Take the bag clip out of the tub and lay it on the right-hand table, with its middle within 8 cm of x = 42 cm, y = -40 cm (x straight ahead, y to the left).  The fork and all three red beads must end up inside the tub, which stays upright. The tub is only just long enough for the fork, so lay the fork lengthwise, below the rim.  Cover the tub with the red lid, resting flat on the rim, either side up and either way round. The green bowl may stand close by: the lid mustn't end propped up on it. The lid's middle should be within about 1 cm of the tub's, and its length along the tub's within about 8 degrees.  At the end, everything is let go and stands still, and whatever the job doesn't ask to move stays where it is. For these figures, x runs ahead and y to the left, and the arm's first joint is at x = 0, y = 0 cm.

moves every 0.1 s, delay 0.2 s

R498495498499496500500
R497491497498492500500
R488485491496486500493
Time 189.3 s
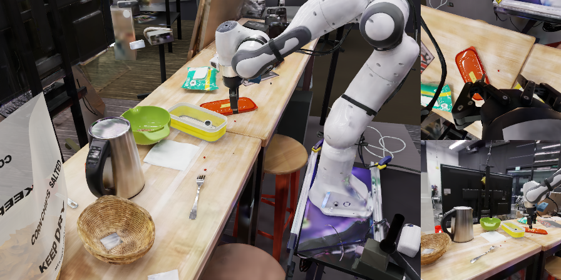C534 R527677565514596522493523403088e618572499

R480480486495482501493
R479481484493479501489
R482485485492477500495
R486489487492476500491
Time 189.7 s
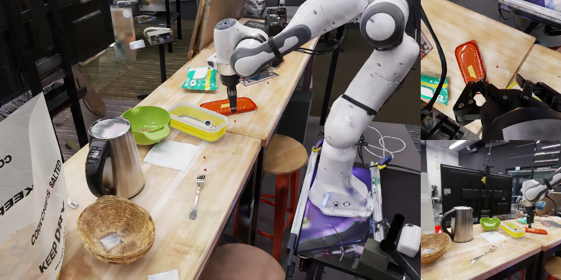C534 R523674563511597522506521402080e618572499

R487492489491475500500
R485494488491475500491
R483495488491475500495
R479496487492475500491
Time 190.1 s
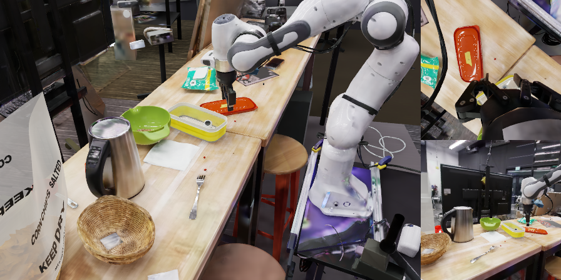C534 R518672559506598517529515405070e619572500

R476497486492475500495
R473498486492475499490
R472499486492475499495
R479499491494482499500
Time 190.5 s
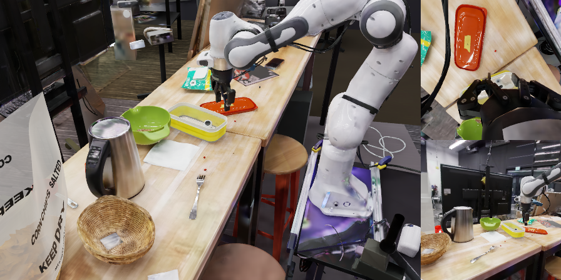C534 R512671555502599512551509415061e618572502

R481499492494484499496
R484499493495485499495
R485498493494486500500
R489498495495489500500
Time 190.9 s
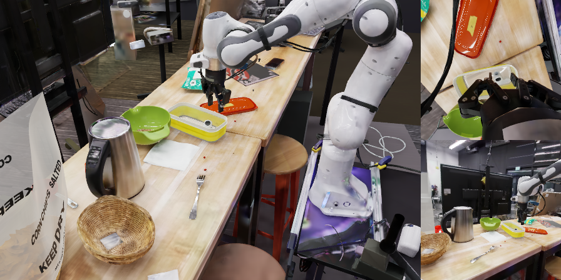C534 R507671552501600508565505424055e614571504

R491498495496491499500
R492498496496491499500
R491497495496491499500
R491497495496492499500
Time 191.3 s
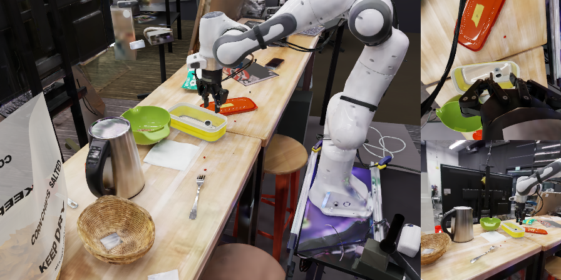C534 R503671550500600504574503433051e611571505

R492498496496493499500
R492498496496494500500
R495498497497495500500
R497498498497497500500
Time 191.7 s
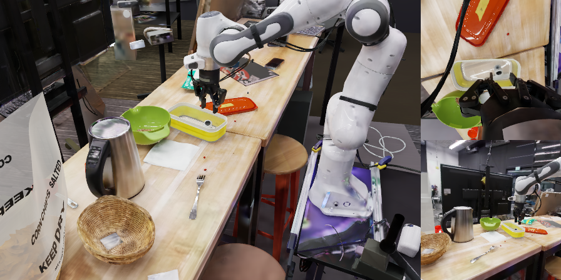C534 R501671549500600503578502438051e609571506

R498498499498498499500
R498498499
R499498499
R499498500
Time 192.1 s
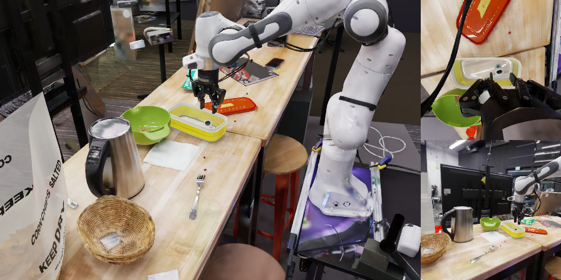C534 R500671548500600501580501440051e608571506

R499498500
hold
hold
hold
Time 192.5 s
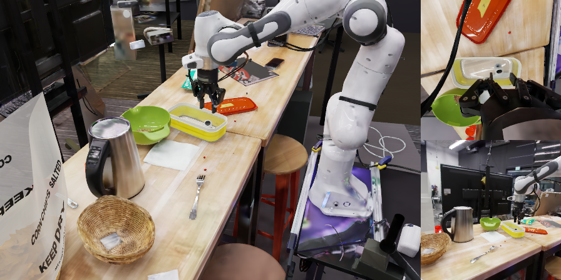C534 R500671548500600500581500441051e607571506

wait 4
R500509497500499501500
R499519493
R499529493
R499534495
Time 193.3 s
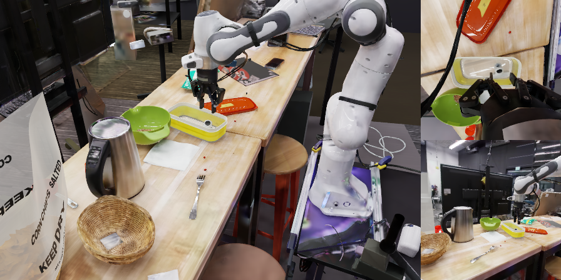C534 R499671548501600500581499441051e607572507

R500532498
R500528499
R500523500
R499519500
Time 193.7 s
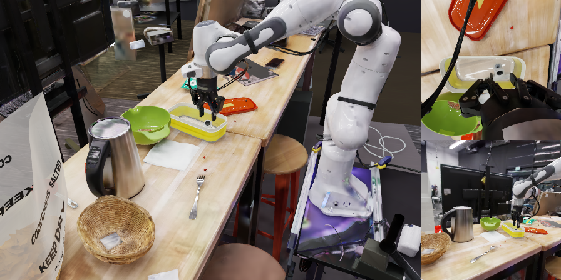C534 R499679546502600499581498442051e604572507

R500515500
R500514500
R500510500
R500510500
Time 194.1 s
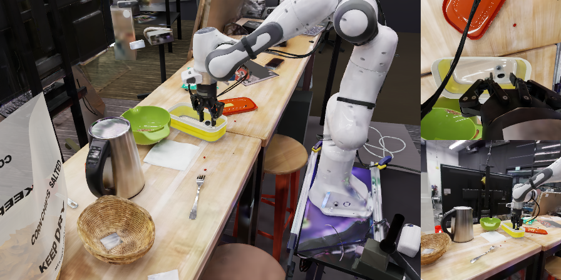C534 R499684546502600499581498442051e602572507

R500511500
R500511500
R500510500
R500507500
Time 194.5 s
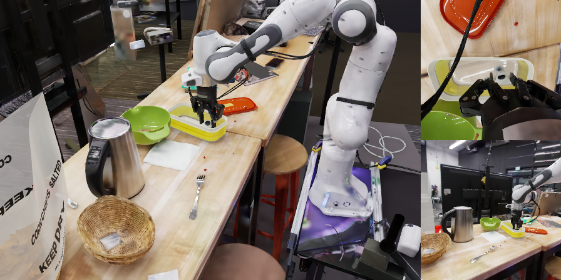C534 R499686546502600499581498442051e601572508

R500505500501499502460
R500503500501499502460
R500503500501499502460
R500503500501500502460
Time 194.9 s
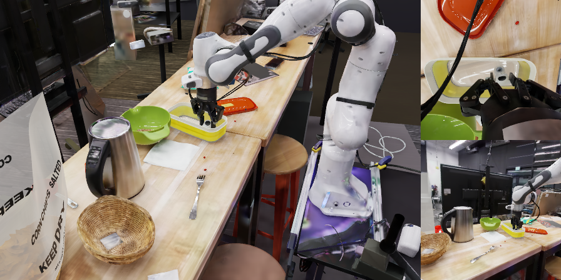C534 R499688546502600499581498442044e600572508

R500503500500500502464
R501503500500500502465
R502504499500500501465
R503504499
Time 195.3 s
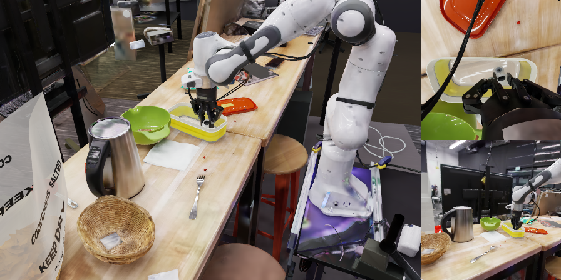C534 R499688547501600500582499442035e600572508

R503504499
R503504499
R503504499
R503504499
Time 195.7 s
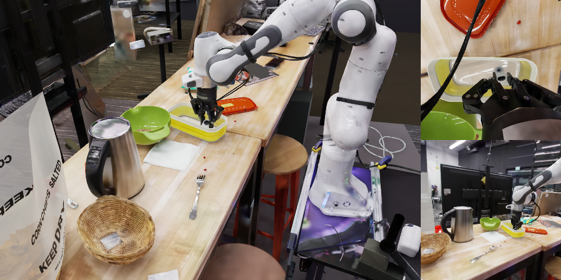C534 R499687547500600500582500442035e601572508

R503504499
R503504499
R503504499
R503504499
R503504499
R503504499
R503504499
R503491499
R503478499
R503456500
R504436500
R513429515500502499490
R523431530501504499490
R532452541501506499490
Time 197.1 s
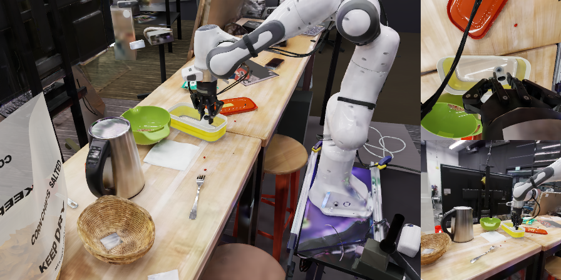C534 R498679547499600499582500442033e604572507

R536472547501506498490
R537486546501506497490
R528493534501504497490
R527494532501504497490
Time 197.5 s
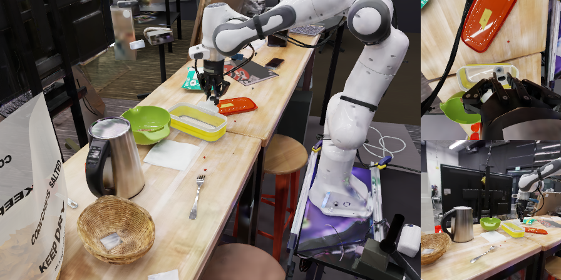C534 R505666557497600499578501438033e612571507

R528494532501504497490
R532493537501505497490
R528493531501504497490
R529493533501504497490
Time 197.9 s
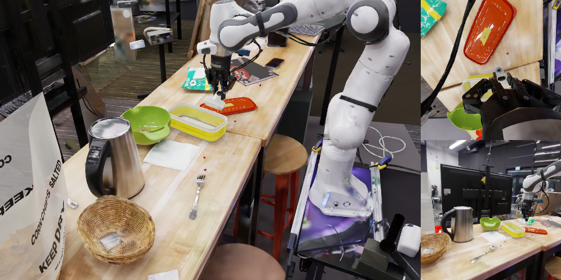C534 R511666567498600499575501434033e613572507

R529492534501504497490
R531492538501505497490
R526491532501504497490
R526490534501504497490
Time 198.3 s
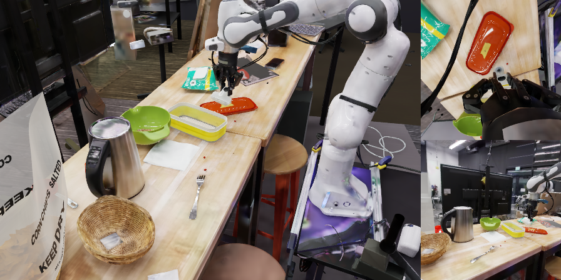C534 R518667577498600499572501430033e614572508

R526490537501504497490
R529491542501505497490
R524492536501504497490
R525493537501504496490
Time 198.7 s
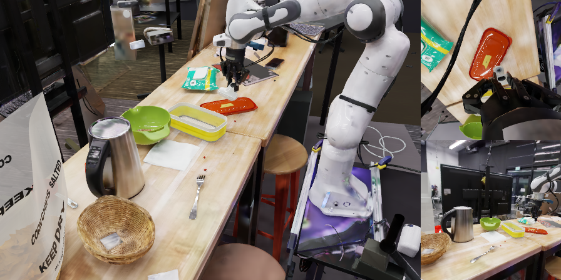C534 R524666585497600499569501427033e615572509

R525493539501505496490
R527493543501505496490
R523494536500504496490
R524494538500504496490
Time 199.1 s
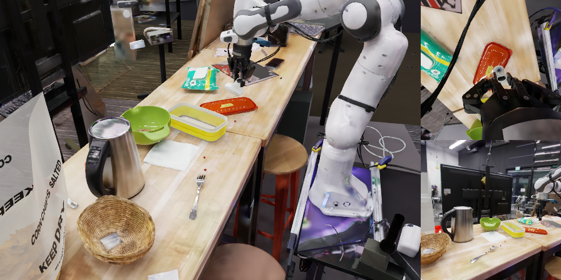C534 R532666596497600500565502424033e614572510

R524493539500505496490
R526493542499505497490
R521493534499504497490
R521493535499505497490
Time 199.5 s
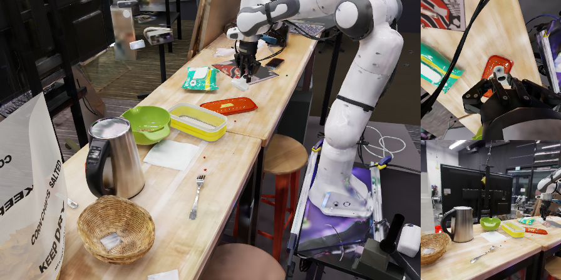C534 R539666606497600501561502421033e611572512

R521493536498505497490
R524493540498506497490
R520493534498504498490
R521495535498505497490
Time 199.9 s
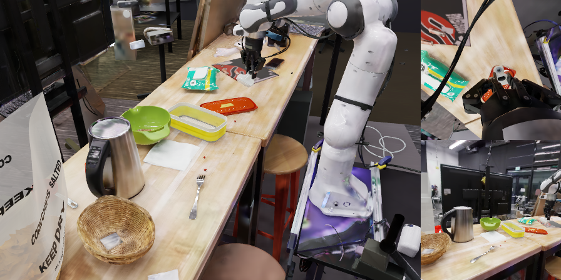C534 R546666616498600501557502418033e608572515

R521497536498506498490
R520497535498507498490
R519507534498505497490
R518517531498503497490
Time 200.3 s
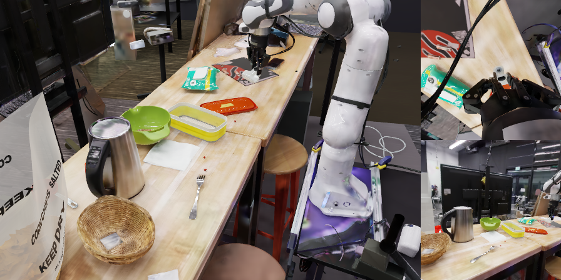C534 R553666626498600501553502415033e603573519

R511529522498501497490
R505534517
R501529512
R499526507
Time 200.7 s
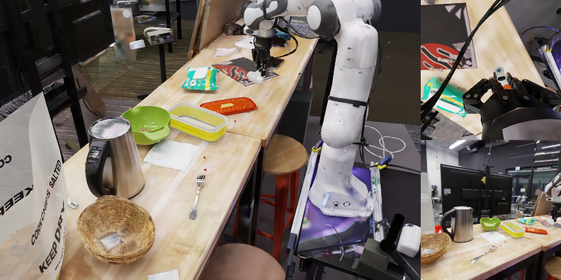C534 R558672633499600500550501413033e598575523

R499521504
R499517503
R499514502
R499511502
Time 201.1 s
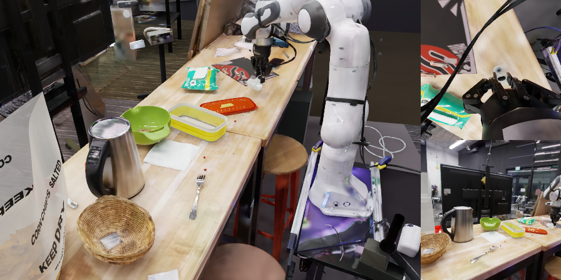C534 R558682635501600500550499413033e593577527

R499507501
R498506501
R498506501
R497507501
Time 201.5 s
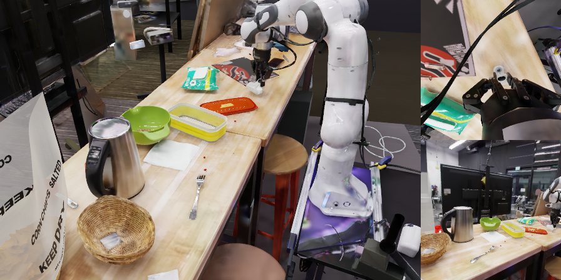C534 R559685635501600500550499413033e591578528

R497508501
R497505501500500501529
R497502501500500501529
R497502501500500501529
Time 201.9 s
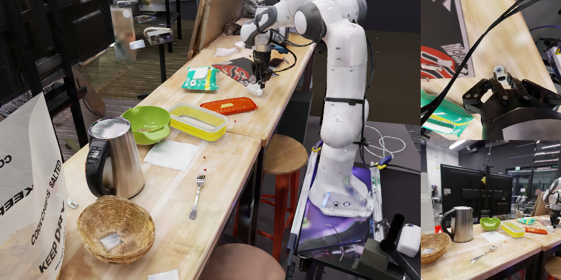C534 R559688635501600500549500413033e591578528

R497501501499500501522
R497500501499500501513
R498499501499500500505
R498498502
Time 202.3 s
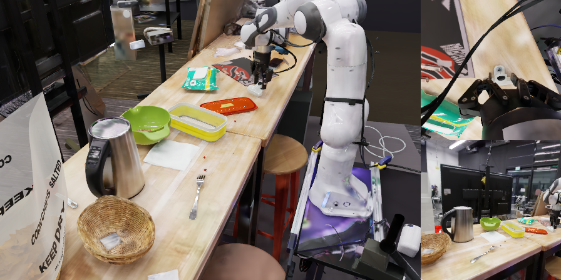C534 R559689635500600500549500413060e590578528

R499498502
R499498502
hold
hold
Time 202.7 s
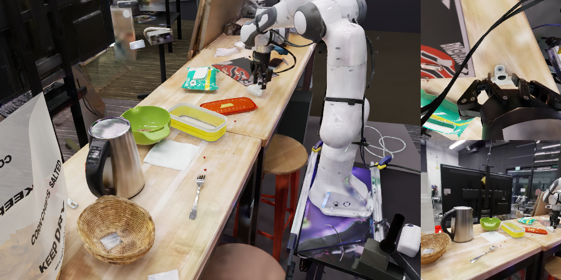C534 R558689636500600500549500413062e590578529

hold
R501499498
hold
hold
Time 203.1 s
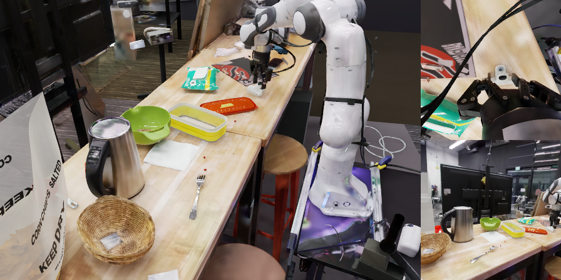C534 R558688636500600500549500413062e590579529

hold
hold
R498490494
R495480488
R489479475501500500493
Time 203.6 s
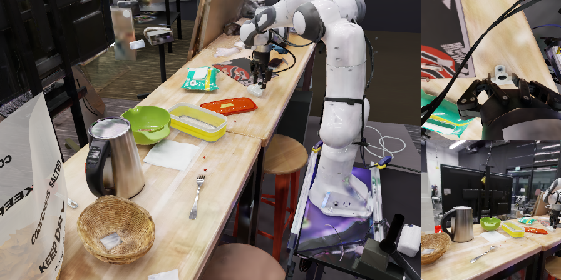C534 R558688636500600499549499413062e590579529

R483480462501500500493
R481485456501500501495
R481491448501500501494
R483496446501500501494
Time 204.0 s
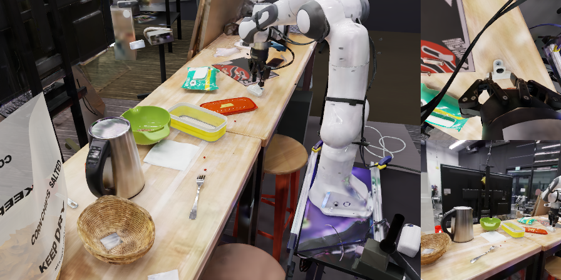C534 R556684633501600499550499413055e592577527

R483498444501501501495
R488499457
R488499458502500501494
R487499458502500501494
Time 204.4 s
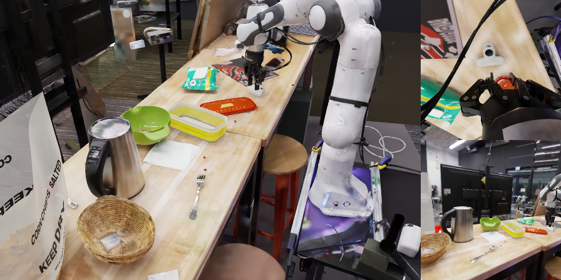C534 R549682619501600498550497413049e599574520

R484500453503500501500
R487500462503501502500
R486500460503501502494
R486500459503501502494
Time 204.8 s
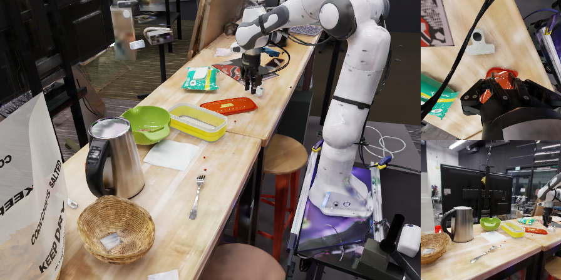C534 R544682608502600497550497413043e604573516

R483501454503500502495
R487501464503500502500
R486501462503500502493
R486501461503500502493
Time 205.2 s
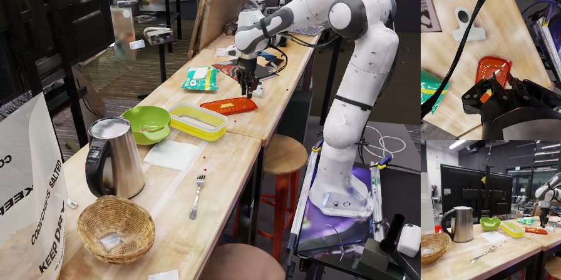C534 R540682599502600497549496413036e608572513

R484502456503500502495
R482504452503500502500
R483506454503501502500
R486507460503501502500
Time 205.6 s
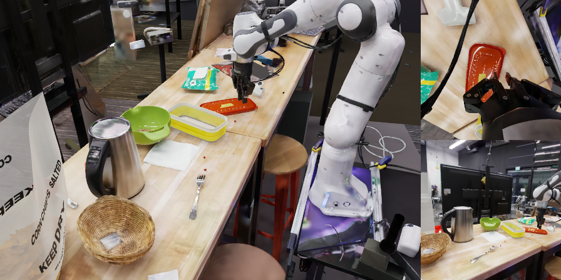C534 R534682587502600497550496413029e611572510

R490509468503501502500
R493510474503500502500
R495510479503500502500
R496509482503500502500
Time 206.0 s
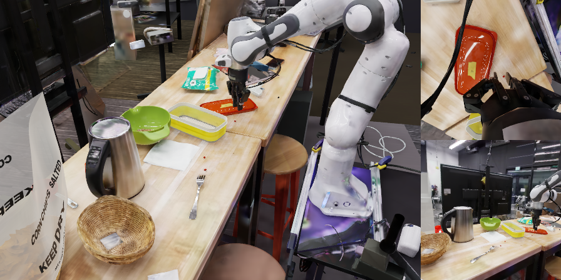C534 R529684576502600497550496413030e613572508

R497508485503501502500
R497506488503501502500
R498506489503501503500
R498506490503500503500
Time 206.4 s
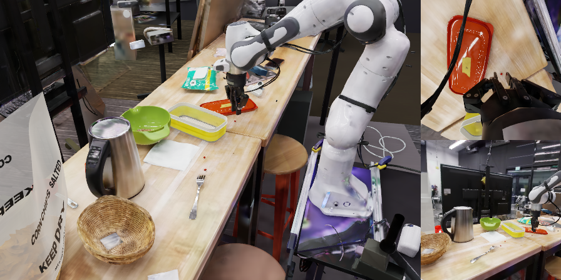C534 R528686572502600497550497413030e613572507

R498507489503500502500
R498507489502500502500
R499505491502500502500
R499504493502500502500
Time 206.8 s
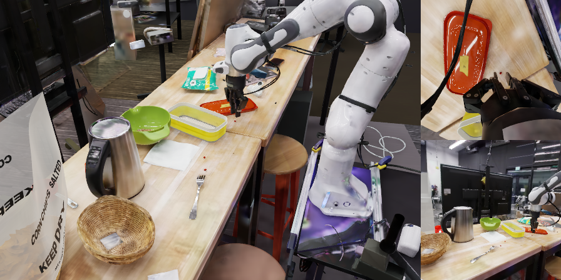C534 R527688570502600498550497413030e613572507

R499503495502501502500
R499502495502501502500
R499502495502501502500
R499502495502500502500
R500502495
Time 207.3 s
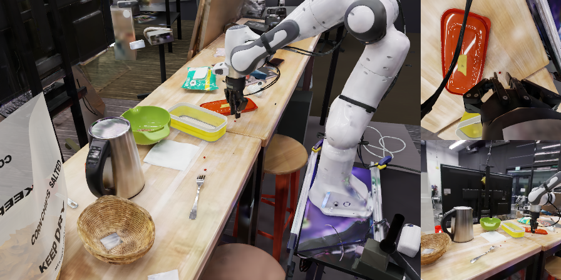C534 R527689569502600498550497413030e613572507

R501500497
R502499499
R502498501
R502499502
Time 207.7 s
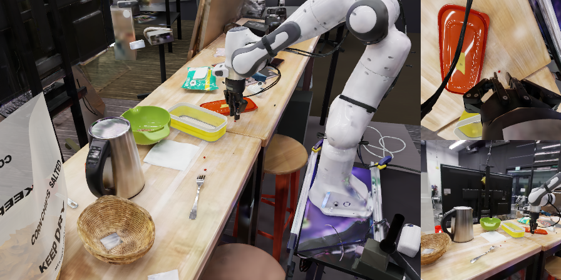C534 R526689568501600499550499413030e614572507

hold
hold
hold
hold
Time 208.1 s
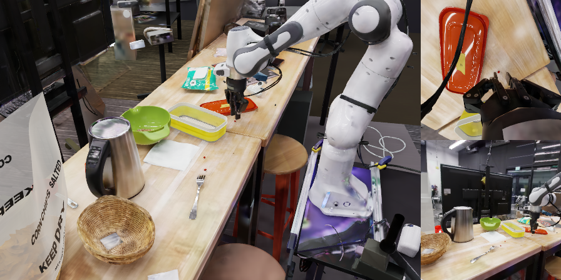C534 R527689568500600500550500413030e616572506

hold
R499504501
R499507502
R499509503
R499511504
R499512504
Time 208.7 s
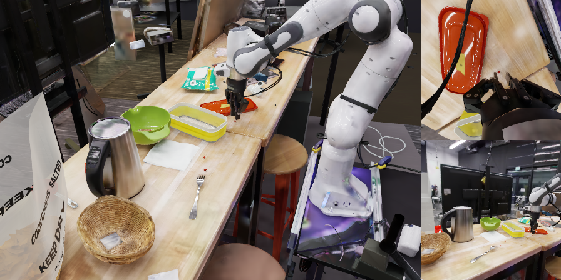C534 R527689568500600500550500413030e616572506

R499512504
R499511503
R498510502
R498509502
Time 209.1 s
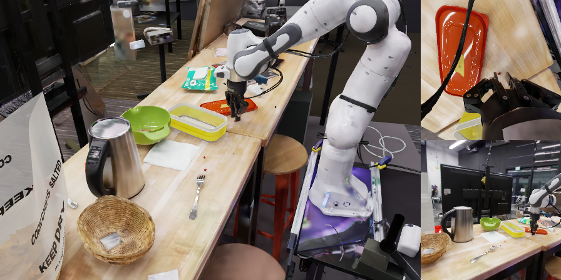C534 R527692568500600500549500413030e614572507

R498509502
R498508502
R499508502
R499508502
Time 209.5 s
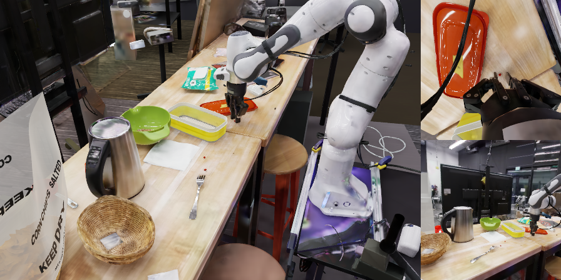C534 R527693568500600500549500413030e613572507

R498509502
R498509502
R498509502
R500500500500500500500
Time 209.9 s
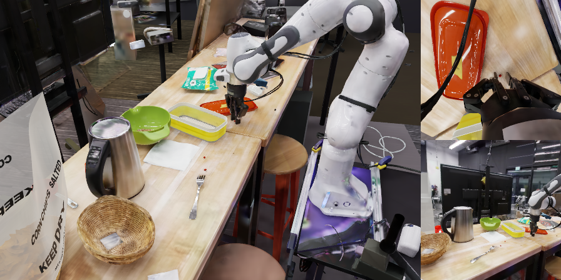C534 R527695568500600500549500413030e613572508

hold
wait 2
R500500500500500500470
R500500500500500500470
R500500500500500500473
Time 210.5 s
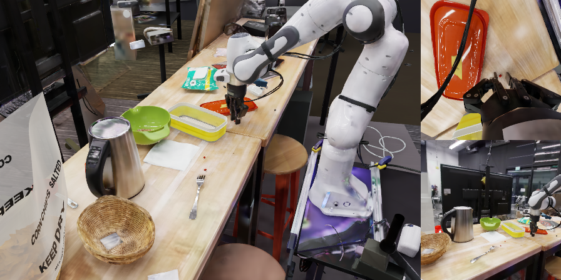C534 R527695568500600500549500413028e612572508

R500501500500500500482
R500501500500500500491
R500501500500500500494
R500501500500500500494
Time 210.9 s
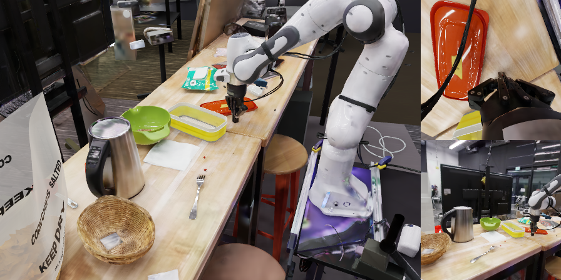C534 R527695568500600500549500413006e613572508

R500501500500500500494
hold
hold
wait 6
R500488500
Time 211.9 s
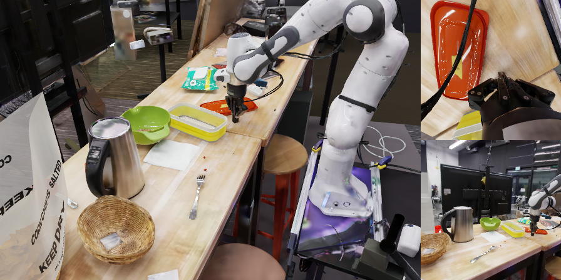C534 R527695568500600500549500413006e612572508

R500475500
R500454499
R499435498
R486432486
R474436475
R467456467
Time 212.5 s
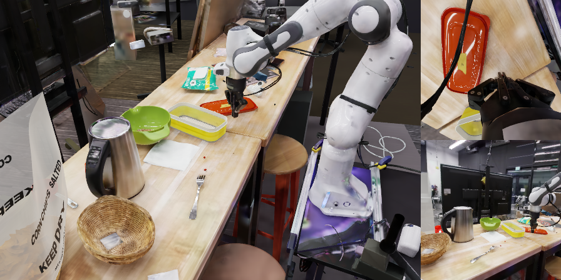C534 R526686568499600500550500413006e616572506

R462475462
R461488463498501498494
R472495474497501497494
R471498476497502497494
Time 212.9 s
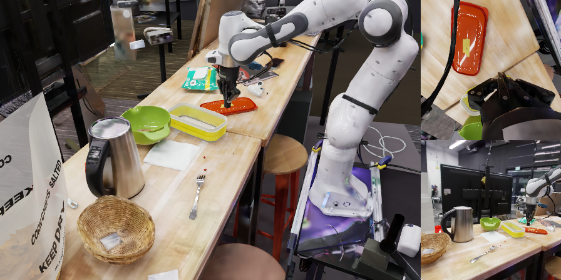C534 R517674560498600502550503414006e619572503

R469500476497502497494
R465500473498502498494
R467511475498501498494
R471519479
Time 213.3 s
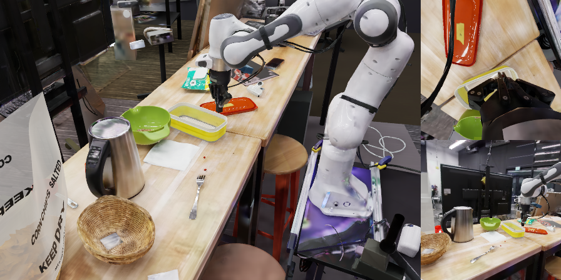C534 R509674552498600501550502413006e614571504

R477522486
R483523492
R488521496
R492517497
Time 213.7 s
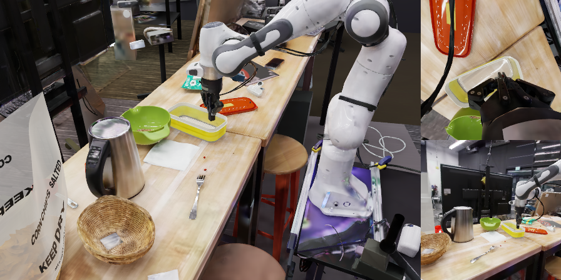C534 R503679546500600501550501414006e608571505

R494514497
R495511496
R496507496
R496506496
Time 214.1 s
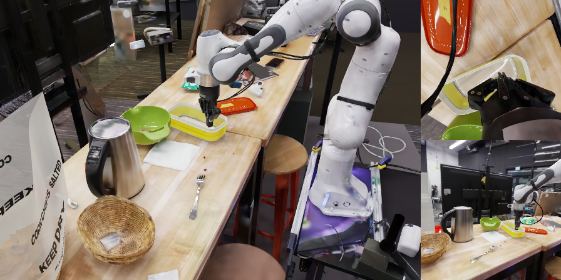C534 R501686546500600500550500413006e603572506

R496506496
R496507496
R496507496
R496505496499501500514
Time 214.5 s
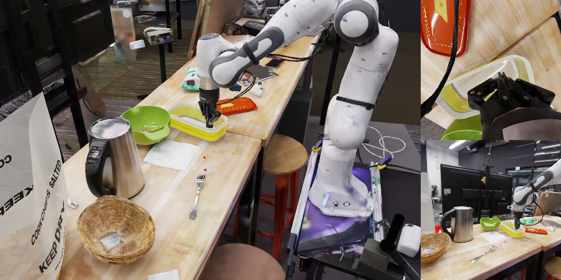C534 R501689546500600500550500413006e602572506

R496502496499501500514
R496499496499501500513
R496498496499501500505
R496497496
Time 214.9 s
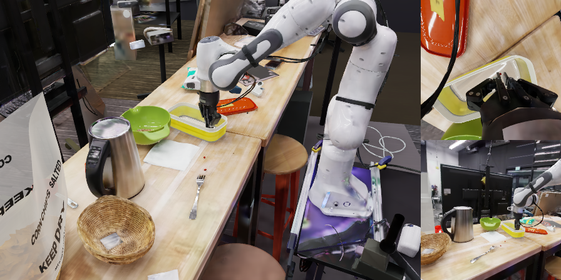C534 R501691546501600500550500413017e601572507

R496497497
R497497498
R498497500
R499498502
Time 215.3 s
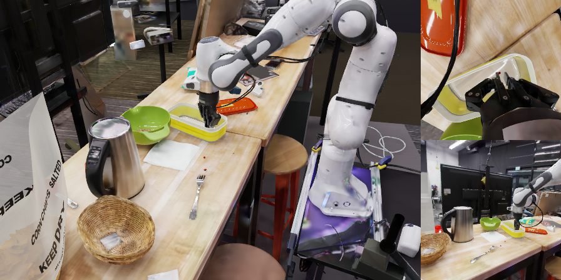C534 R500691545500600500549500413019e601572507

R500499502
hold
hold
hold
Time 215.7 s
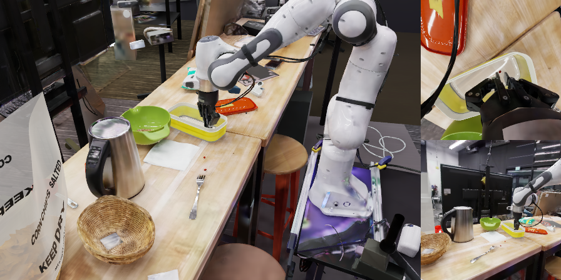C534 R500690545500600500549500413019e601572507

hold
hold
hold
hold
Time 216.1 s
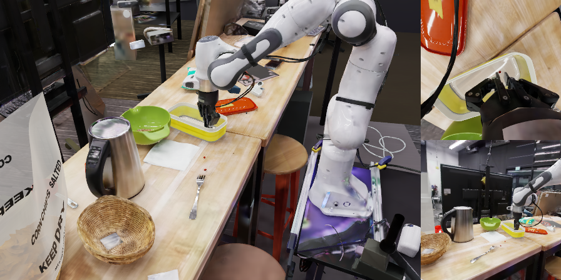C534 R500690545500600500549499413019e600572507

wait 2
R500487500
R500475500
R500457497
R501443493
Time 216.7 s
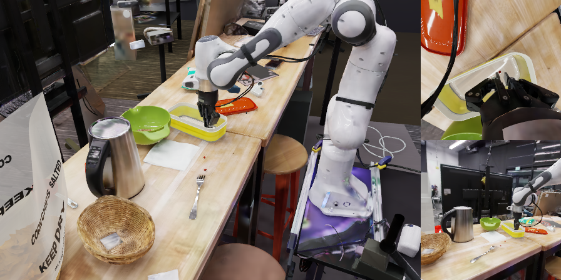C534 R500690545501600499549499413019e600572507

R501448478
R501458465
R501472457
R501486452
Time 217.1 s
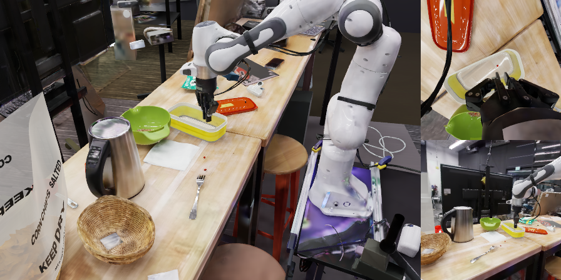C534 R499677543501600498549498413019e605572506

R501494451
R502499451
R503504451501501501506
R505508452501501501507
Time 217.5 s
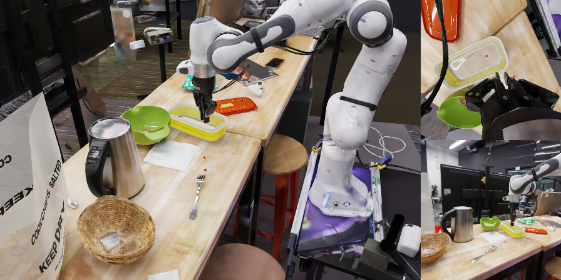C534 R497671529501600499550498413019e609571503

R505510457501501502505
R504518464
R503524472501501503500
R503526479501502503500
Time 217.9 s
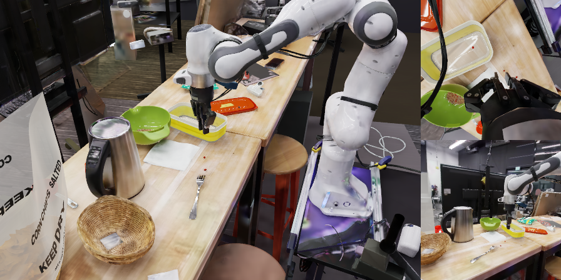C534 R496673514503600499550497414026e609571502

R502527486501502502500
R501525492
R500523495
R499520496
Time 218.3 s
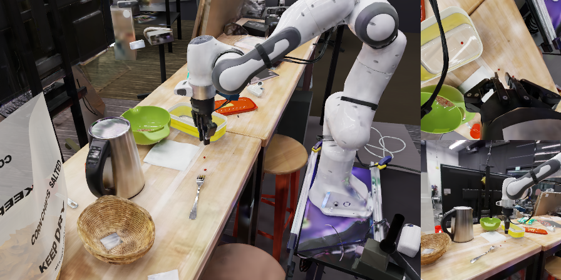C534 R497679508502600499550498413026e608571501

R499517497
R499514497501501503500
R500513497501501503500
R500512498
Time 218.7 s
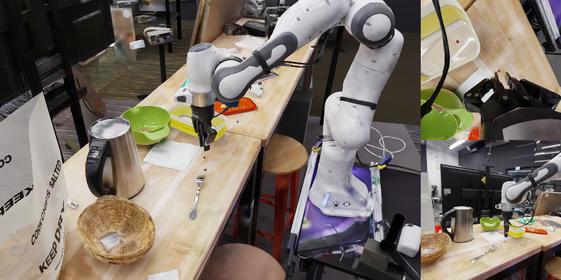C534 R497685507503600499549498413026e606571501

R500513498
R500512498
R500509498
R500507498
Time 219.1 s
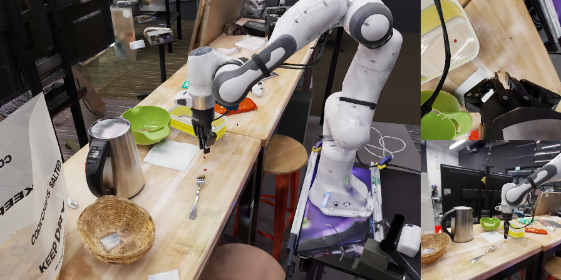C534 R497687507502600499549498413026e605571501

R500505498
R500504498
R500503498
R500503498
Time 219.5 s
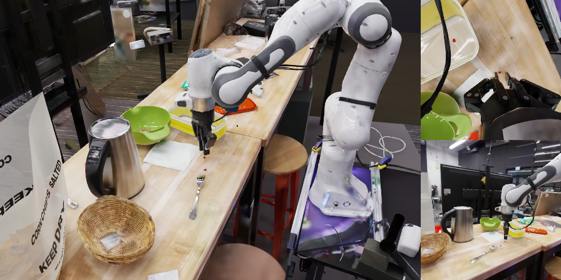C534 R497688507502600499549498413026e604572501

R501503499
R502502500
R502500502
R502498503
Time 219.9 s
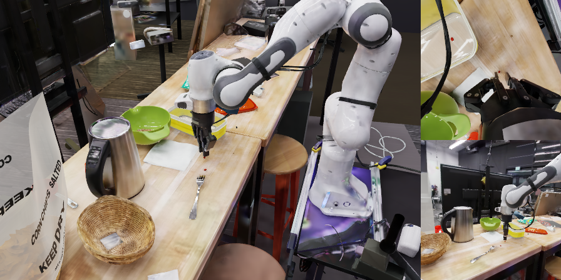C534 R497690506501600499549499413026e604572501

R501497503
R501497502
R501497501
R502498500
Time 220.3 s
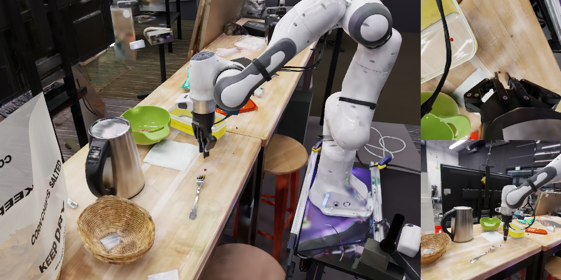C534 R497690506500600499548499413026e604572501

hold
hold
hold
hold
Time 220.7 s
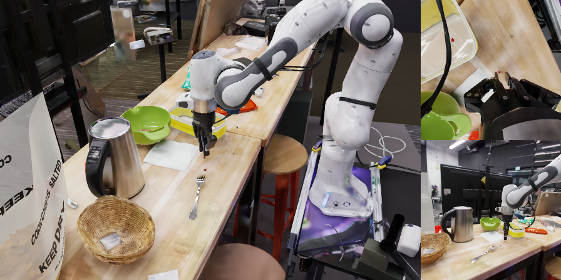C534 R497689506500600500548500412026e605571501

hold
R500503501
R500506501
R499509502
R498510502
R497511502
R495512501
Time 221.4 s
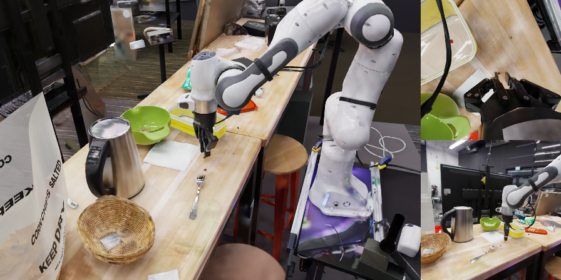C534 R498690506500600500548499412026e605571501

R495513501
R494512501
R494512501
R494511501
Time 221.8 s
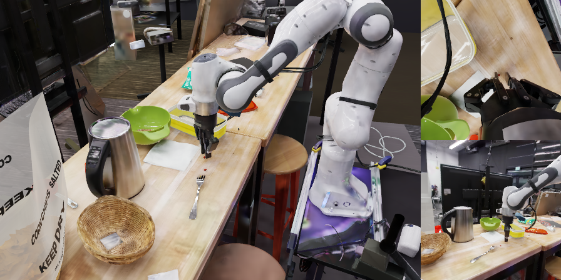C534 R498692506500600500548499412026e605571501

R494510501
R494510501
R494510501
R494511501
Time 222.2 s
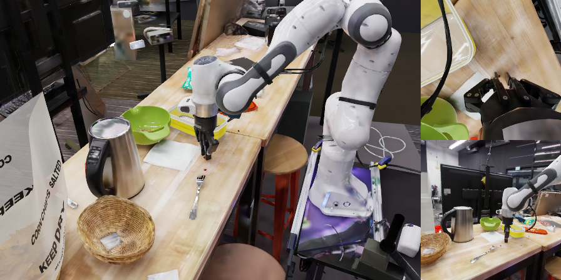C534 R498693506500600500548499412026e603572501

R494511501
R494511501
R494511501
R494511501
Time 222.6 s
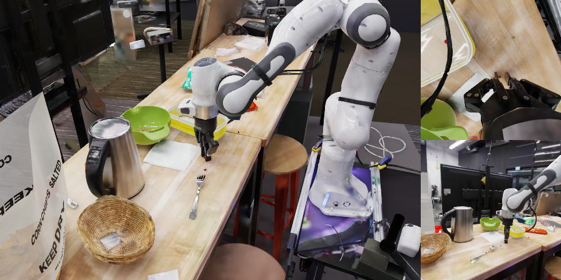C534 R498695507500600500548499412026e603572501

R495513501
R495514501
R495516501
R495517501
R500500500
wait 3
R500500500500500500474
R500500500500500500474
R500500500500500500477
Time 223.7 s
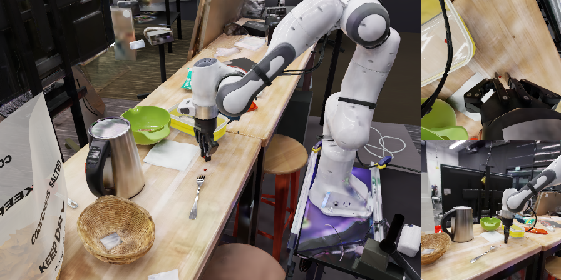C534 R498695507500600500548500412024e603572501

R500501500500500500486
R500501500500500500495
R500501500500500500495
R500501500500500500495
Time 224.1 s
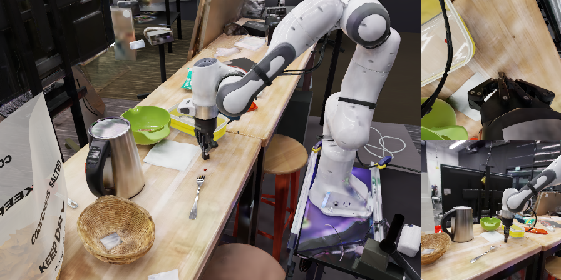C534 R498695506500600500548500412005e603572501

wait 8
R500488500
R500476500
R500457501
R500440502
R498435517
R497437533
R497456546
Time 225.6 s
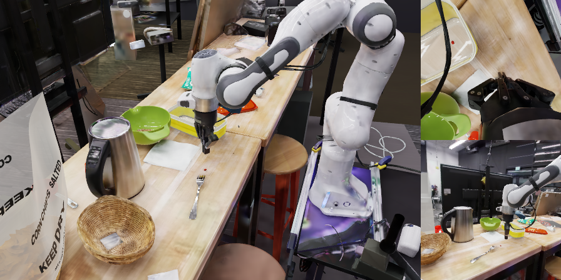C534 R498688506500600500548500412005e606571501

R496474553
R495489553
R494496551
R493498550
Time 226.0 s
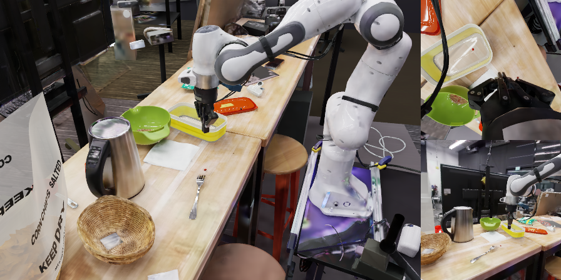C534 R498673519498600500547501412005e612571501

R491498550
R490501550
R489504551
R490505544
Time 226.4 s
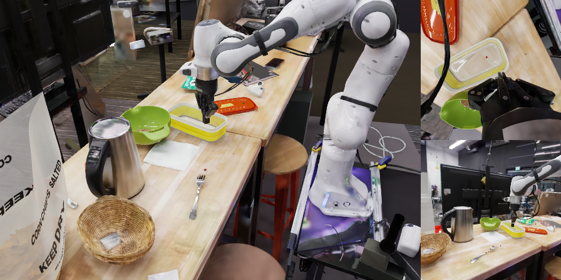C534 R498673531498600500547501412005e611571503

R490515536
R490523527
R489526521
R489526514
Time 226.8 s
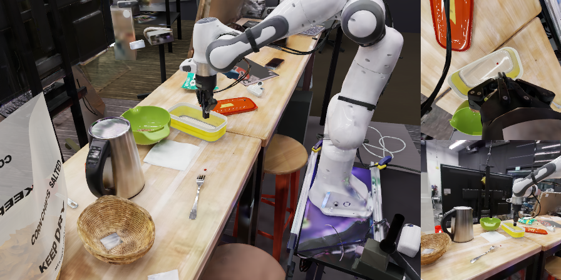C534 R498676544499600499547499412005e605572505

R491523510
R493520507
R494516506
R495513505
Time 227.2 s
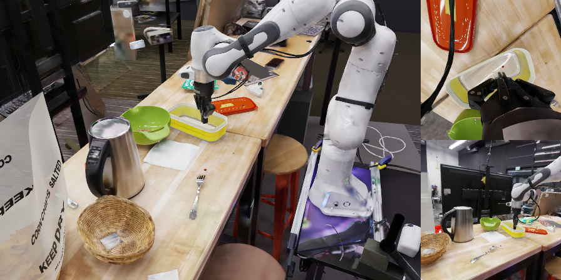C534 R496684547501600499548499412005e600572507

R495509505
R495509505
R495509505
R495510505
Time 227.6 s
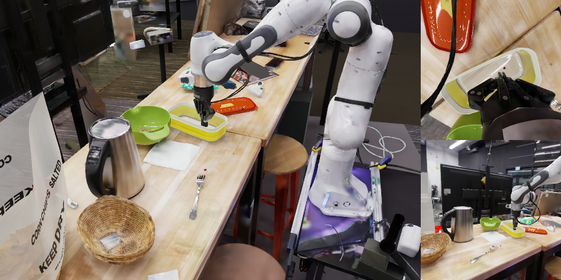C534 R496687548501600500548499412005e597572507

R495509504
R495507504500500501514
R495504504500500501514
R495502504500500501513
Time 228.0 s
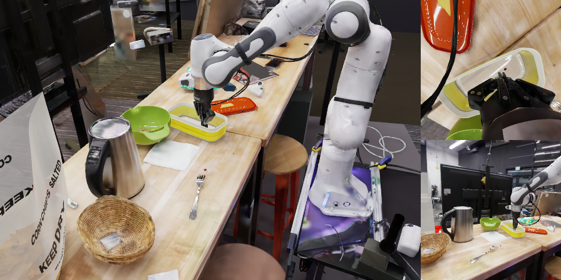C534 R496690548501600500548499412005e596573508

R495501504500500501505
R495500504
R496501504
R496500503
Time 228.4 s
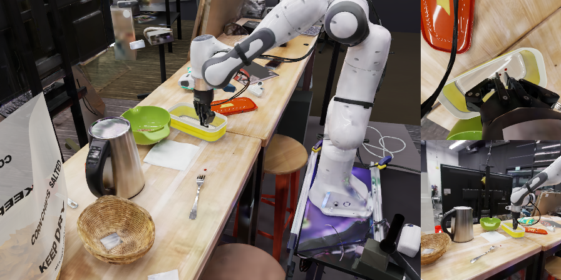C534 R496690548501600500548500412019e596573508

R497500501
R497499500
R497499499
R497499499
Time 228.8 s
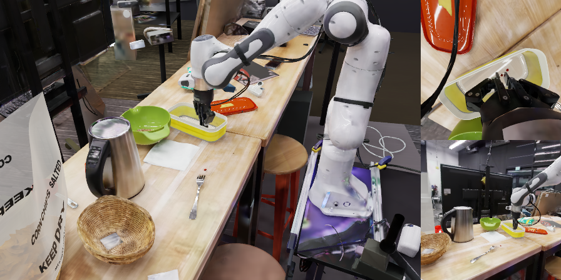C534 R496691549500600500548500412019e596573508

R498499498
hold
hold
hold
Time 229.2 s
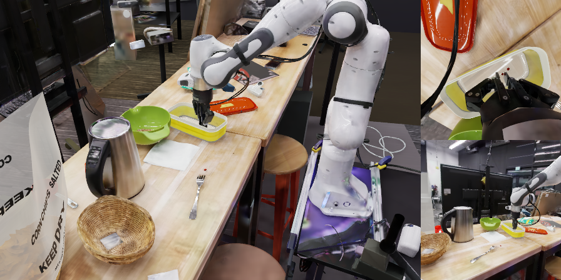C534 R495691549500600500548500412019e595573508

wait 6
R501487500
R501473500
R501453495
R502438489
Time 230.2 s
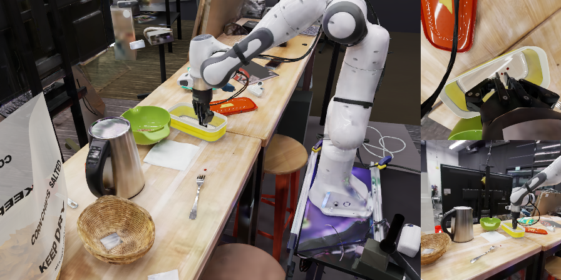C534 R495690549501600500548500412019e596573508

R504446474500498501500
R506460462501496501500
R507477453501496501500
R507490462501497500500
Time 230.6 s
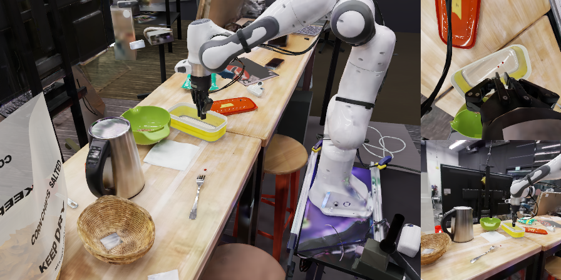C534 R494676545501600499550498413019e600572507

R508497461502498500500
R510501460501498500500
R510501455501498501500
R510500463501498501500
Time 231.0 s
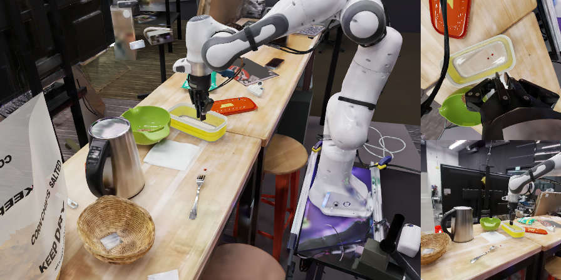C534 R494671535501600499555498416019e605572505

R510500461502498501506
R510502460502497501506
R510504455502497501500
R509503465
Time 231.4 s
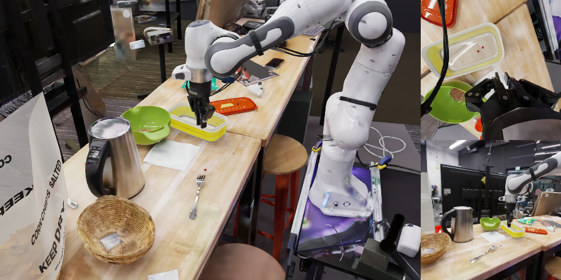C534 R494672523501600498559498419021e607571503

R509508466501498502500
R508512465501498502500
R507513470501498503500
R505519467502498503500
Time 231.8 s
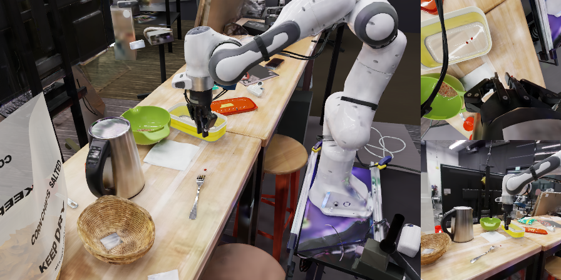C534 R496673509503600499563497423025e608571502

R505522469502498503500
R504523472501499503500
R503523477501500503500
R501522482501500503500
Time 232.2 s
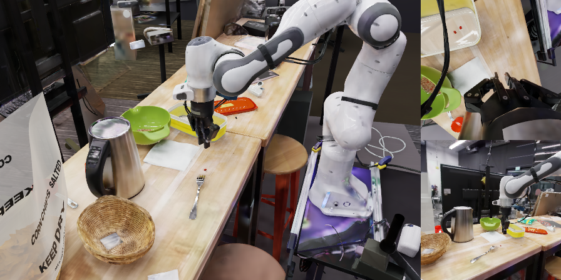C534 R497678499503600499567497426025e608571501

R500521486
R500518488501500502500
R500516490
R499512492
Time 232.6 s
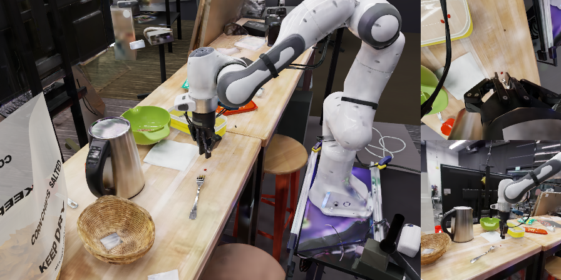C534 R498683494502600499569498427025e607571500

R499511493501501503500
R499511493501501503500
R500511493501501502500
R500512493
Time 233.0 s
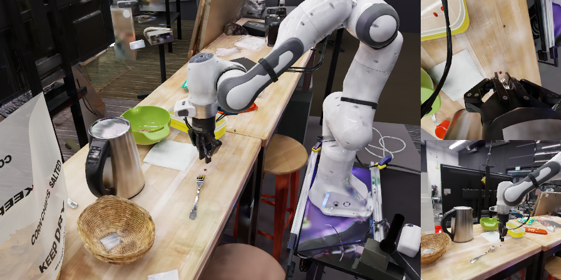C534 R498686492502600499570498429025e606571500

R500509494501502502500
R499507496501502503500
R500505497501502503500
R500504498501502503500
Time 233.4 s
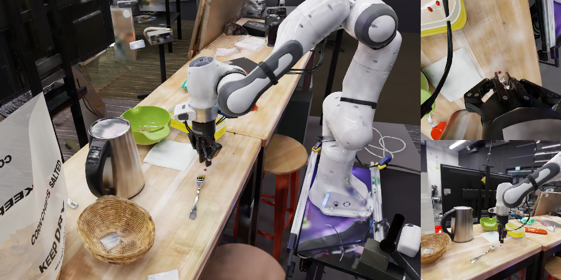C534 R498688490503600499570497429025e605572500

R500504498501502502500
R500503499501502502500
R501503499
hold
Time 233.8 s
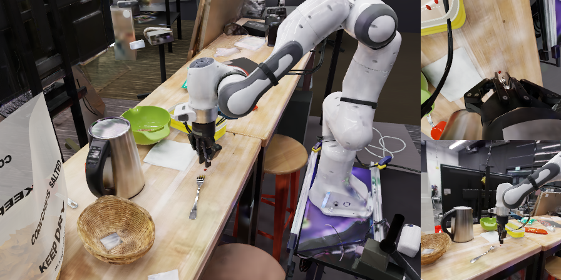C534 R498689489502600499570498429025e604572500

R501500502
R501499504
R500498504
R500498503
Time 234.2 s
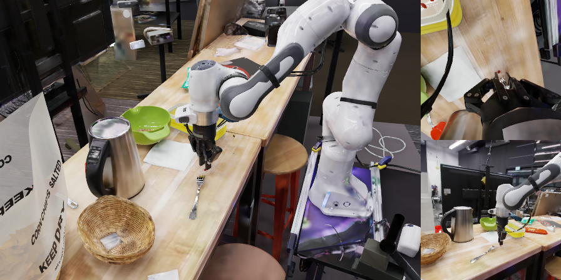C534 R498690489501600499569499428025e604572499

R501498502
R501498501
R501498501
hold
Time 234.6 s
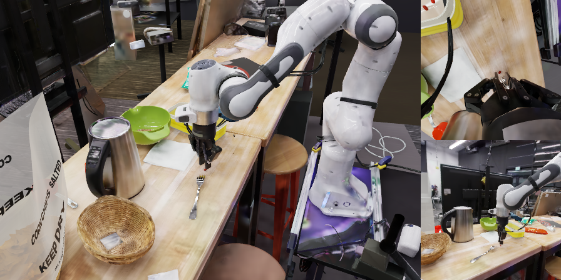C534 R498690489501600499569499427025e605572499

hold
hold
hold
hold
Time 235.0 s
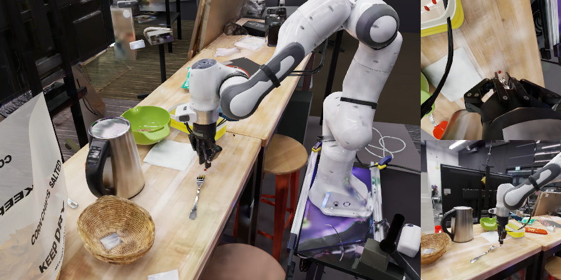C534 R498689489500600500569500428025e605571499

hold
R500503500
R500506500
R500509501
R499510501
R497511501
R496511500
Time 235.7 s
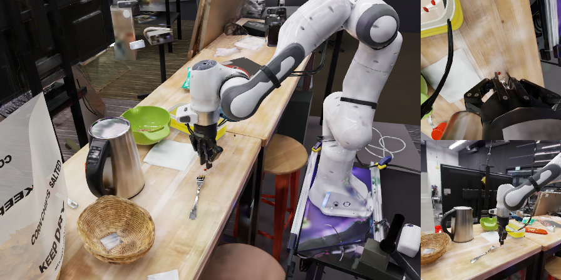C534 R499690490501600500569499428025e605571499

R495511500
R495511499
R494511499
R494511499
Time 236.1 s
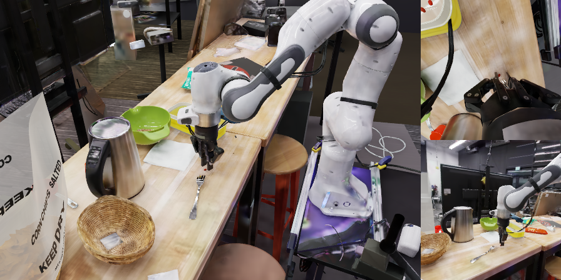C534 R499692490501600500569499428025e605571499

R494511499
R494511499
R494511499
R494511499
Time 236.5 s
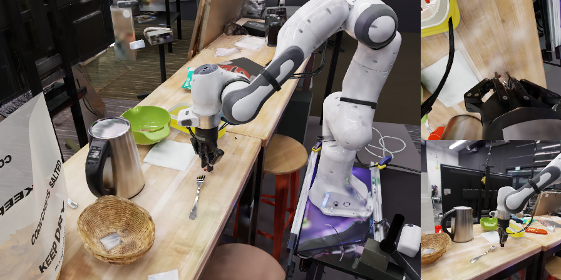C534 R499693490501600500569499428025e604572499

R494511499
R494511499
R494511499
R494512499
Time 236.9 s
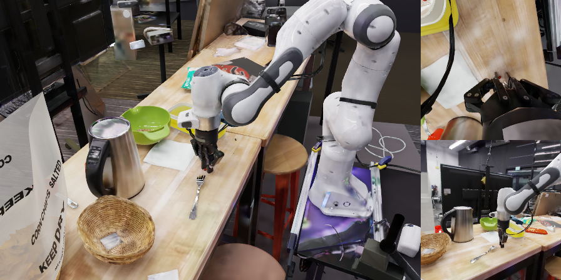C534 R499695490501600500569500428025e603572499

R494513499
R494515499
R500500500
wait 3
R500500500500500500474
R500500500500500500474
R500500500500500500477
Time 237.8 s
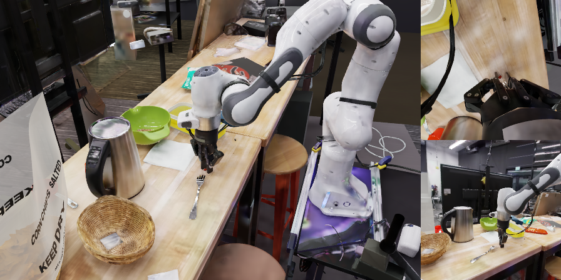C534 R499695490500600500569500428024e603572499

R500501500500500500486
R500500500500500500494
R500500500500500500494
R500500500500500500494
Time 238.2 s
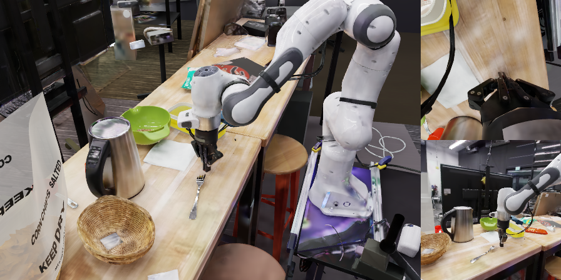C534 R499695490500600500569500428006e604572499

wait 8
R500487500
R500473500
R500452501
R498435503
R496440516
R494451528
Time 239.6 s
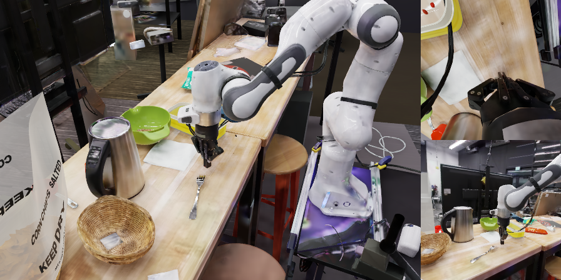C534 R499689490501600500569500428006e607571499

R493466539
R492482546
R490492548
R490497548
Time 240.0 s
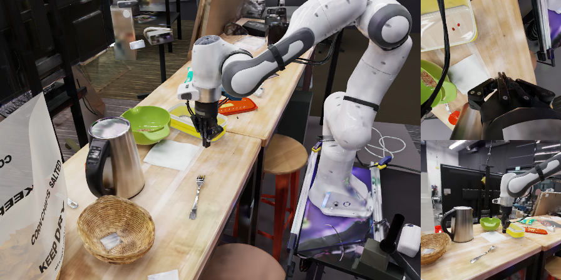C534 R499674498499600501569501428006e614571500

R490499536
R488501536
R487501538
R486501544
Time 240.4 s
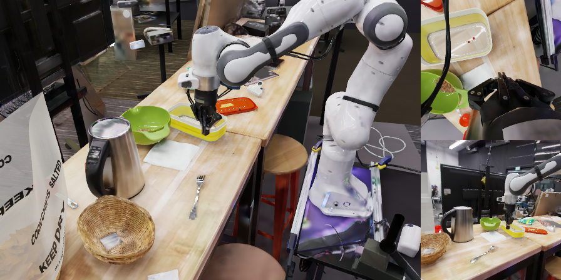C534 R498672512498600500569501427006e613571501

R487501537
R486501539
R486502541
R485502546
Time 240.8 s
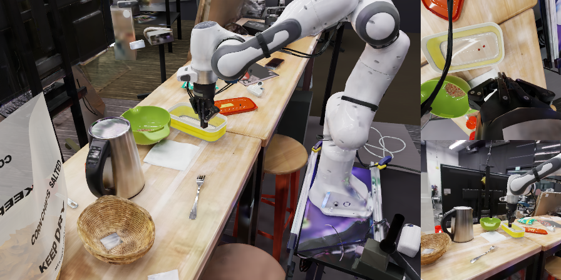C534 R496672523498600500569501427005e611571502

R487502538
R486503540
R486504541
R485505545
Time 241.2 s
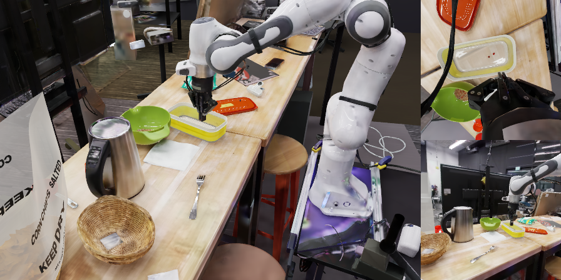C534 R494672535498600500569501427005e607571504

R486517544
R487526538
R487530528
R486531518
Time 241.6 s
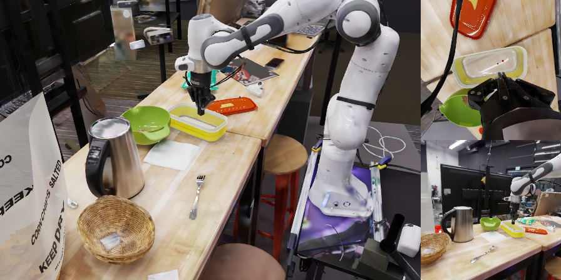C534 R493673546499600500569501427005e602572506

R486529510
R487525506
R489522504
R490519503
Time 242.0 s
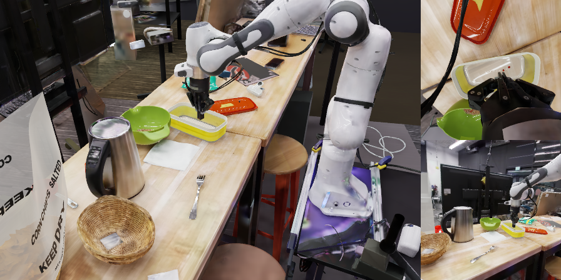C534 R492681551501600500569499428005e596573508

R492516502
R493515502
R493515501
R493515501
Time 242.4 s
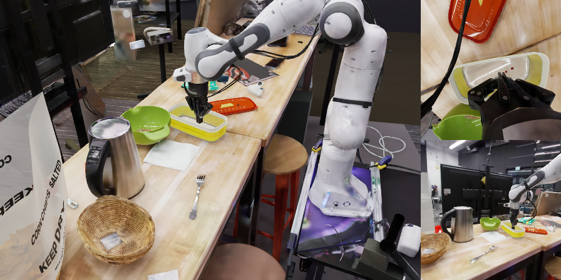C534 R491685552501600501569499428005e593573509

R493516501
R493513501499500501514
R493510501499500501514
R493508501499500502514
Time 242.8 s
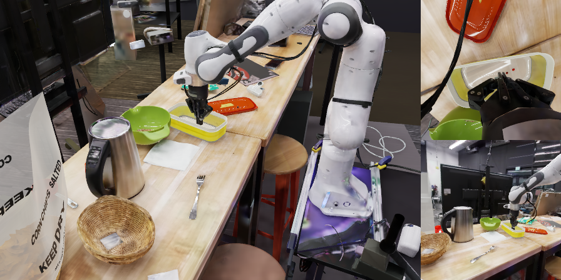C534 R491688552502600501569500428005e592574509

R493506501499500502505
R493506501
R495505501
R496504500
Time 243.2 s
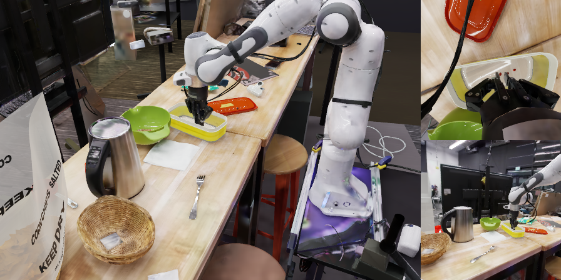C534 R491689552501600501570500428019e591574509

R497502500
R497500499
R498499498
R498498499
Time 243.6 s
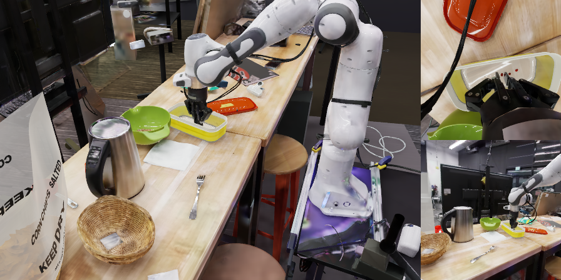C534 R490691552500600500569500428019e590574510

R499498500
R499498501
hold
hold
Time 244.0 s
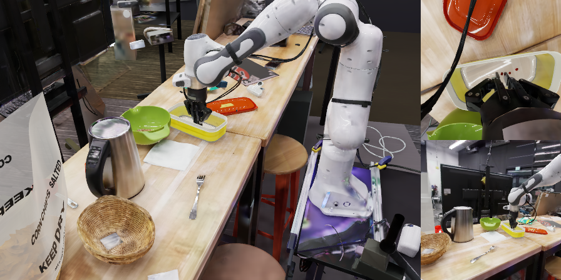C534 R490691552500600500570500428019e590574510

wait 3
R501488499
R501475499
R502456494
R503441488
R505448473500497500500
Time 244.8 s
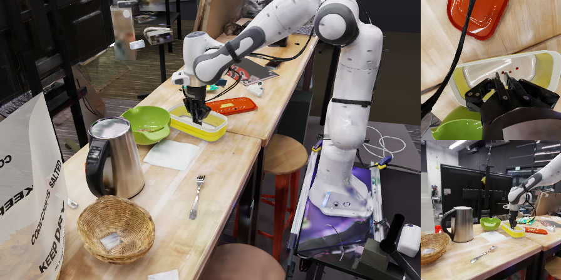C534 R489688552500600500570500428019e591574509

R507460461500494500500
R509476455501492499500
R509489451501491499500
R511497450502491499500
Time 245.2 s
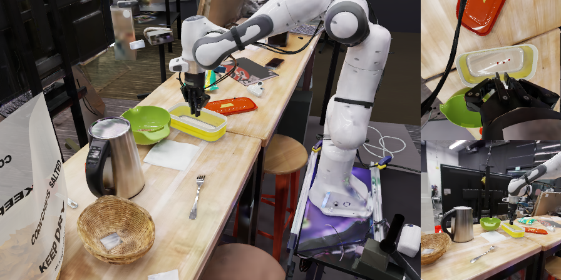C534 R488674546499600498573500432019e596573508

R512500450502491499500
R513500464502494499500
R513499465502494500505
R513498464502494500505
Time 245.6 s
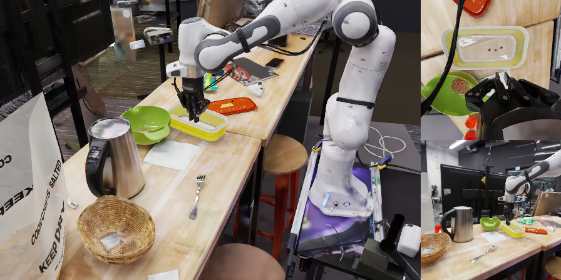C534 R487672531500600498580499440019e599572505

R513498458502492500505
R512498466502494500500
R512498464502494500500
R512498462501494500500
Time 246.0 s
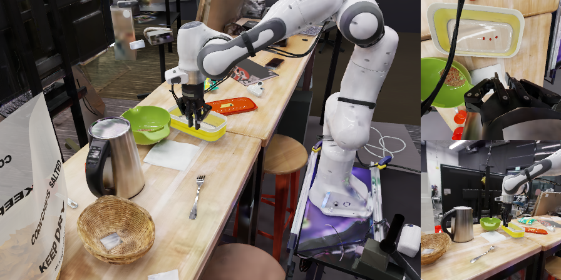C534 R488673520501600498585499447024e602572504

R511499457501493500500
R511499465501495501500
R511499464501495501500
R511498462501494501500
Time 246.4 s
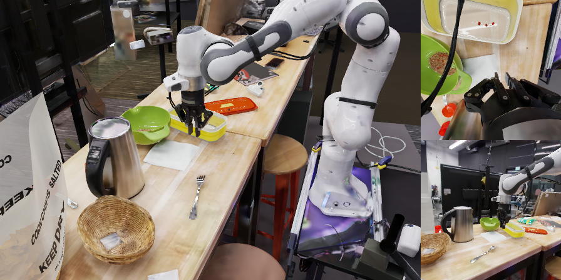C534 R488672508501600499589499454024e603572502

R511498457501493501500
R510499466501495501500
R510500464501494501500
R510501463501492501500
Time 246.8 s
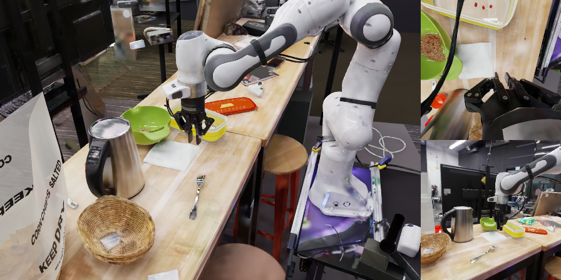C534 R489672498501600499592499461024e604572501

R509502458501490501500
R508507455501489501505
R507511454501489501505
R505512467501492501500
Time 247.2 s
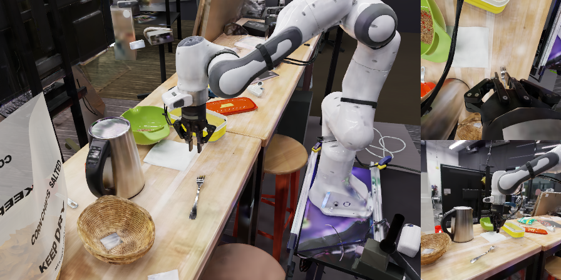C534 R490672484501600499595499470025e604572500

R503518469500493501500
R501522472500494501500
R501523474500495501500
R501523477500495501500
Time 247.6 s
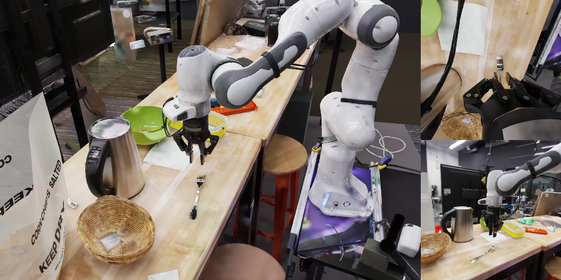C534 R492675473501600500598499480029e603572498

R501521481500496501500
R501518485500496501500
R501515488500497501500
R501513490500497501500
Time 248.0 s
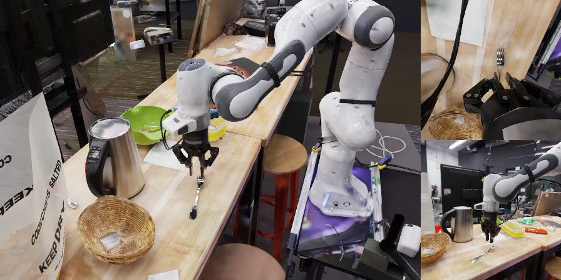C534 R492681466502600499599498485029e599572497

R501510492
R502510493
R502509494501498502500
R502510494501497502500
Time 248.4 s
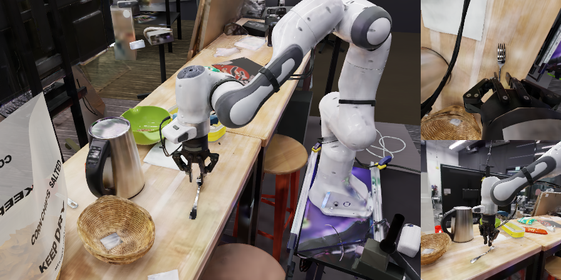C534 R492684463502600499599498487029e597573496

R502510494501497502500
R502508497
R501506499
R501504501
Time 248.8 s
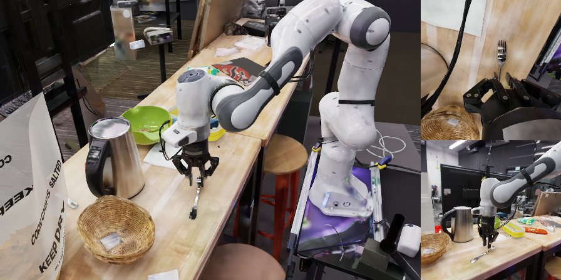C534 R492686461502600499599498489029e596573496

R501503501
R501503501
R501503501
R501503502
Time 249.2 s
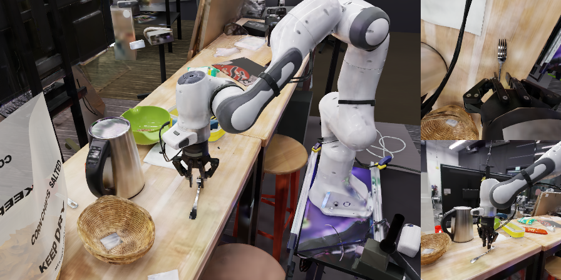C534 R492686460502600499599498489029e595573496

R501502503
R501500504
R500499504
R500498503
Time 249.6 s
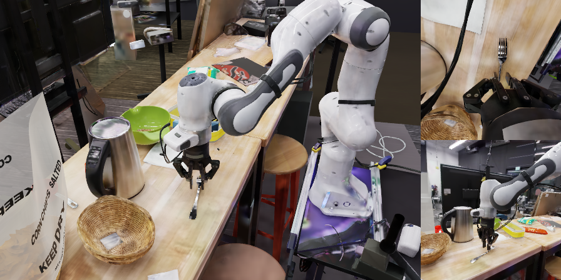C534 R492688460501600500600499490029e595573496

R501498502
R501498501
R501498500
R501498500
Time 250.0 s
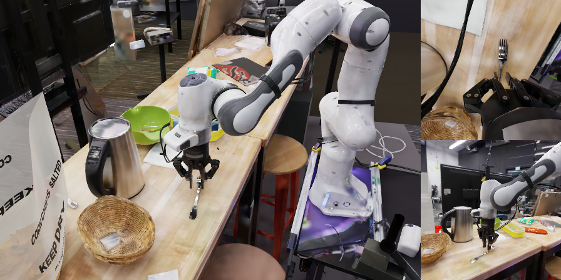C534 R492688460500600500600500490029e595573496

R501499500
hold
hold
hold
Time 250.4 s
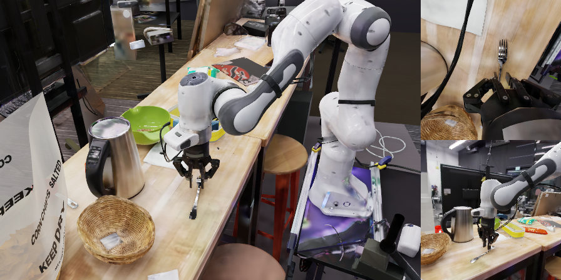C534 R492687460500600500600500490029e596573496

hold
R500502498
R500504496500502500500
R500507494
R500509493
R499508494
R498509494500503500500
R496510493500503500500
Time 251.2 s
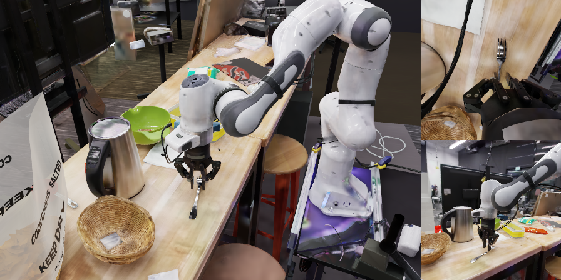C534 R493688460500600500599500490029e596573496

R496511492500503500500
R496513492
R495515494
R495515495
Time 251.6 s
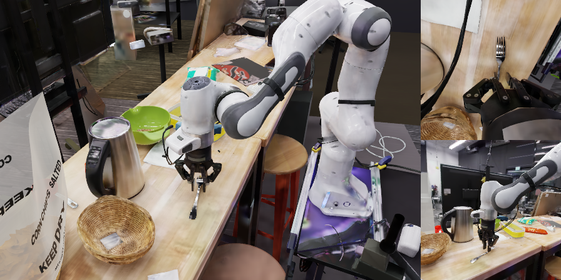C534 R493689459500600500599500488029e596573495

R495513496
R496512496
R496511496
R496510496
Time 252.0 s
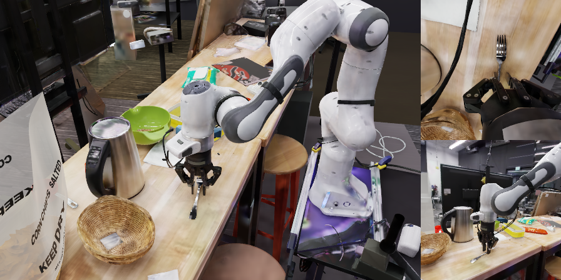C534 R493692458500600500599500487029e594573495

R496510496
R496510496
R496511496
R496511496
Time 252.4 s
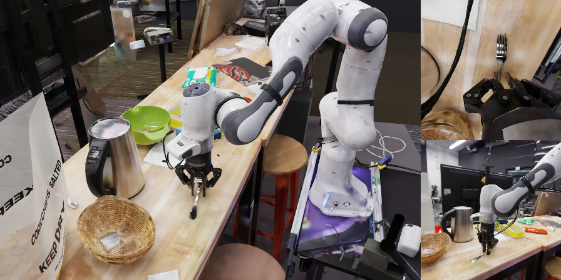C534 R493693458500600500599500487029e594573495

R496511496
R496511496
R496511496
R500500500500500500500
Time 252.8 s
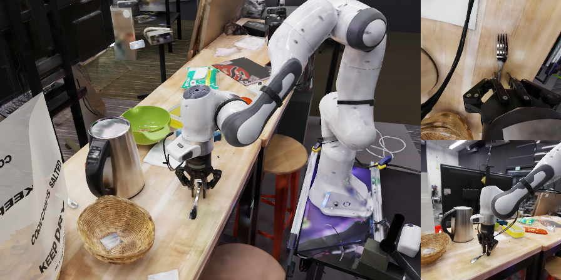C534 R493695458500600500599500487029e593573495

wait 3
R500500500500500500470
R500500500500500500470
R500500500500500500473
R500501500500500500482
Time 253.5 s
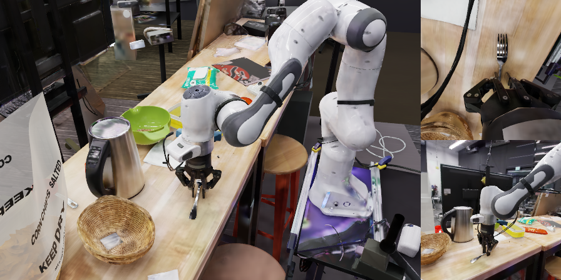C534 R493695458500600500599500487027e593573495

R500501500500500500491
R500501500500500500493
R500501500500500500493
R500501500500500500493
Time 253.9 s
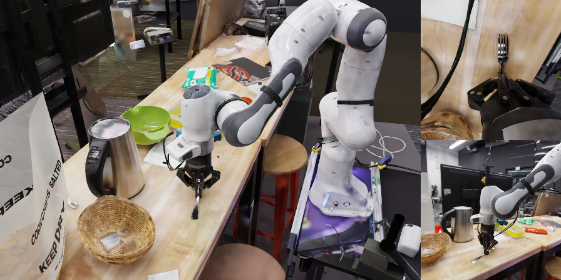C534 R493695458500600500599500487007e593573495

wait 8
R500494505500504500493
R500488510500509500493
R500477518500516500493
R500467524500520500493
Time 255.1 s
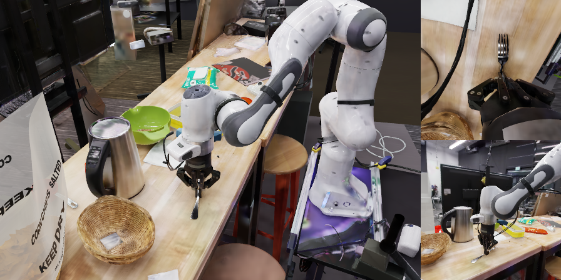C534 R493695458500600500599501487007e593573495

R501458529500524499493
R502452531499526499493
R502451532499528499493
R501451531499528499493
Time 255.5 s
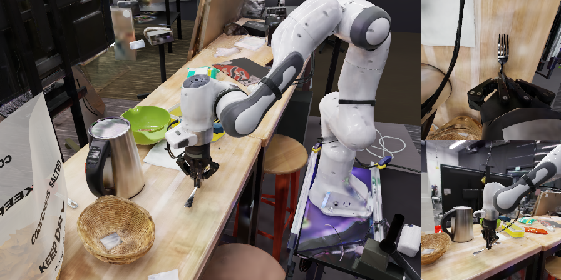C534 R492689466499600501595502468006e597572497

R501455534498528499493
R500458537498528499493
R500465538498528498493
R499471537498528498493
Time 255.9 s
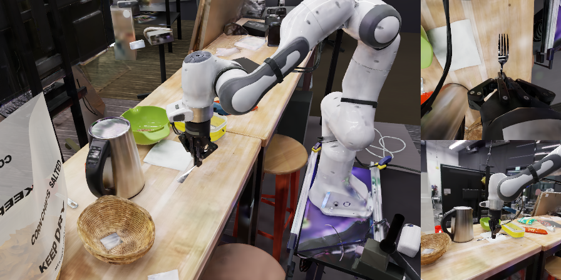C534 R492677477498600502582503443006e605572498

R499477534497528498493
R499482533497528498493
R499486535498528498493
R498488538498529498493
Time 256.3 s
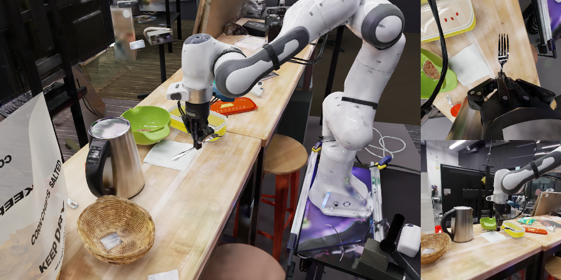C534 R492671488498600502566503425006e608571499

R498489541498529499493
R498490544498528499493
R498490531498520499493
R498491531498520498493
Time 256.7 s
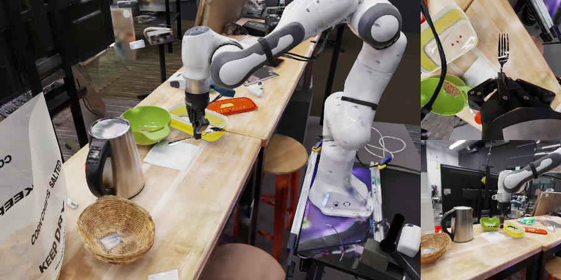C534 R491669501498600501543502410006e609571500

R496491533499522498493
R496492525499517498493
R495493531499519498493
R494494536499521498493
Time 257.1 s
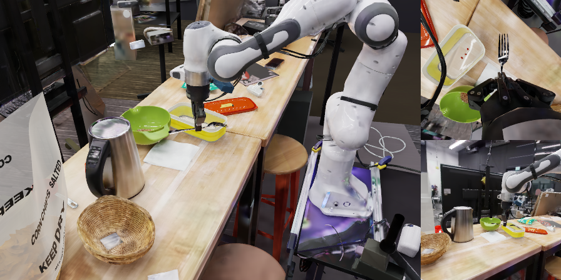C534 R491669513498600501520501402006e608571501

R494494543499525498493
R493495549499526498493
R493495536499519498493
R492496533499519497493
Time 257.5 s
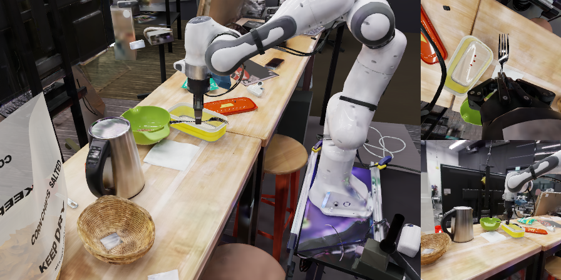C534 R491668524498600500498500400006e608571502

R492496530499521497493
R492497530499525497493
R493497530499526497493
R493499532500523497493
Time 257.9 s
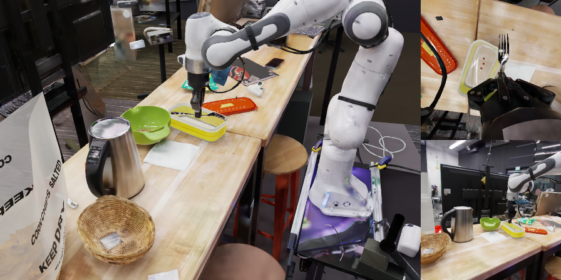C534 R491668534498600500478499403006e605571503

R493500532500519497493
R493500527500514498493
R493502524499511498493
R492503521499509498493
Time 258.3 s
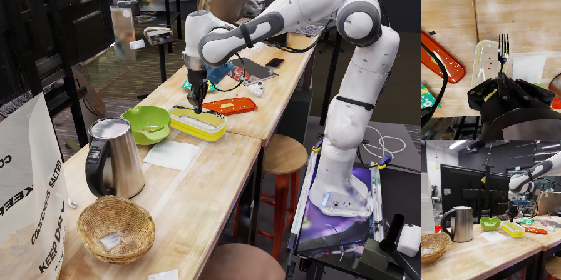C534 R491669543498600500457499410006e602572505

R492503519500508499493
R491503516500506499493
R491502514500505499493
R492502513500505499493
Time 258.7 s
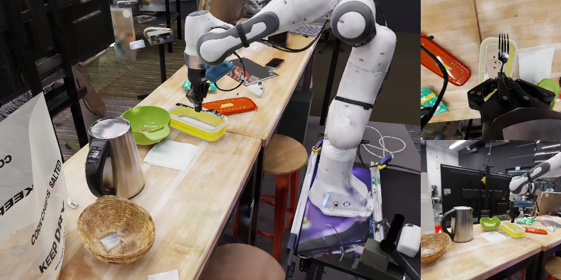C534 R491671548499600500449499414006e599572506

R492502513500505499493
R492503512500506499493
R492503511500505499493
R492501509500504499493
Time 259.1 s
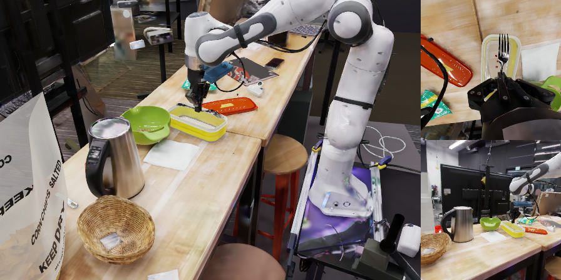C534 R491673551499600500446499416006e598572507

R492499507
R492497506
R492496505
R493496505
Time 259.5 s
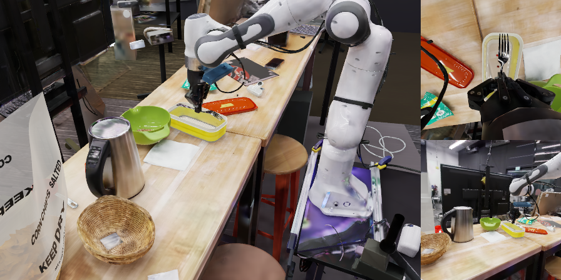C534 R490674552500600500443500418006e597573507

R494497504
R496499502
hold
R501500498
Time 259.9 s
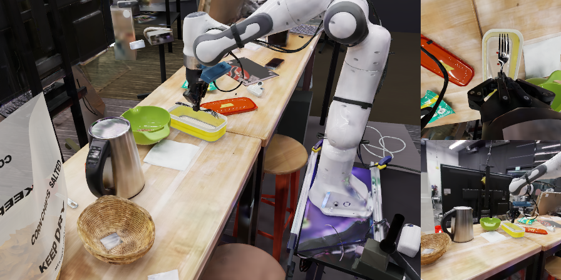C534 R488673553499600500442499418006e596573508

R502500497
R502499498
R502499499
R502499500
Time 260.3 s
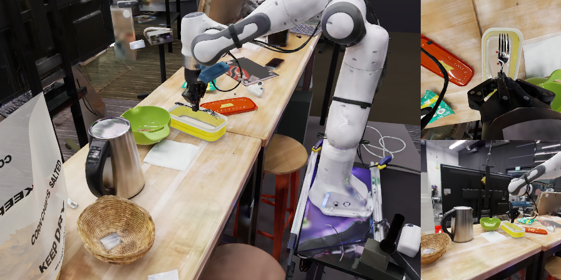C534 R488673553500600500442500418006e594573508

R502499500
hold
hold
hold
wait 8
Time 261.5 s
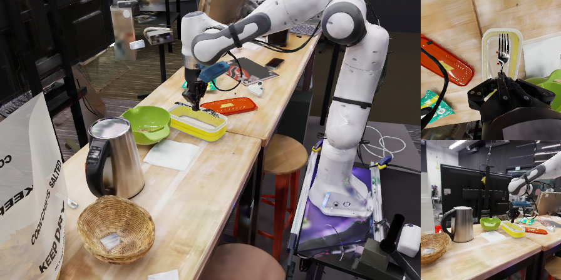C534 R488673553500600500442500418006e594573508

hold
hold
hold
hold
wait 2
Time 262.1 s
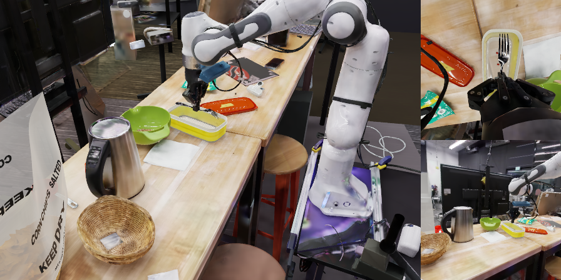C534 R489673553501600500442500418006e595573508

hold
R499509500
R498519500
R498529500
R496535500
R495531501
R493529502
R492525502
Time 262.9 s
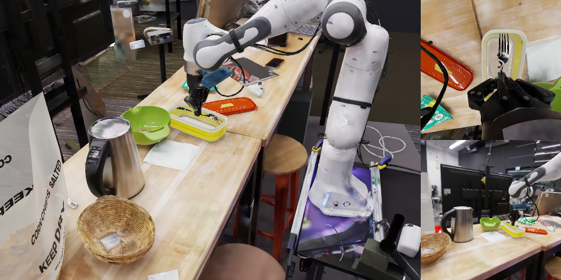C534 R490678553501600500442500418006e594573508

R492522502
R492519502
R492517501
R492513501
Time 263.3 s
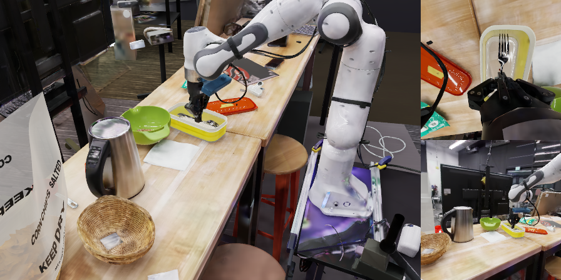C534 R490685553501600500442500418006e592574509

R492512501
R493512501
R493514502
R493513501
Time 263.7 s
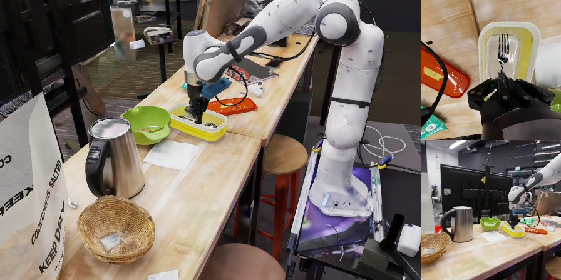C534 R490688553501600500442500418006e591574510

R493511501
R493509501
R492507502500500501514
R492506501500500501512
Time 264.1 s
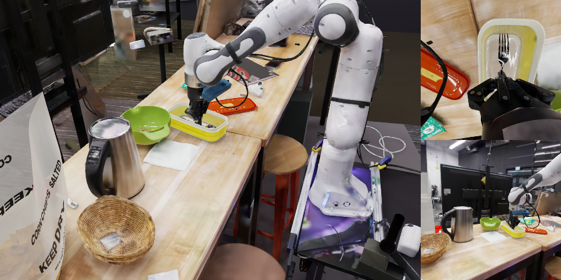C534 R490690553501600500442500418006e590574510

R493506501500500501511
R493506501
R494505501
R495504501
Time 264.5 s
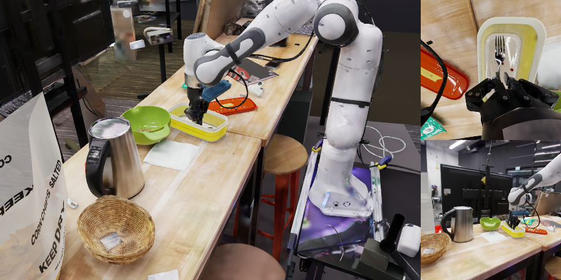C534 R490691553501600500442500418018e589574510

R496502500
R497500500
R497498500
R497498500
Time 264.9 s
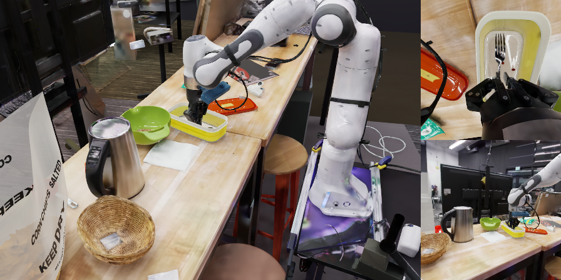C534 R489692553500600500442500418018e588575510

R498498499
hold
hold
hold
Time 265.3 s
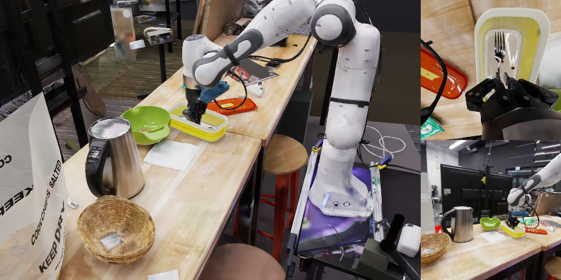C534 R488692553500600501442500418018e588575510

hold
hold
hold
hold
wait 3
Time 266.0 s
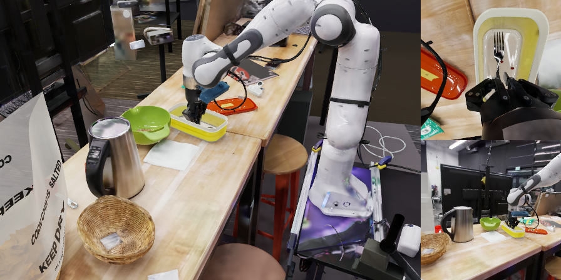C534 R488692553500600500442500418018e588575510

hold
R501487501
R501473501
R502453503
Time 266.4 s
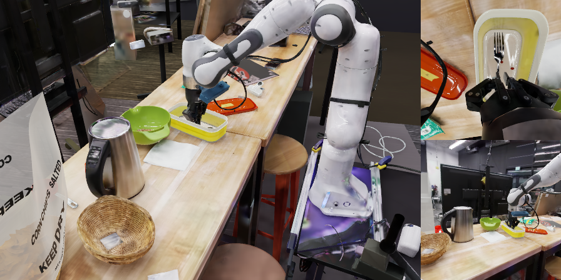C534 R488692553500600500442500418018e588575510

R504437506
R510443518500504501515
R515455531501508502515
R519471539501511501512
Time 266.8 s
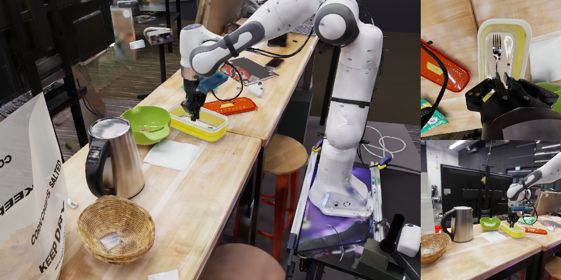C534 R487681553501600499442500419019e591574510

R520487545500512500519
R520495546500513500515
R518499547500513500513
R513501536500511500500
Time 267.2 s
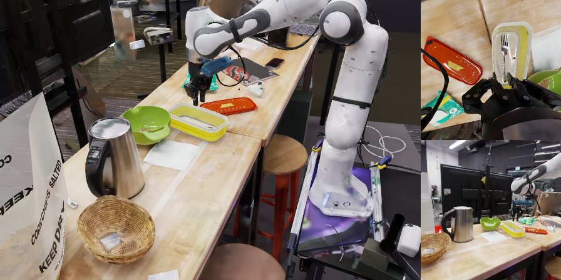C534 R492671564500600499435499424039e595573510

R511502536500511499516
R511503538500512499516
R512503544501514499514
R510503537501511500505
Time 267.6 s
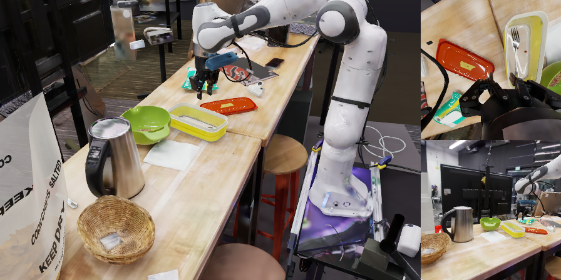C534 R496670575499600499428499431055e594573512

R511506538500513500515
R511510539500514500516
R511511541500515500513
R511517543501515500500
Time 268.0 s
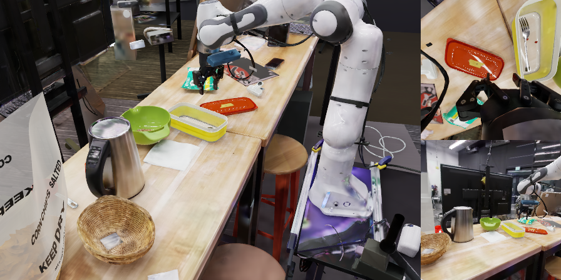C534 R500671586499600499421499439071e592574515

R510522545501514500500
R506521537502511500500
R505526536502512500500
R504528533502512501500
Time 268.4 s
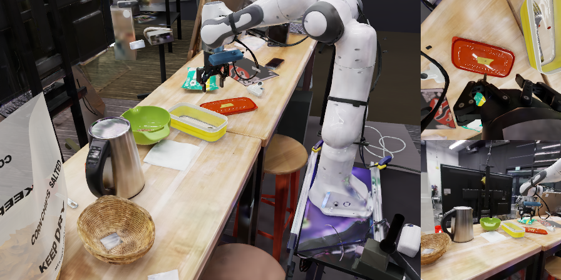C534 R505675597500600498414499449080e589576518

R504527530502511501500
R504525528502510501500
R503522524502509501500
R502518521502508501500
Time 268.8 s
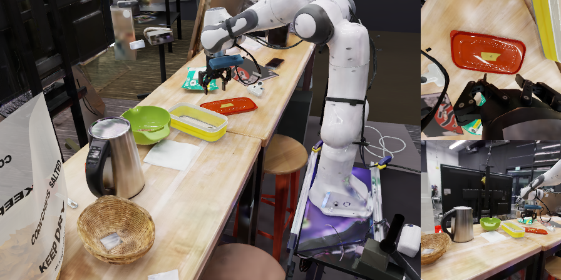C534 R507683605500600498410500457080e585578523

R501515518502507501500
R501512516502506501500
R501510514502505501500
R501509513502505501500
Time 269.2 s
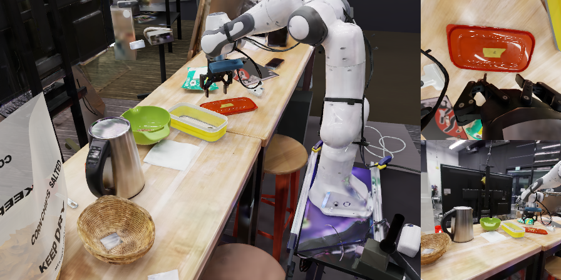C534 R508688609501600498408500462080e582580525

R501509513502505501500
R501509513502505501500
R502509513502505501500
R501507512502505501500
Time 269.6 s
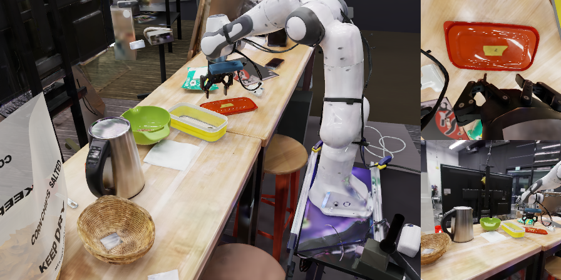C534 R508690611500600498406500465080e581581526

R501505510502504501500
R500503509502503501500
R500502508502503501500
R500502507502503501500
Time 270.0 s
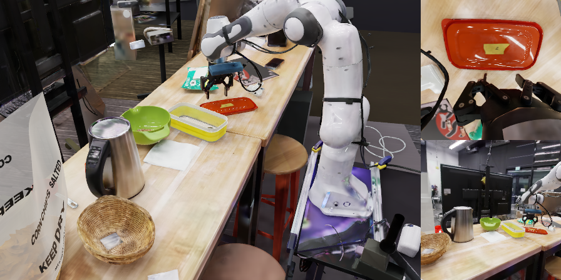C534 R509692612501600498406500467080e580581527

R500502507502503501500
R501502506
R501502504
R501501502
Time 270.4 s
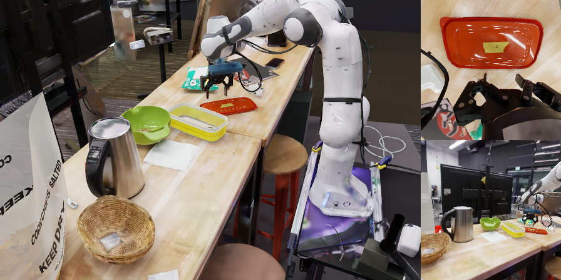C534 R508692613500600499405499468080e580582528

hold
hold
hold
R499507498500498500500
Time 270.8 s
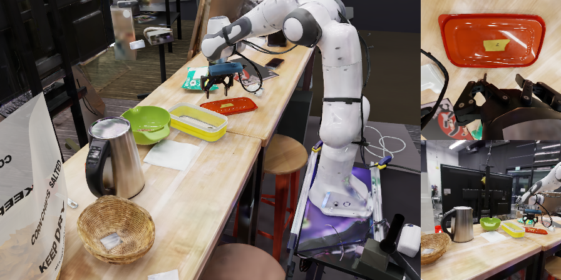C534 R509692614499600500405499469080e579582528

R499514497500497500500
R500515490500496500500
R502513483500496500500
R503507477500492500500
R504502474500488500500
R507497467500482500500
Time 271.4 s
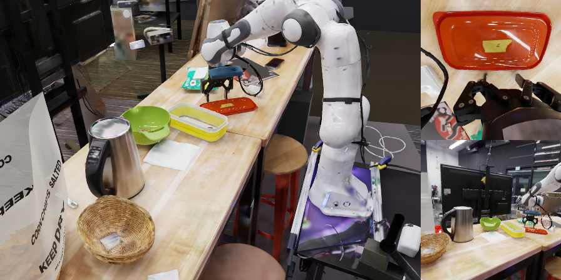C534 R509696613500600500405500468080e579582528

R510495460500478500500
R515496454500475500500
R518496450500473500500
R522496450500472500500
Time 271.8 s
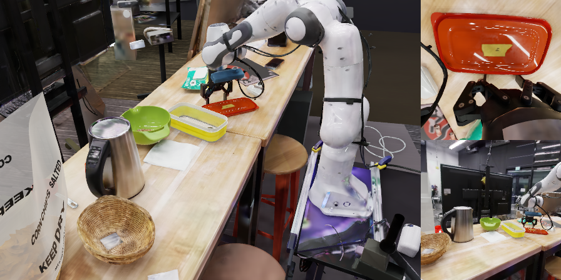C534 R508697606500600499411500455080e581581526

R525495450501472500500
R529496451501472500500
R531496453501471501500
R534495455501471501500
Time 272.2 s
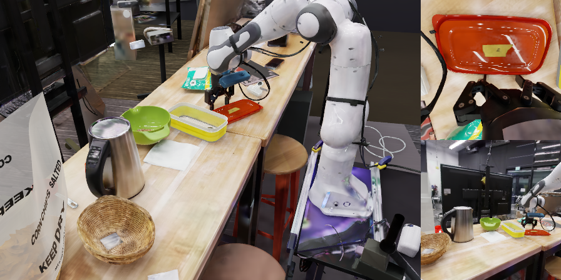C534 R512697595500600499424500435080e587577520

R535495457501471501500
R537495459501472501500
R538495460501472501500
R539496464501472501500
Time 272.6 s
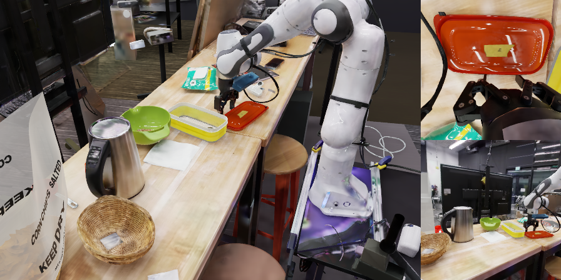C534 R520697584500600499443499418080e596574514

R539495467501473501500
R530495476501480501500
R527495480501482501500
R525496484501483501500
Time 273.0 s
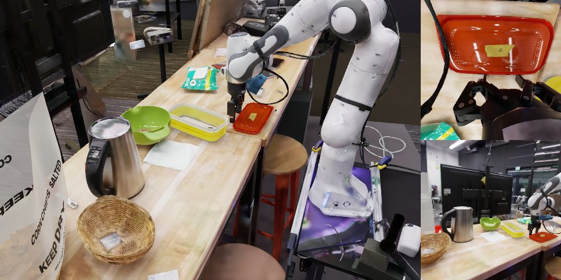C534 R529697575501600498465499406080e606572509

R520496488501486501500
R520496489501487501500
R518496490501488501500
R516496492501490501500
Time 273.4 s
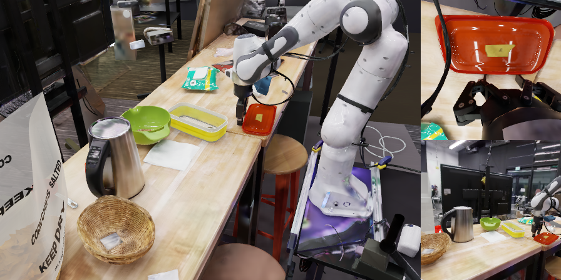C534 R534697572501600498476499403080e611571505

R515496492501490501500
R514496493501490501500
R515496493501490501500
R513496493501491501500
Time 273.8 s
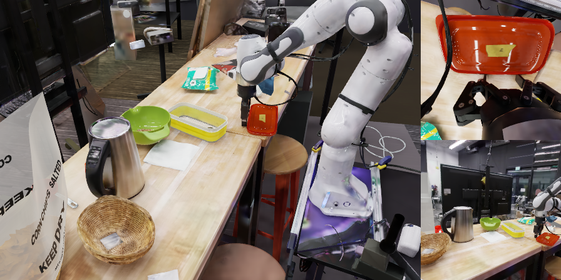C534 R537697570501600498484498401080e615571504

R514496493501491501500
R514496493501491501500
R512496494501492501500
R509496495501494501500
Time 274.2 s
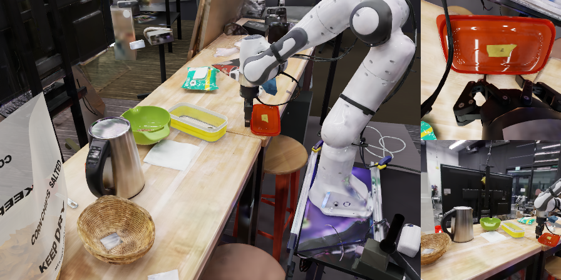C534 R540697569501600498490499401080e617572503

R507496496501495501500
R506496497501496501500
R506496497501496501500
R506496497501497500500
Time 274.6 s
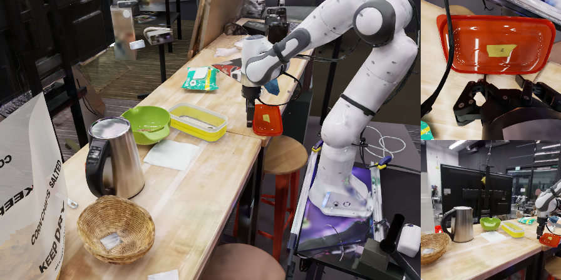C534 R541697568500600499493499400080e619572501

R505497497
R503497497
R501498498
hold
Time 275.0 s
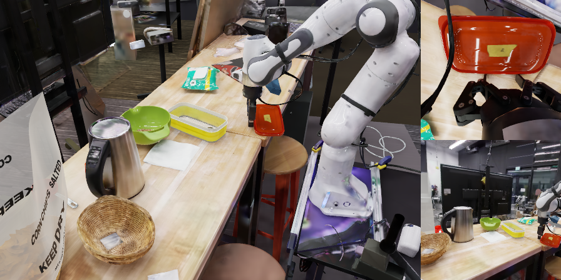C534 R542696568500600500496500400080e621572501

hold
hold
hold
hold
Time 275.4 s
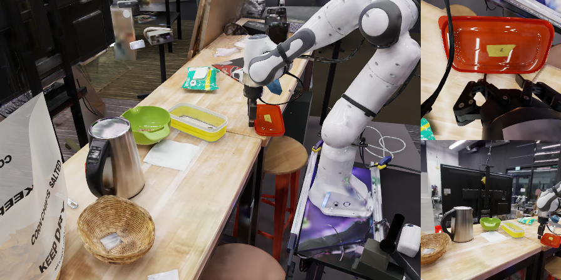C534 R543696568500600500496500400080e622572500

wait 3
R496491501499501501500
R494481502
R493476501495505506500
R493475499491509511500
R495474497488513515495
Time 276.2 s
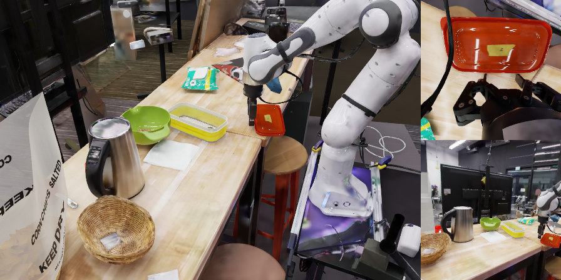C534 R542694568500600499496499400080e623572500

R498473497486515517495
R506474496485515517494
R513474496485515518500
R515480496485515518495
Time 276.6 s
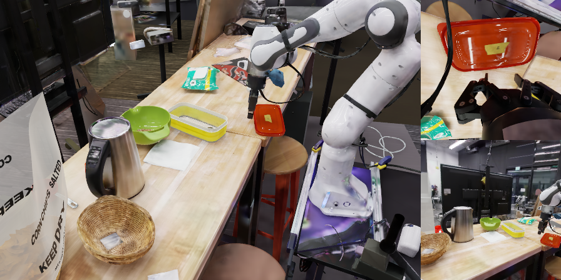C534 R542688569488599489484487402075e628573499

R514484496486516519500
R514490495486516519495
R513494494486516519500
R514495494486516519495
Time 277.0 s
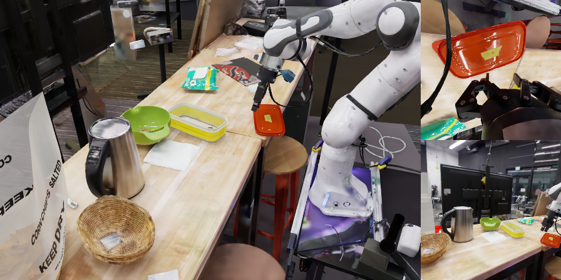C534 R546682569472594478474471408069e636576498

R514495495486516518500
R516495496486517518500
R517494497486517518500
R519494498486517519496
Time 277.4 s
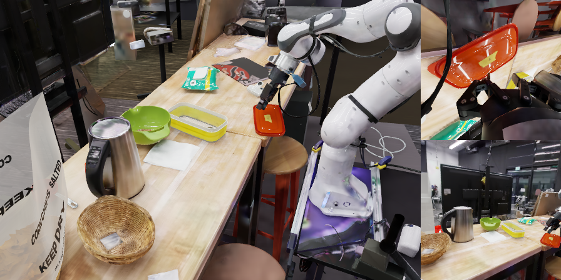C534 R550681568453583471466453419064e642578496

R520494498486517519500
R521495499487517519494
R521495500487518519500
R521495500487518518495
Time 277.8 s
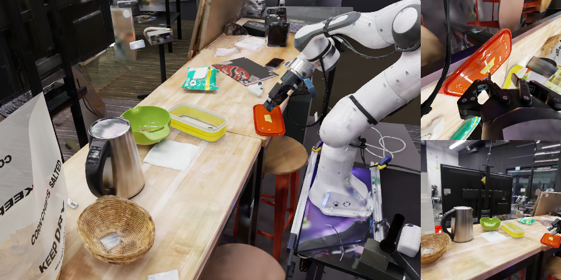C534 R557681568434568468464433435060e648581493

R522494501486518518500
R522494501486518518495
R522494502486518518500
R521495503487519518500e502503490
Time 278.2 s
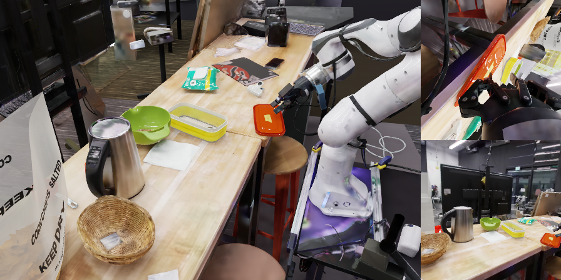C534 R563680568421553470466421449054e652584491

R521496504487519517500e500501492
R520498504486519517496
R521501505486518516500
R520503505485518516494
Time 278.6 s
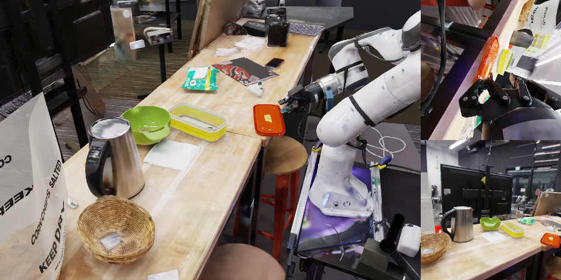C534 R571679568407531479476408469051e655586488

R519504505485518515500
R517505505485518515495
R515505506485518515500
R519515506488514511500
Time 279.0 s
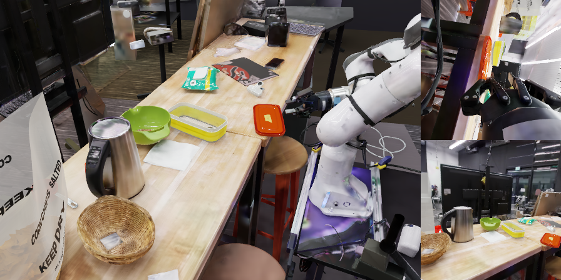C534 R576678568401512491489402486044e657588487

R522523505492510507500e508502524
R522525506495506503500e509502526
R515526506497503500500
R509525505
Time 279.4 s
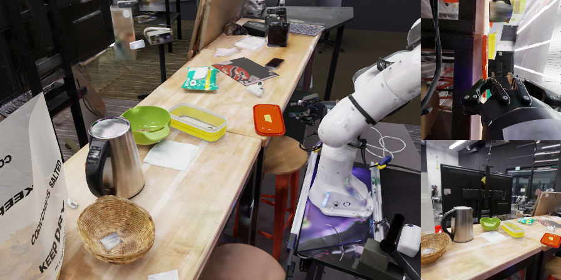C534 R581681568400499504501400498042e661590489

R504524504
R502523504500501497500
R502520505501501497500
R502516506501502497500
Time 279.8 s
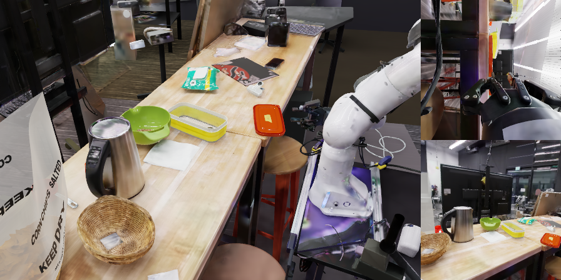C534 R583687568400497504503400501042e664592496

R501513507501502498500
R499511508501502498500
R497511508501502498500e507506506
R497510508501502498500
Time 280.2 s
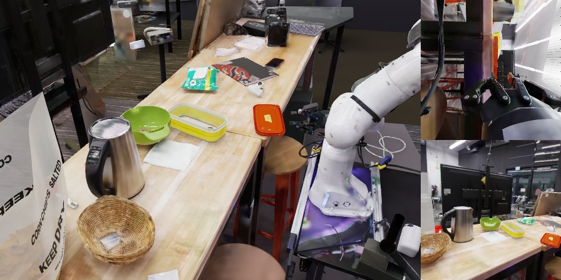C534 R582691568400498504502400501042e666594499

R499508508501502498500
R501507508501503498500
R503506509501504498500
R504505509501504498500
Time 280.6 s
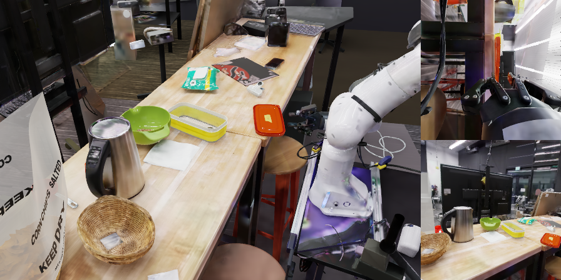C534 R580692568400498502502400501042e667594500

R504505509500504498500
R503505509500504498500
R503503508500503499500
R502501506
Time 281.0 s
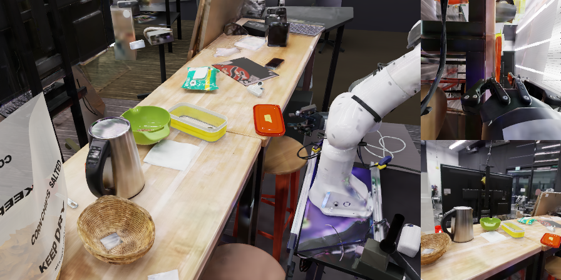C534 R580692568400499502501400500042e667595500

R501500504
R501500502
hold
hold
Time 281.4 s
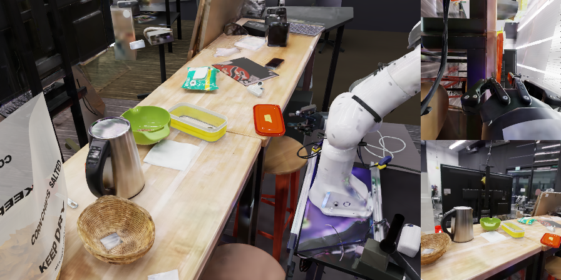C534 R581693570400500505500400500042e667595500

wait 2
R493500500
R488500500
R483500500
R481500499
R482500498
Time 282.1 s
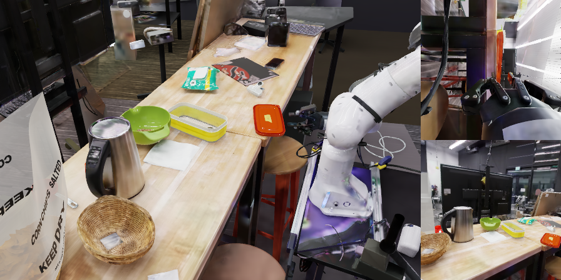C534 R580693570400499506501400500042e668596500

R484500498
R485500498
R485500498
R485500497e496496509
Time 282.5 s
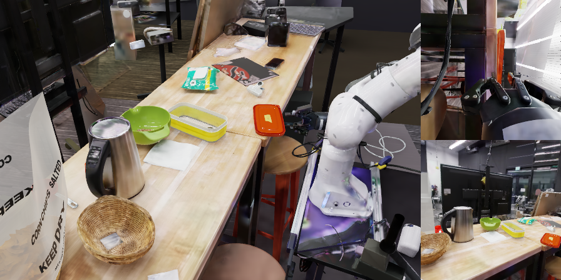C534 R576693571400499506501400500042e669597502

R488500497e495495508
R491500497
R494501497
R495501497
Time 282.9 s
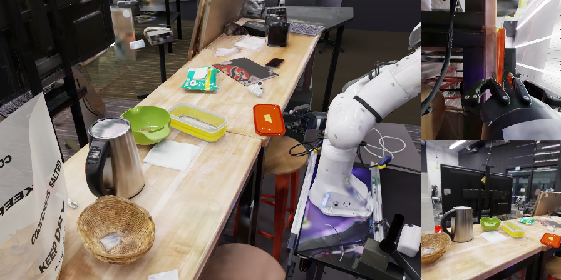C534 R574693571400498506502400500042e669597503

R496502496500498498460
R496502496500498498460
R496502496500498498461
R497502497500499498470
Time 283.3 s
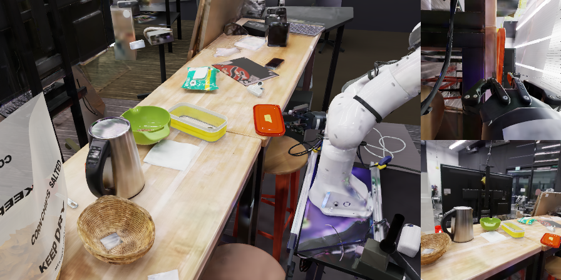C534 R573693571400498506502400500035e669597503

R499502497500499498479
R500502498500499499488
R501502498500500499488
R501502498500500499488
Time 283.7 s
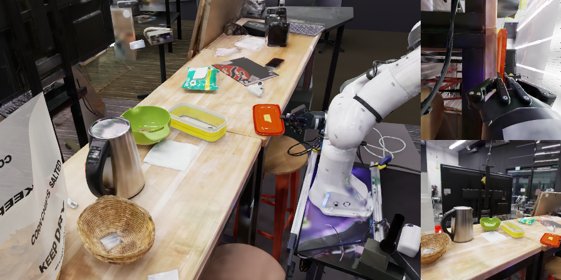C534 R572693571400499505501400500012e669596503

R501502498
R502502498
R502502498
R502502499
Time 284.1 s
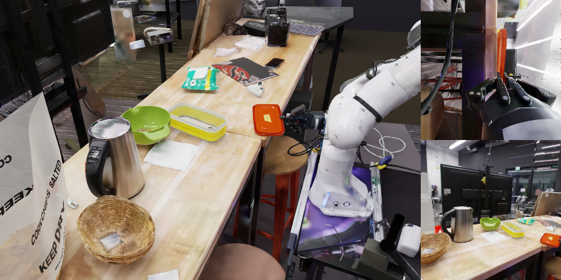C534 R572693570400499505501400500012e668596504

R501502499
hold
hold
hold
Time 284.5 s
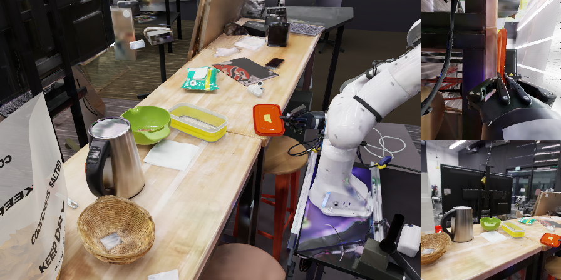C534 R572693570400499505501400500011e668595503

R501489500
R501477500
R501459499500494499490
R501444498499489500490
R494434498498484500490
R487429499498482500490
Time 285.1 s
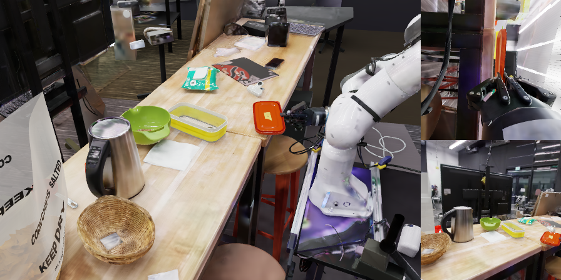C534 R572688570400502502498400497011e663591500

R475439500498481500490
R466450501498480500490
R471463502498485502490
R466471503499486502490
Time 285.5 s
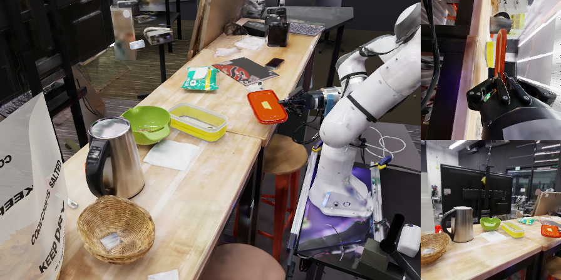C534 R568675568401506485495400497011e654584496

R462476503499486502490
R459478503499486502490e490496539
R455480504498486502490e485495543
R453482504498486501490
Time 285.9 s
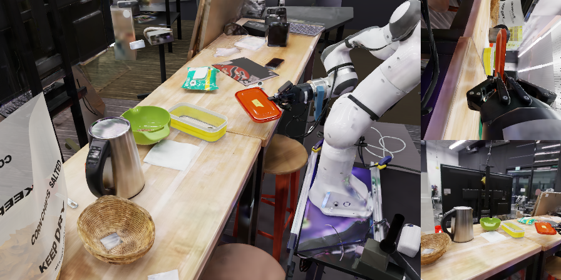C534 R556670566406508468493400495011e652583505

R454483505498487502490
R453483505499487502490
R453483506499487502490
R454482506498487502490
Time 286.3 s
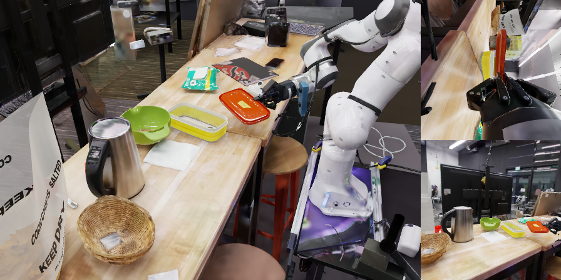C534 R544669564411511455491401494011e646581516

R453482507498487502490
R452482506497487502490
R452481506496487502490
R451482506496487502490
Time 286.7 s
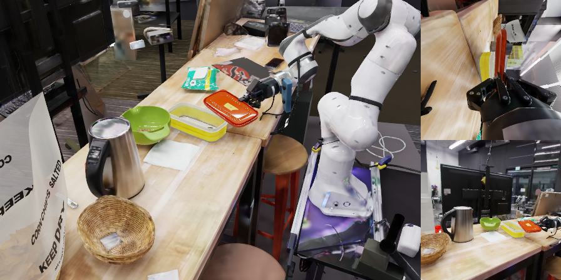C534 R528670562420514441490401489011e636581529

R451483507495487501490
R453484507495487501490
R457486507494484501490e498541561
R462488508493483501490e498546564
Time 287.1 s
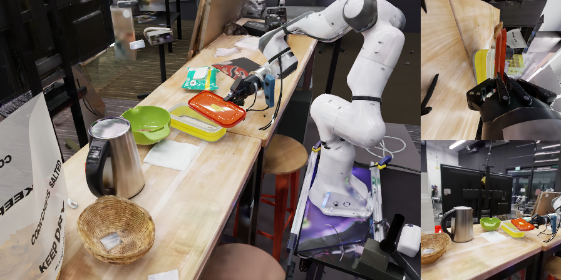C534 R514668561430517431490402485011e627583540

R473490510492487501490
R477492511491493502490
R481494510490498502490
R484495510491500502490
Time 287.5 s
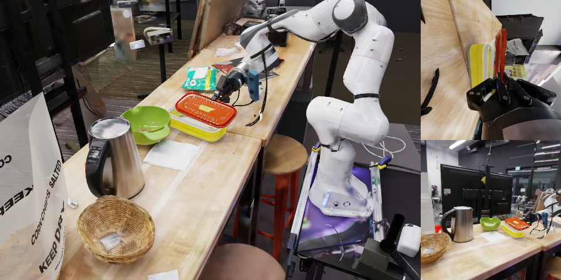C534 R504667559442521421490402481011e622588550

R484496509492500501490
R485497508492500501490
R487497507493500501490
R488499507493501500490
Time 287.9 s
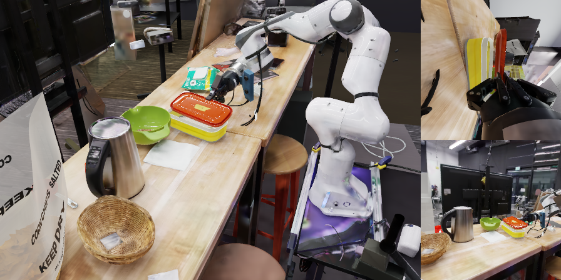C534 R499667560444519419492402483011e621592555

R489501508493501500490
R490503508493501500490
R491502508493501500490
R493501508493501500490
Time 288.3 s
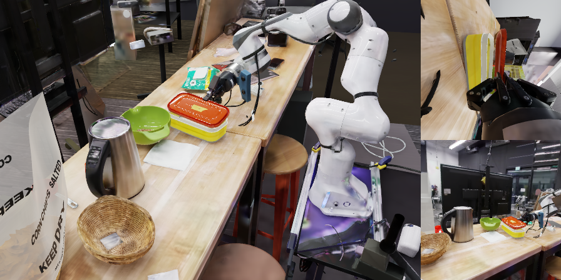C534 R496668560444519419492402483011e620593557

R495499508493501501490
R496498508493501501490
R496497508493501500490
R497497507493500501490
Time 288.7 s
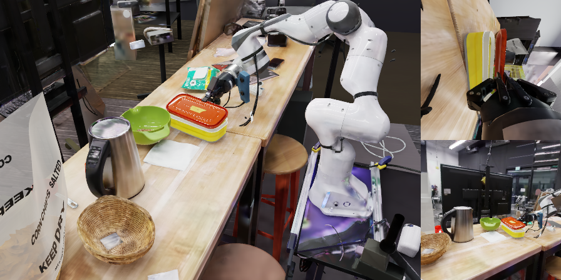C534 R495669560444519419492402483011e619594558

R497498504494500501490
R498498501496500501490
R500498499497499501490
R501498498
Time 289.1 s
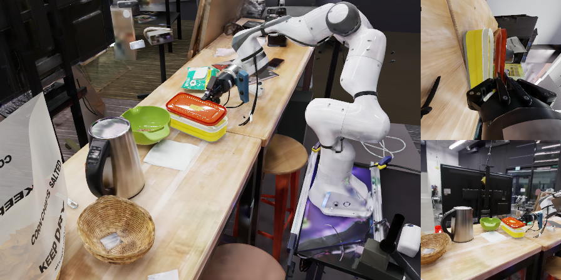C534 R494669562443515419491401488011e620597561

R501498498
R502498498
R502499498
R502499498
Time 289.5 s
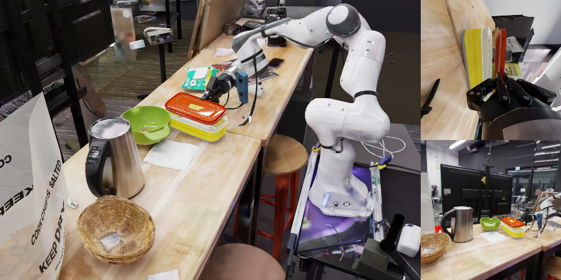C534 R494668562443512419493401490011e621600563

R502500499
hold
hold
hold
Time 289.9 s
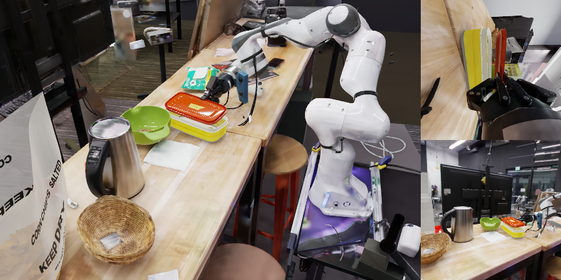C534 R494668562444512418493401490011e621600563

hold
hold
hold
hold
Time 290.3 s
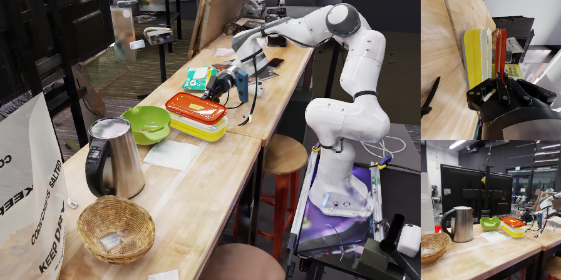C534 R494668562444513418492401489011e621599562

hold
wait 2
R500505499
R500509500
R500512500
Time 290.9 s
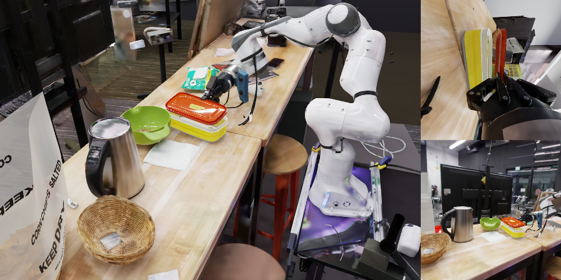C534 R494668562444514418492401489011e620598562

R499513500
R498511500
R497507500
R496505500
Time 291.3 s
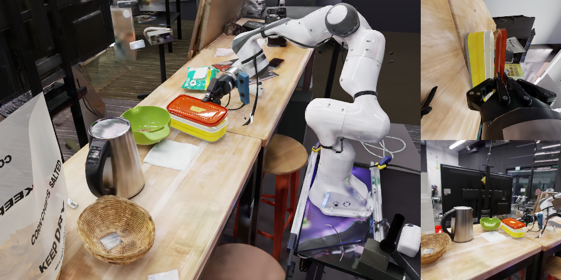C534 R495671562444514418490401490011e620599562

R496502500501500502514
R496500500501501502510
R495498499501501502519
R495496499501501502511
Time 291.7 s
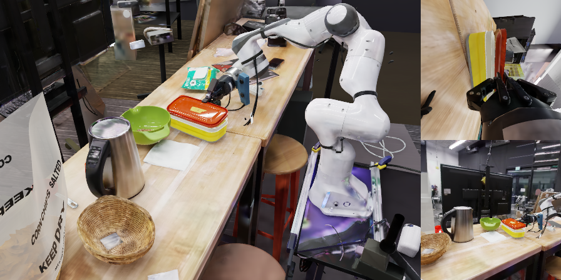C534 R495671562444514418490401490015e620599562

R495496499501501502507
R495496499
R496497500504501500500
R496499500506501498500
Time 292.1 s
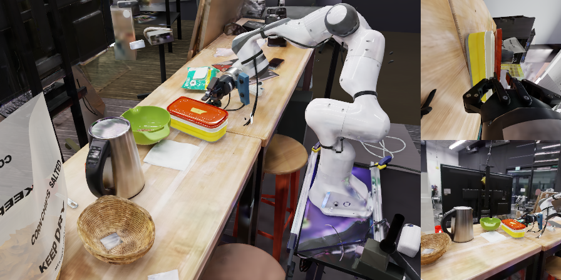C534 R495671561444514418490401490031e620599562

R496501501510501496500
R498503501512501493500
R499505501513501492500
R501506501513501491500
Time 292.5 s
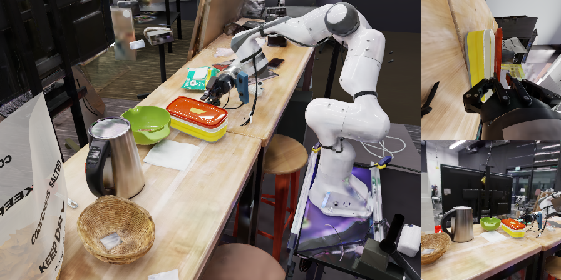C534 R494670561444517419490402486031e619597560

R502507501511501492500
R502507501509501494500e499488487
R502506501506501496500e501494492
R502505501504501497500
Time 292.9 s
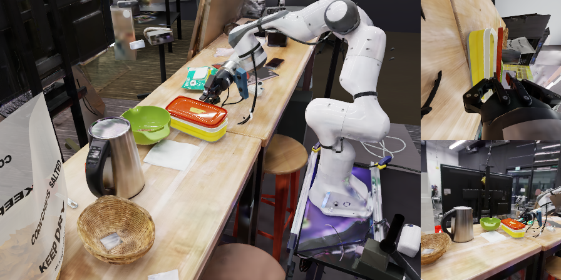C534 R494670561446529421484404476031e617592556

R502504502
R501504502
R500502502
hold
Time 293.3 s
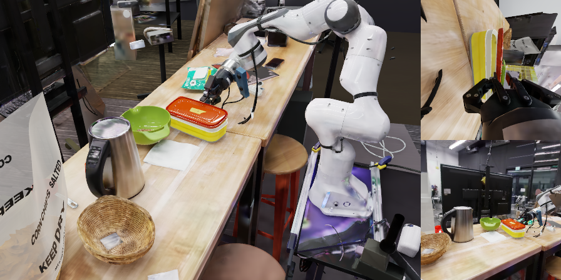C534 R494671561447533422481406473031e616590554

hold
hold
R501500502503500498500
R502500504506500496500
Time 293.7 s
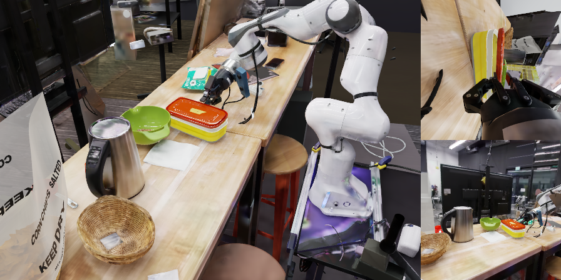C534 R494672562446534423480406472031e617590553

R505500507507500495500
R508500510507500494500
R510497513507500495500
R511492516506500496500
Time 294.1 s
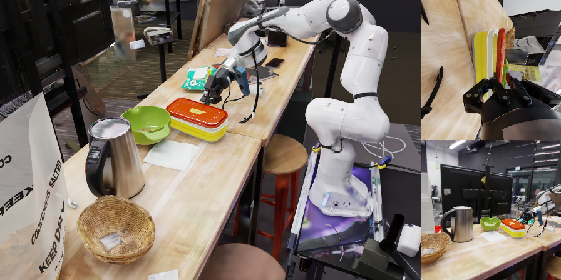C534 R495672563447539424478408468031e617589552

R513479519507500495511
R514468520509499493511
R517457522512499491519
R518451523514498489511
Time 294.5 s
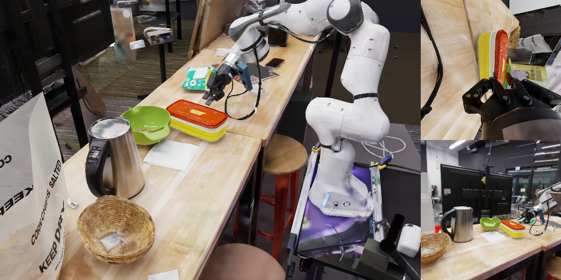C534 R498670567448546428473411463037e616586547

R518453520514498488517e482476456
R516458518514498488508e481480460
R513468513511499491510
R511475510507499493500
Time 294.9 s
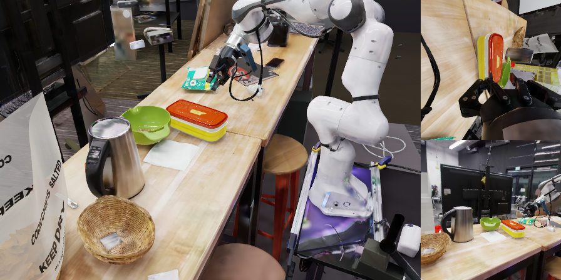C534 R501658573451556433468417454052e614580539

R509485506504499496500
R506490503502498498500
R504492500
R503492499
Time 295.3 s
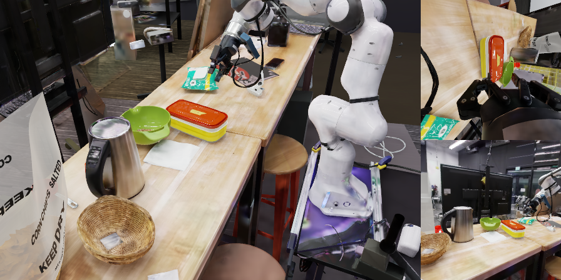C534 R504651577456566439461425446062e611577531

R503492499
R503492499
R502493500
R501495500
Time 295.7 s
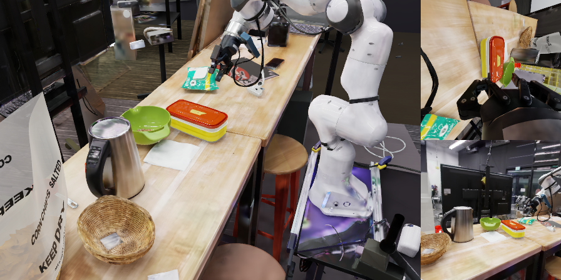C534 R505651577457567439461426446062e610576530

R500497500
R500500500
hold
hold
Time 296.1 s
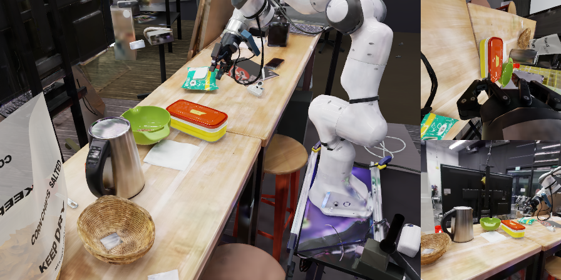C534 R505649577458567439461425446062e610576530

hold
hold
hold
hold
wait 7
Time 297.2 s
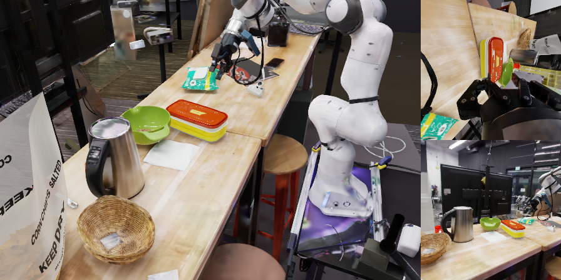C534 R505649577458567439462425445062e610576530

done
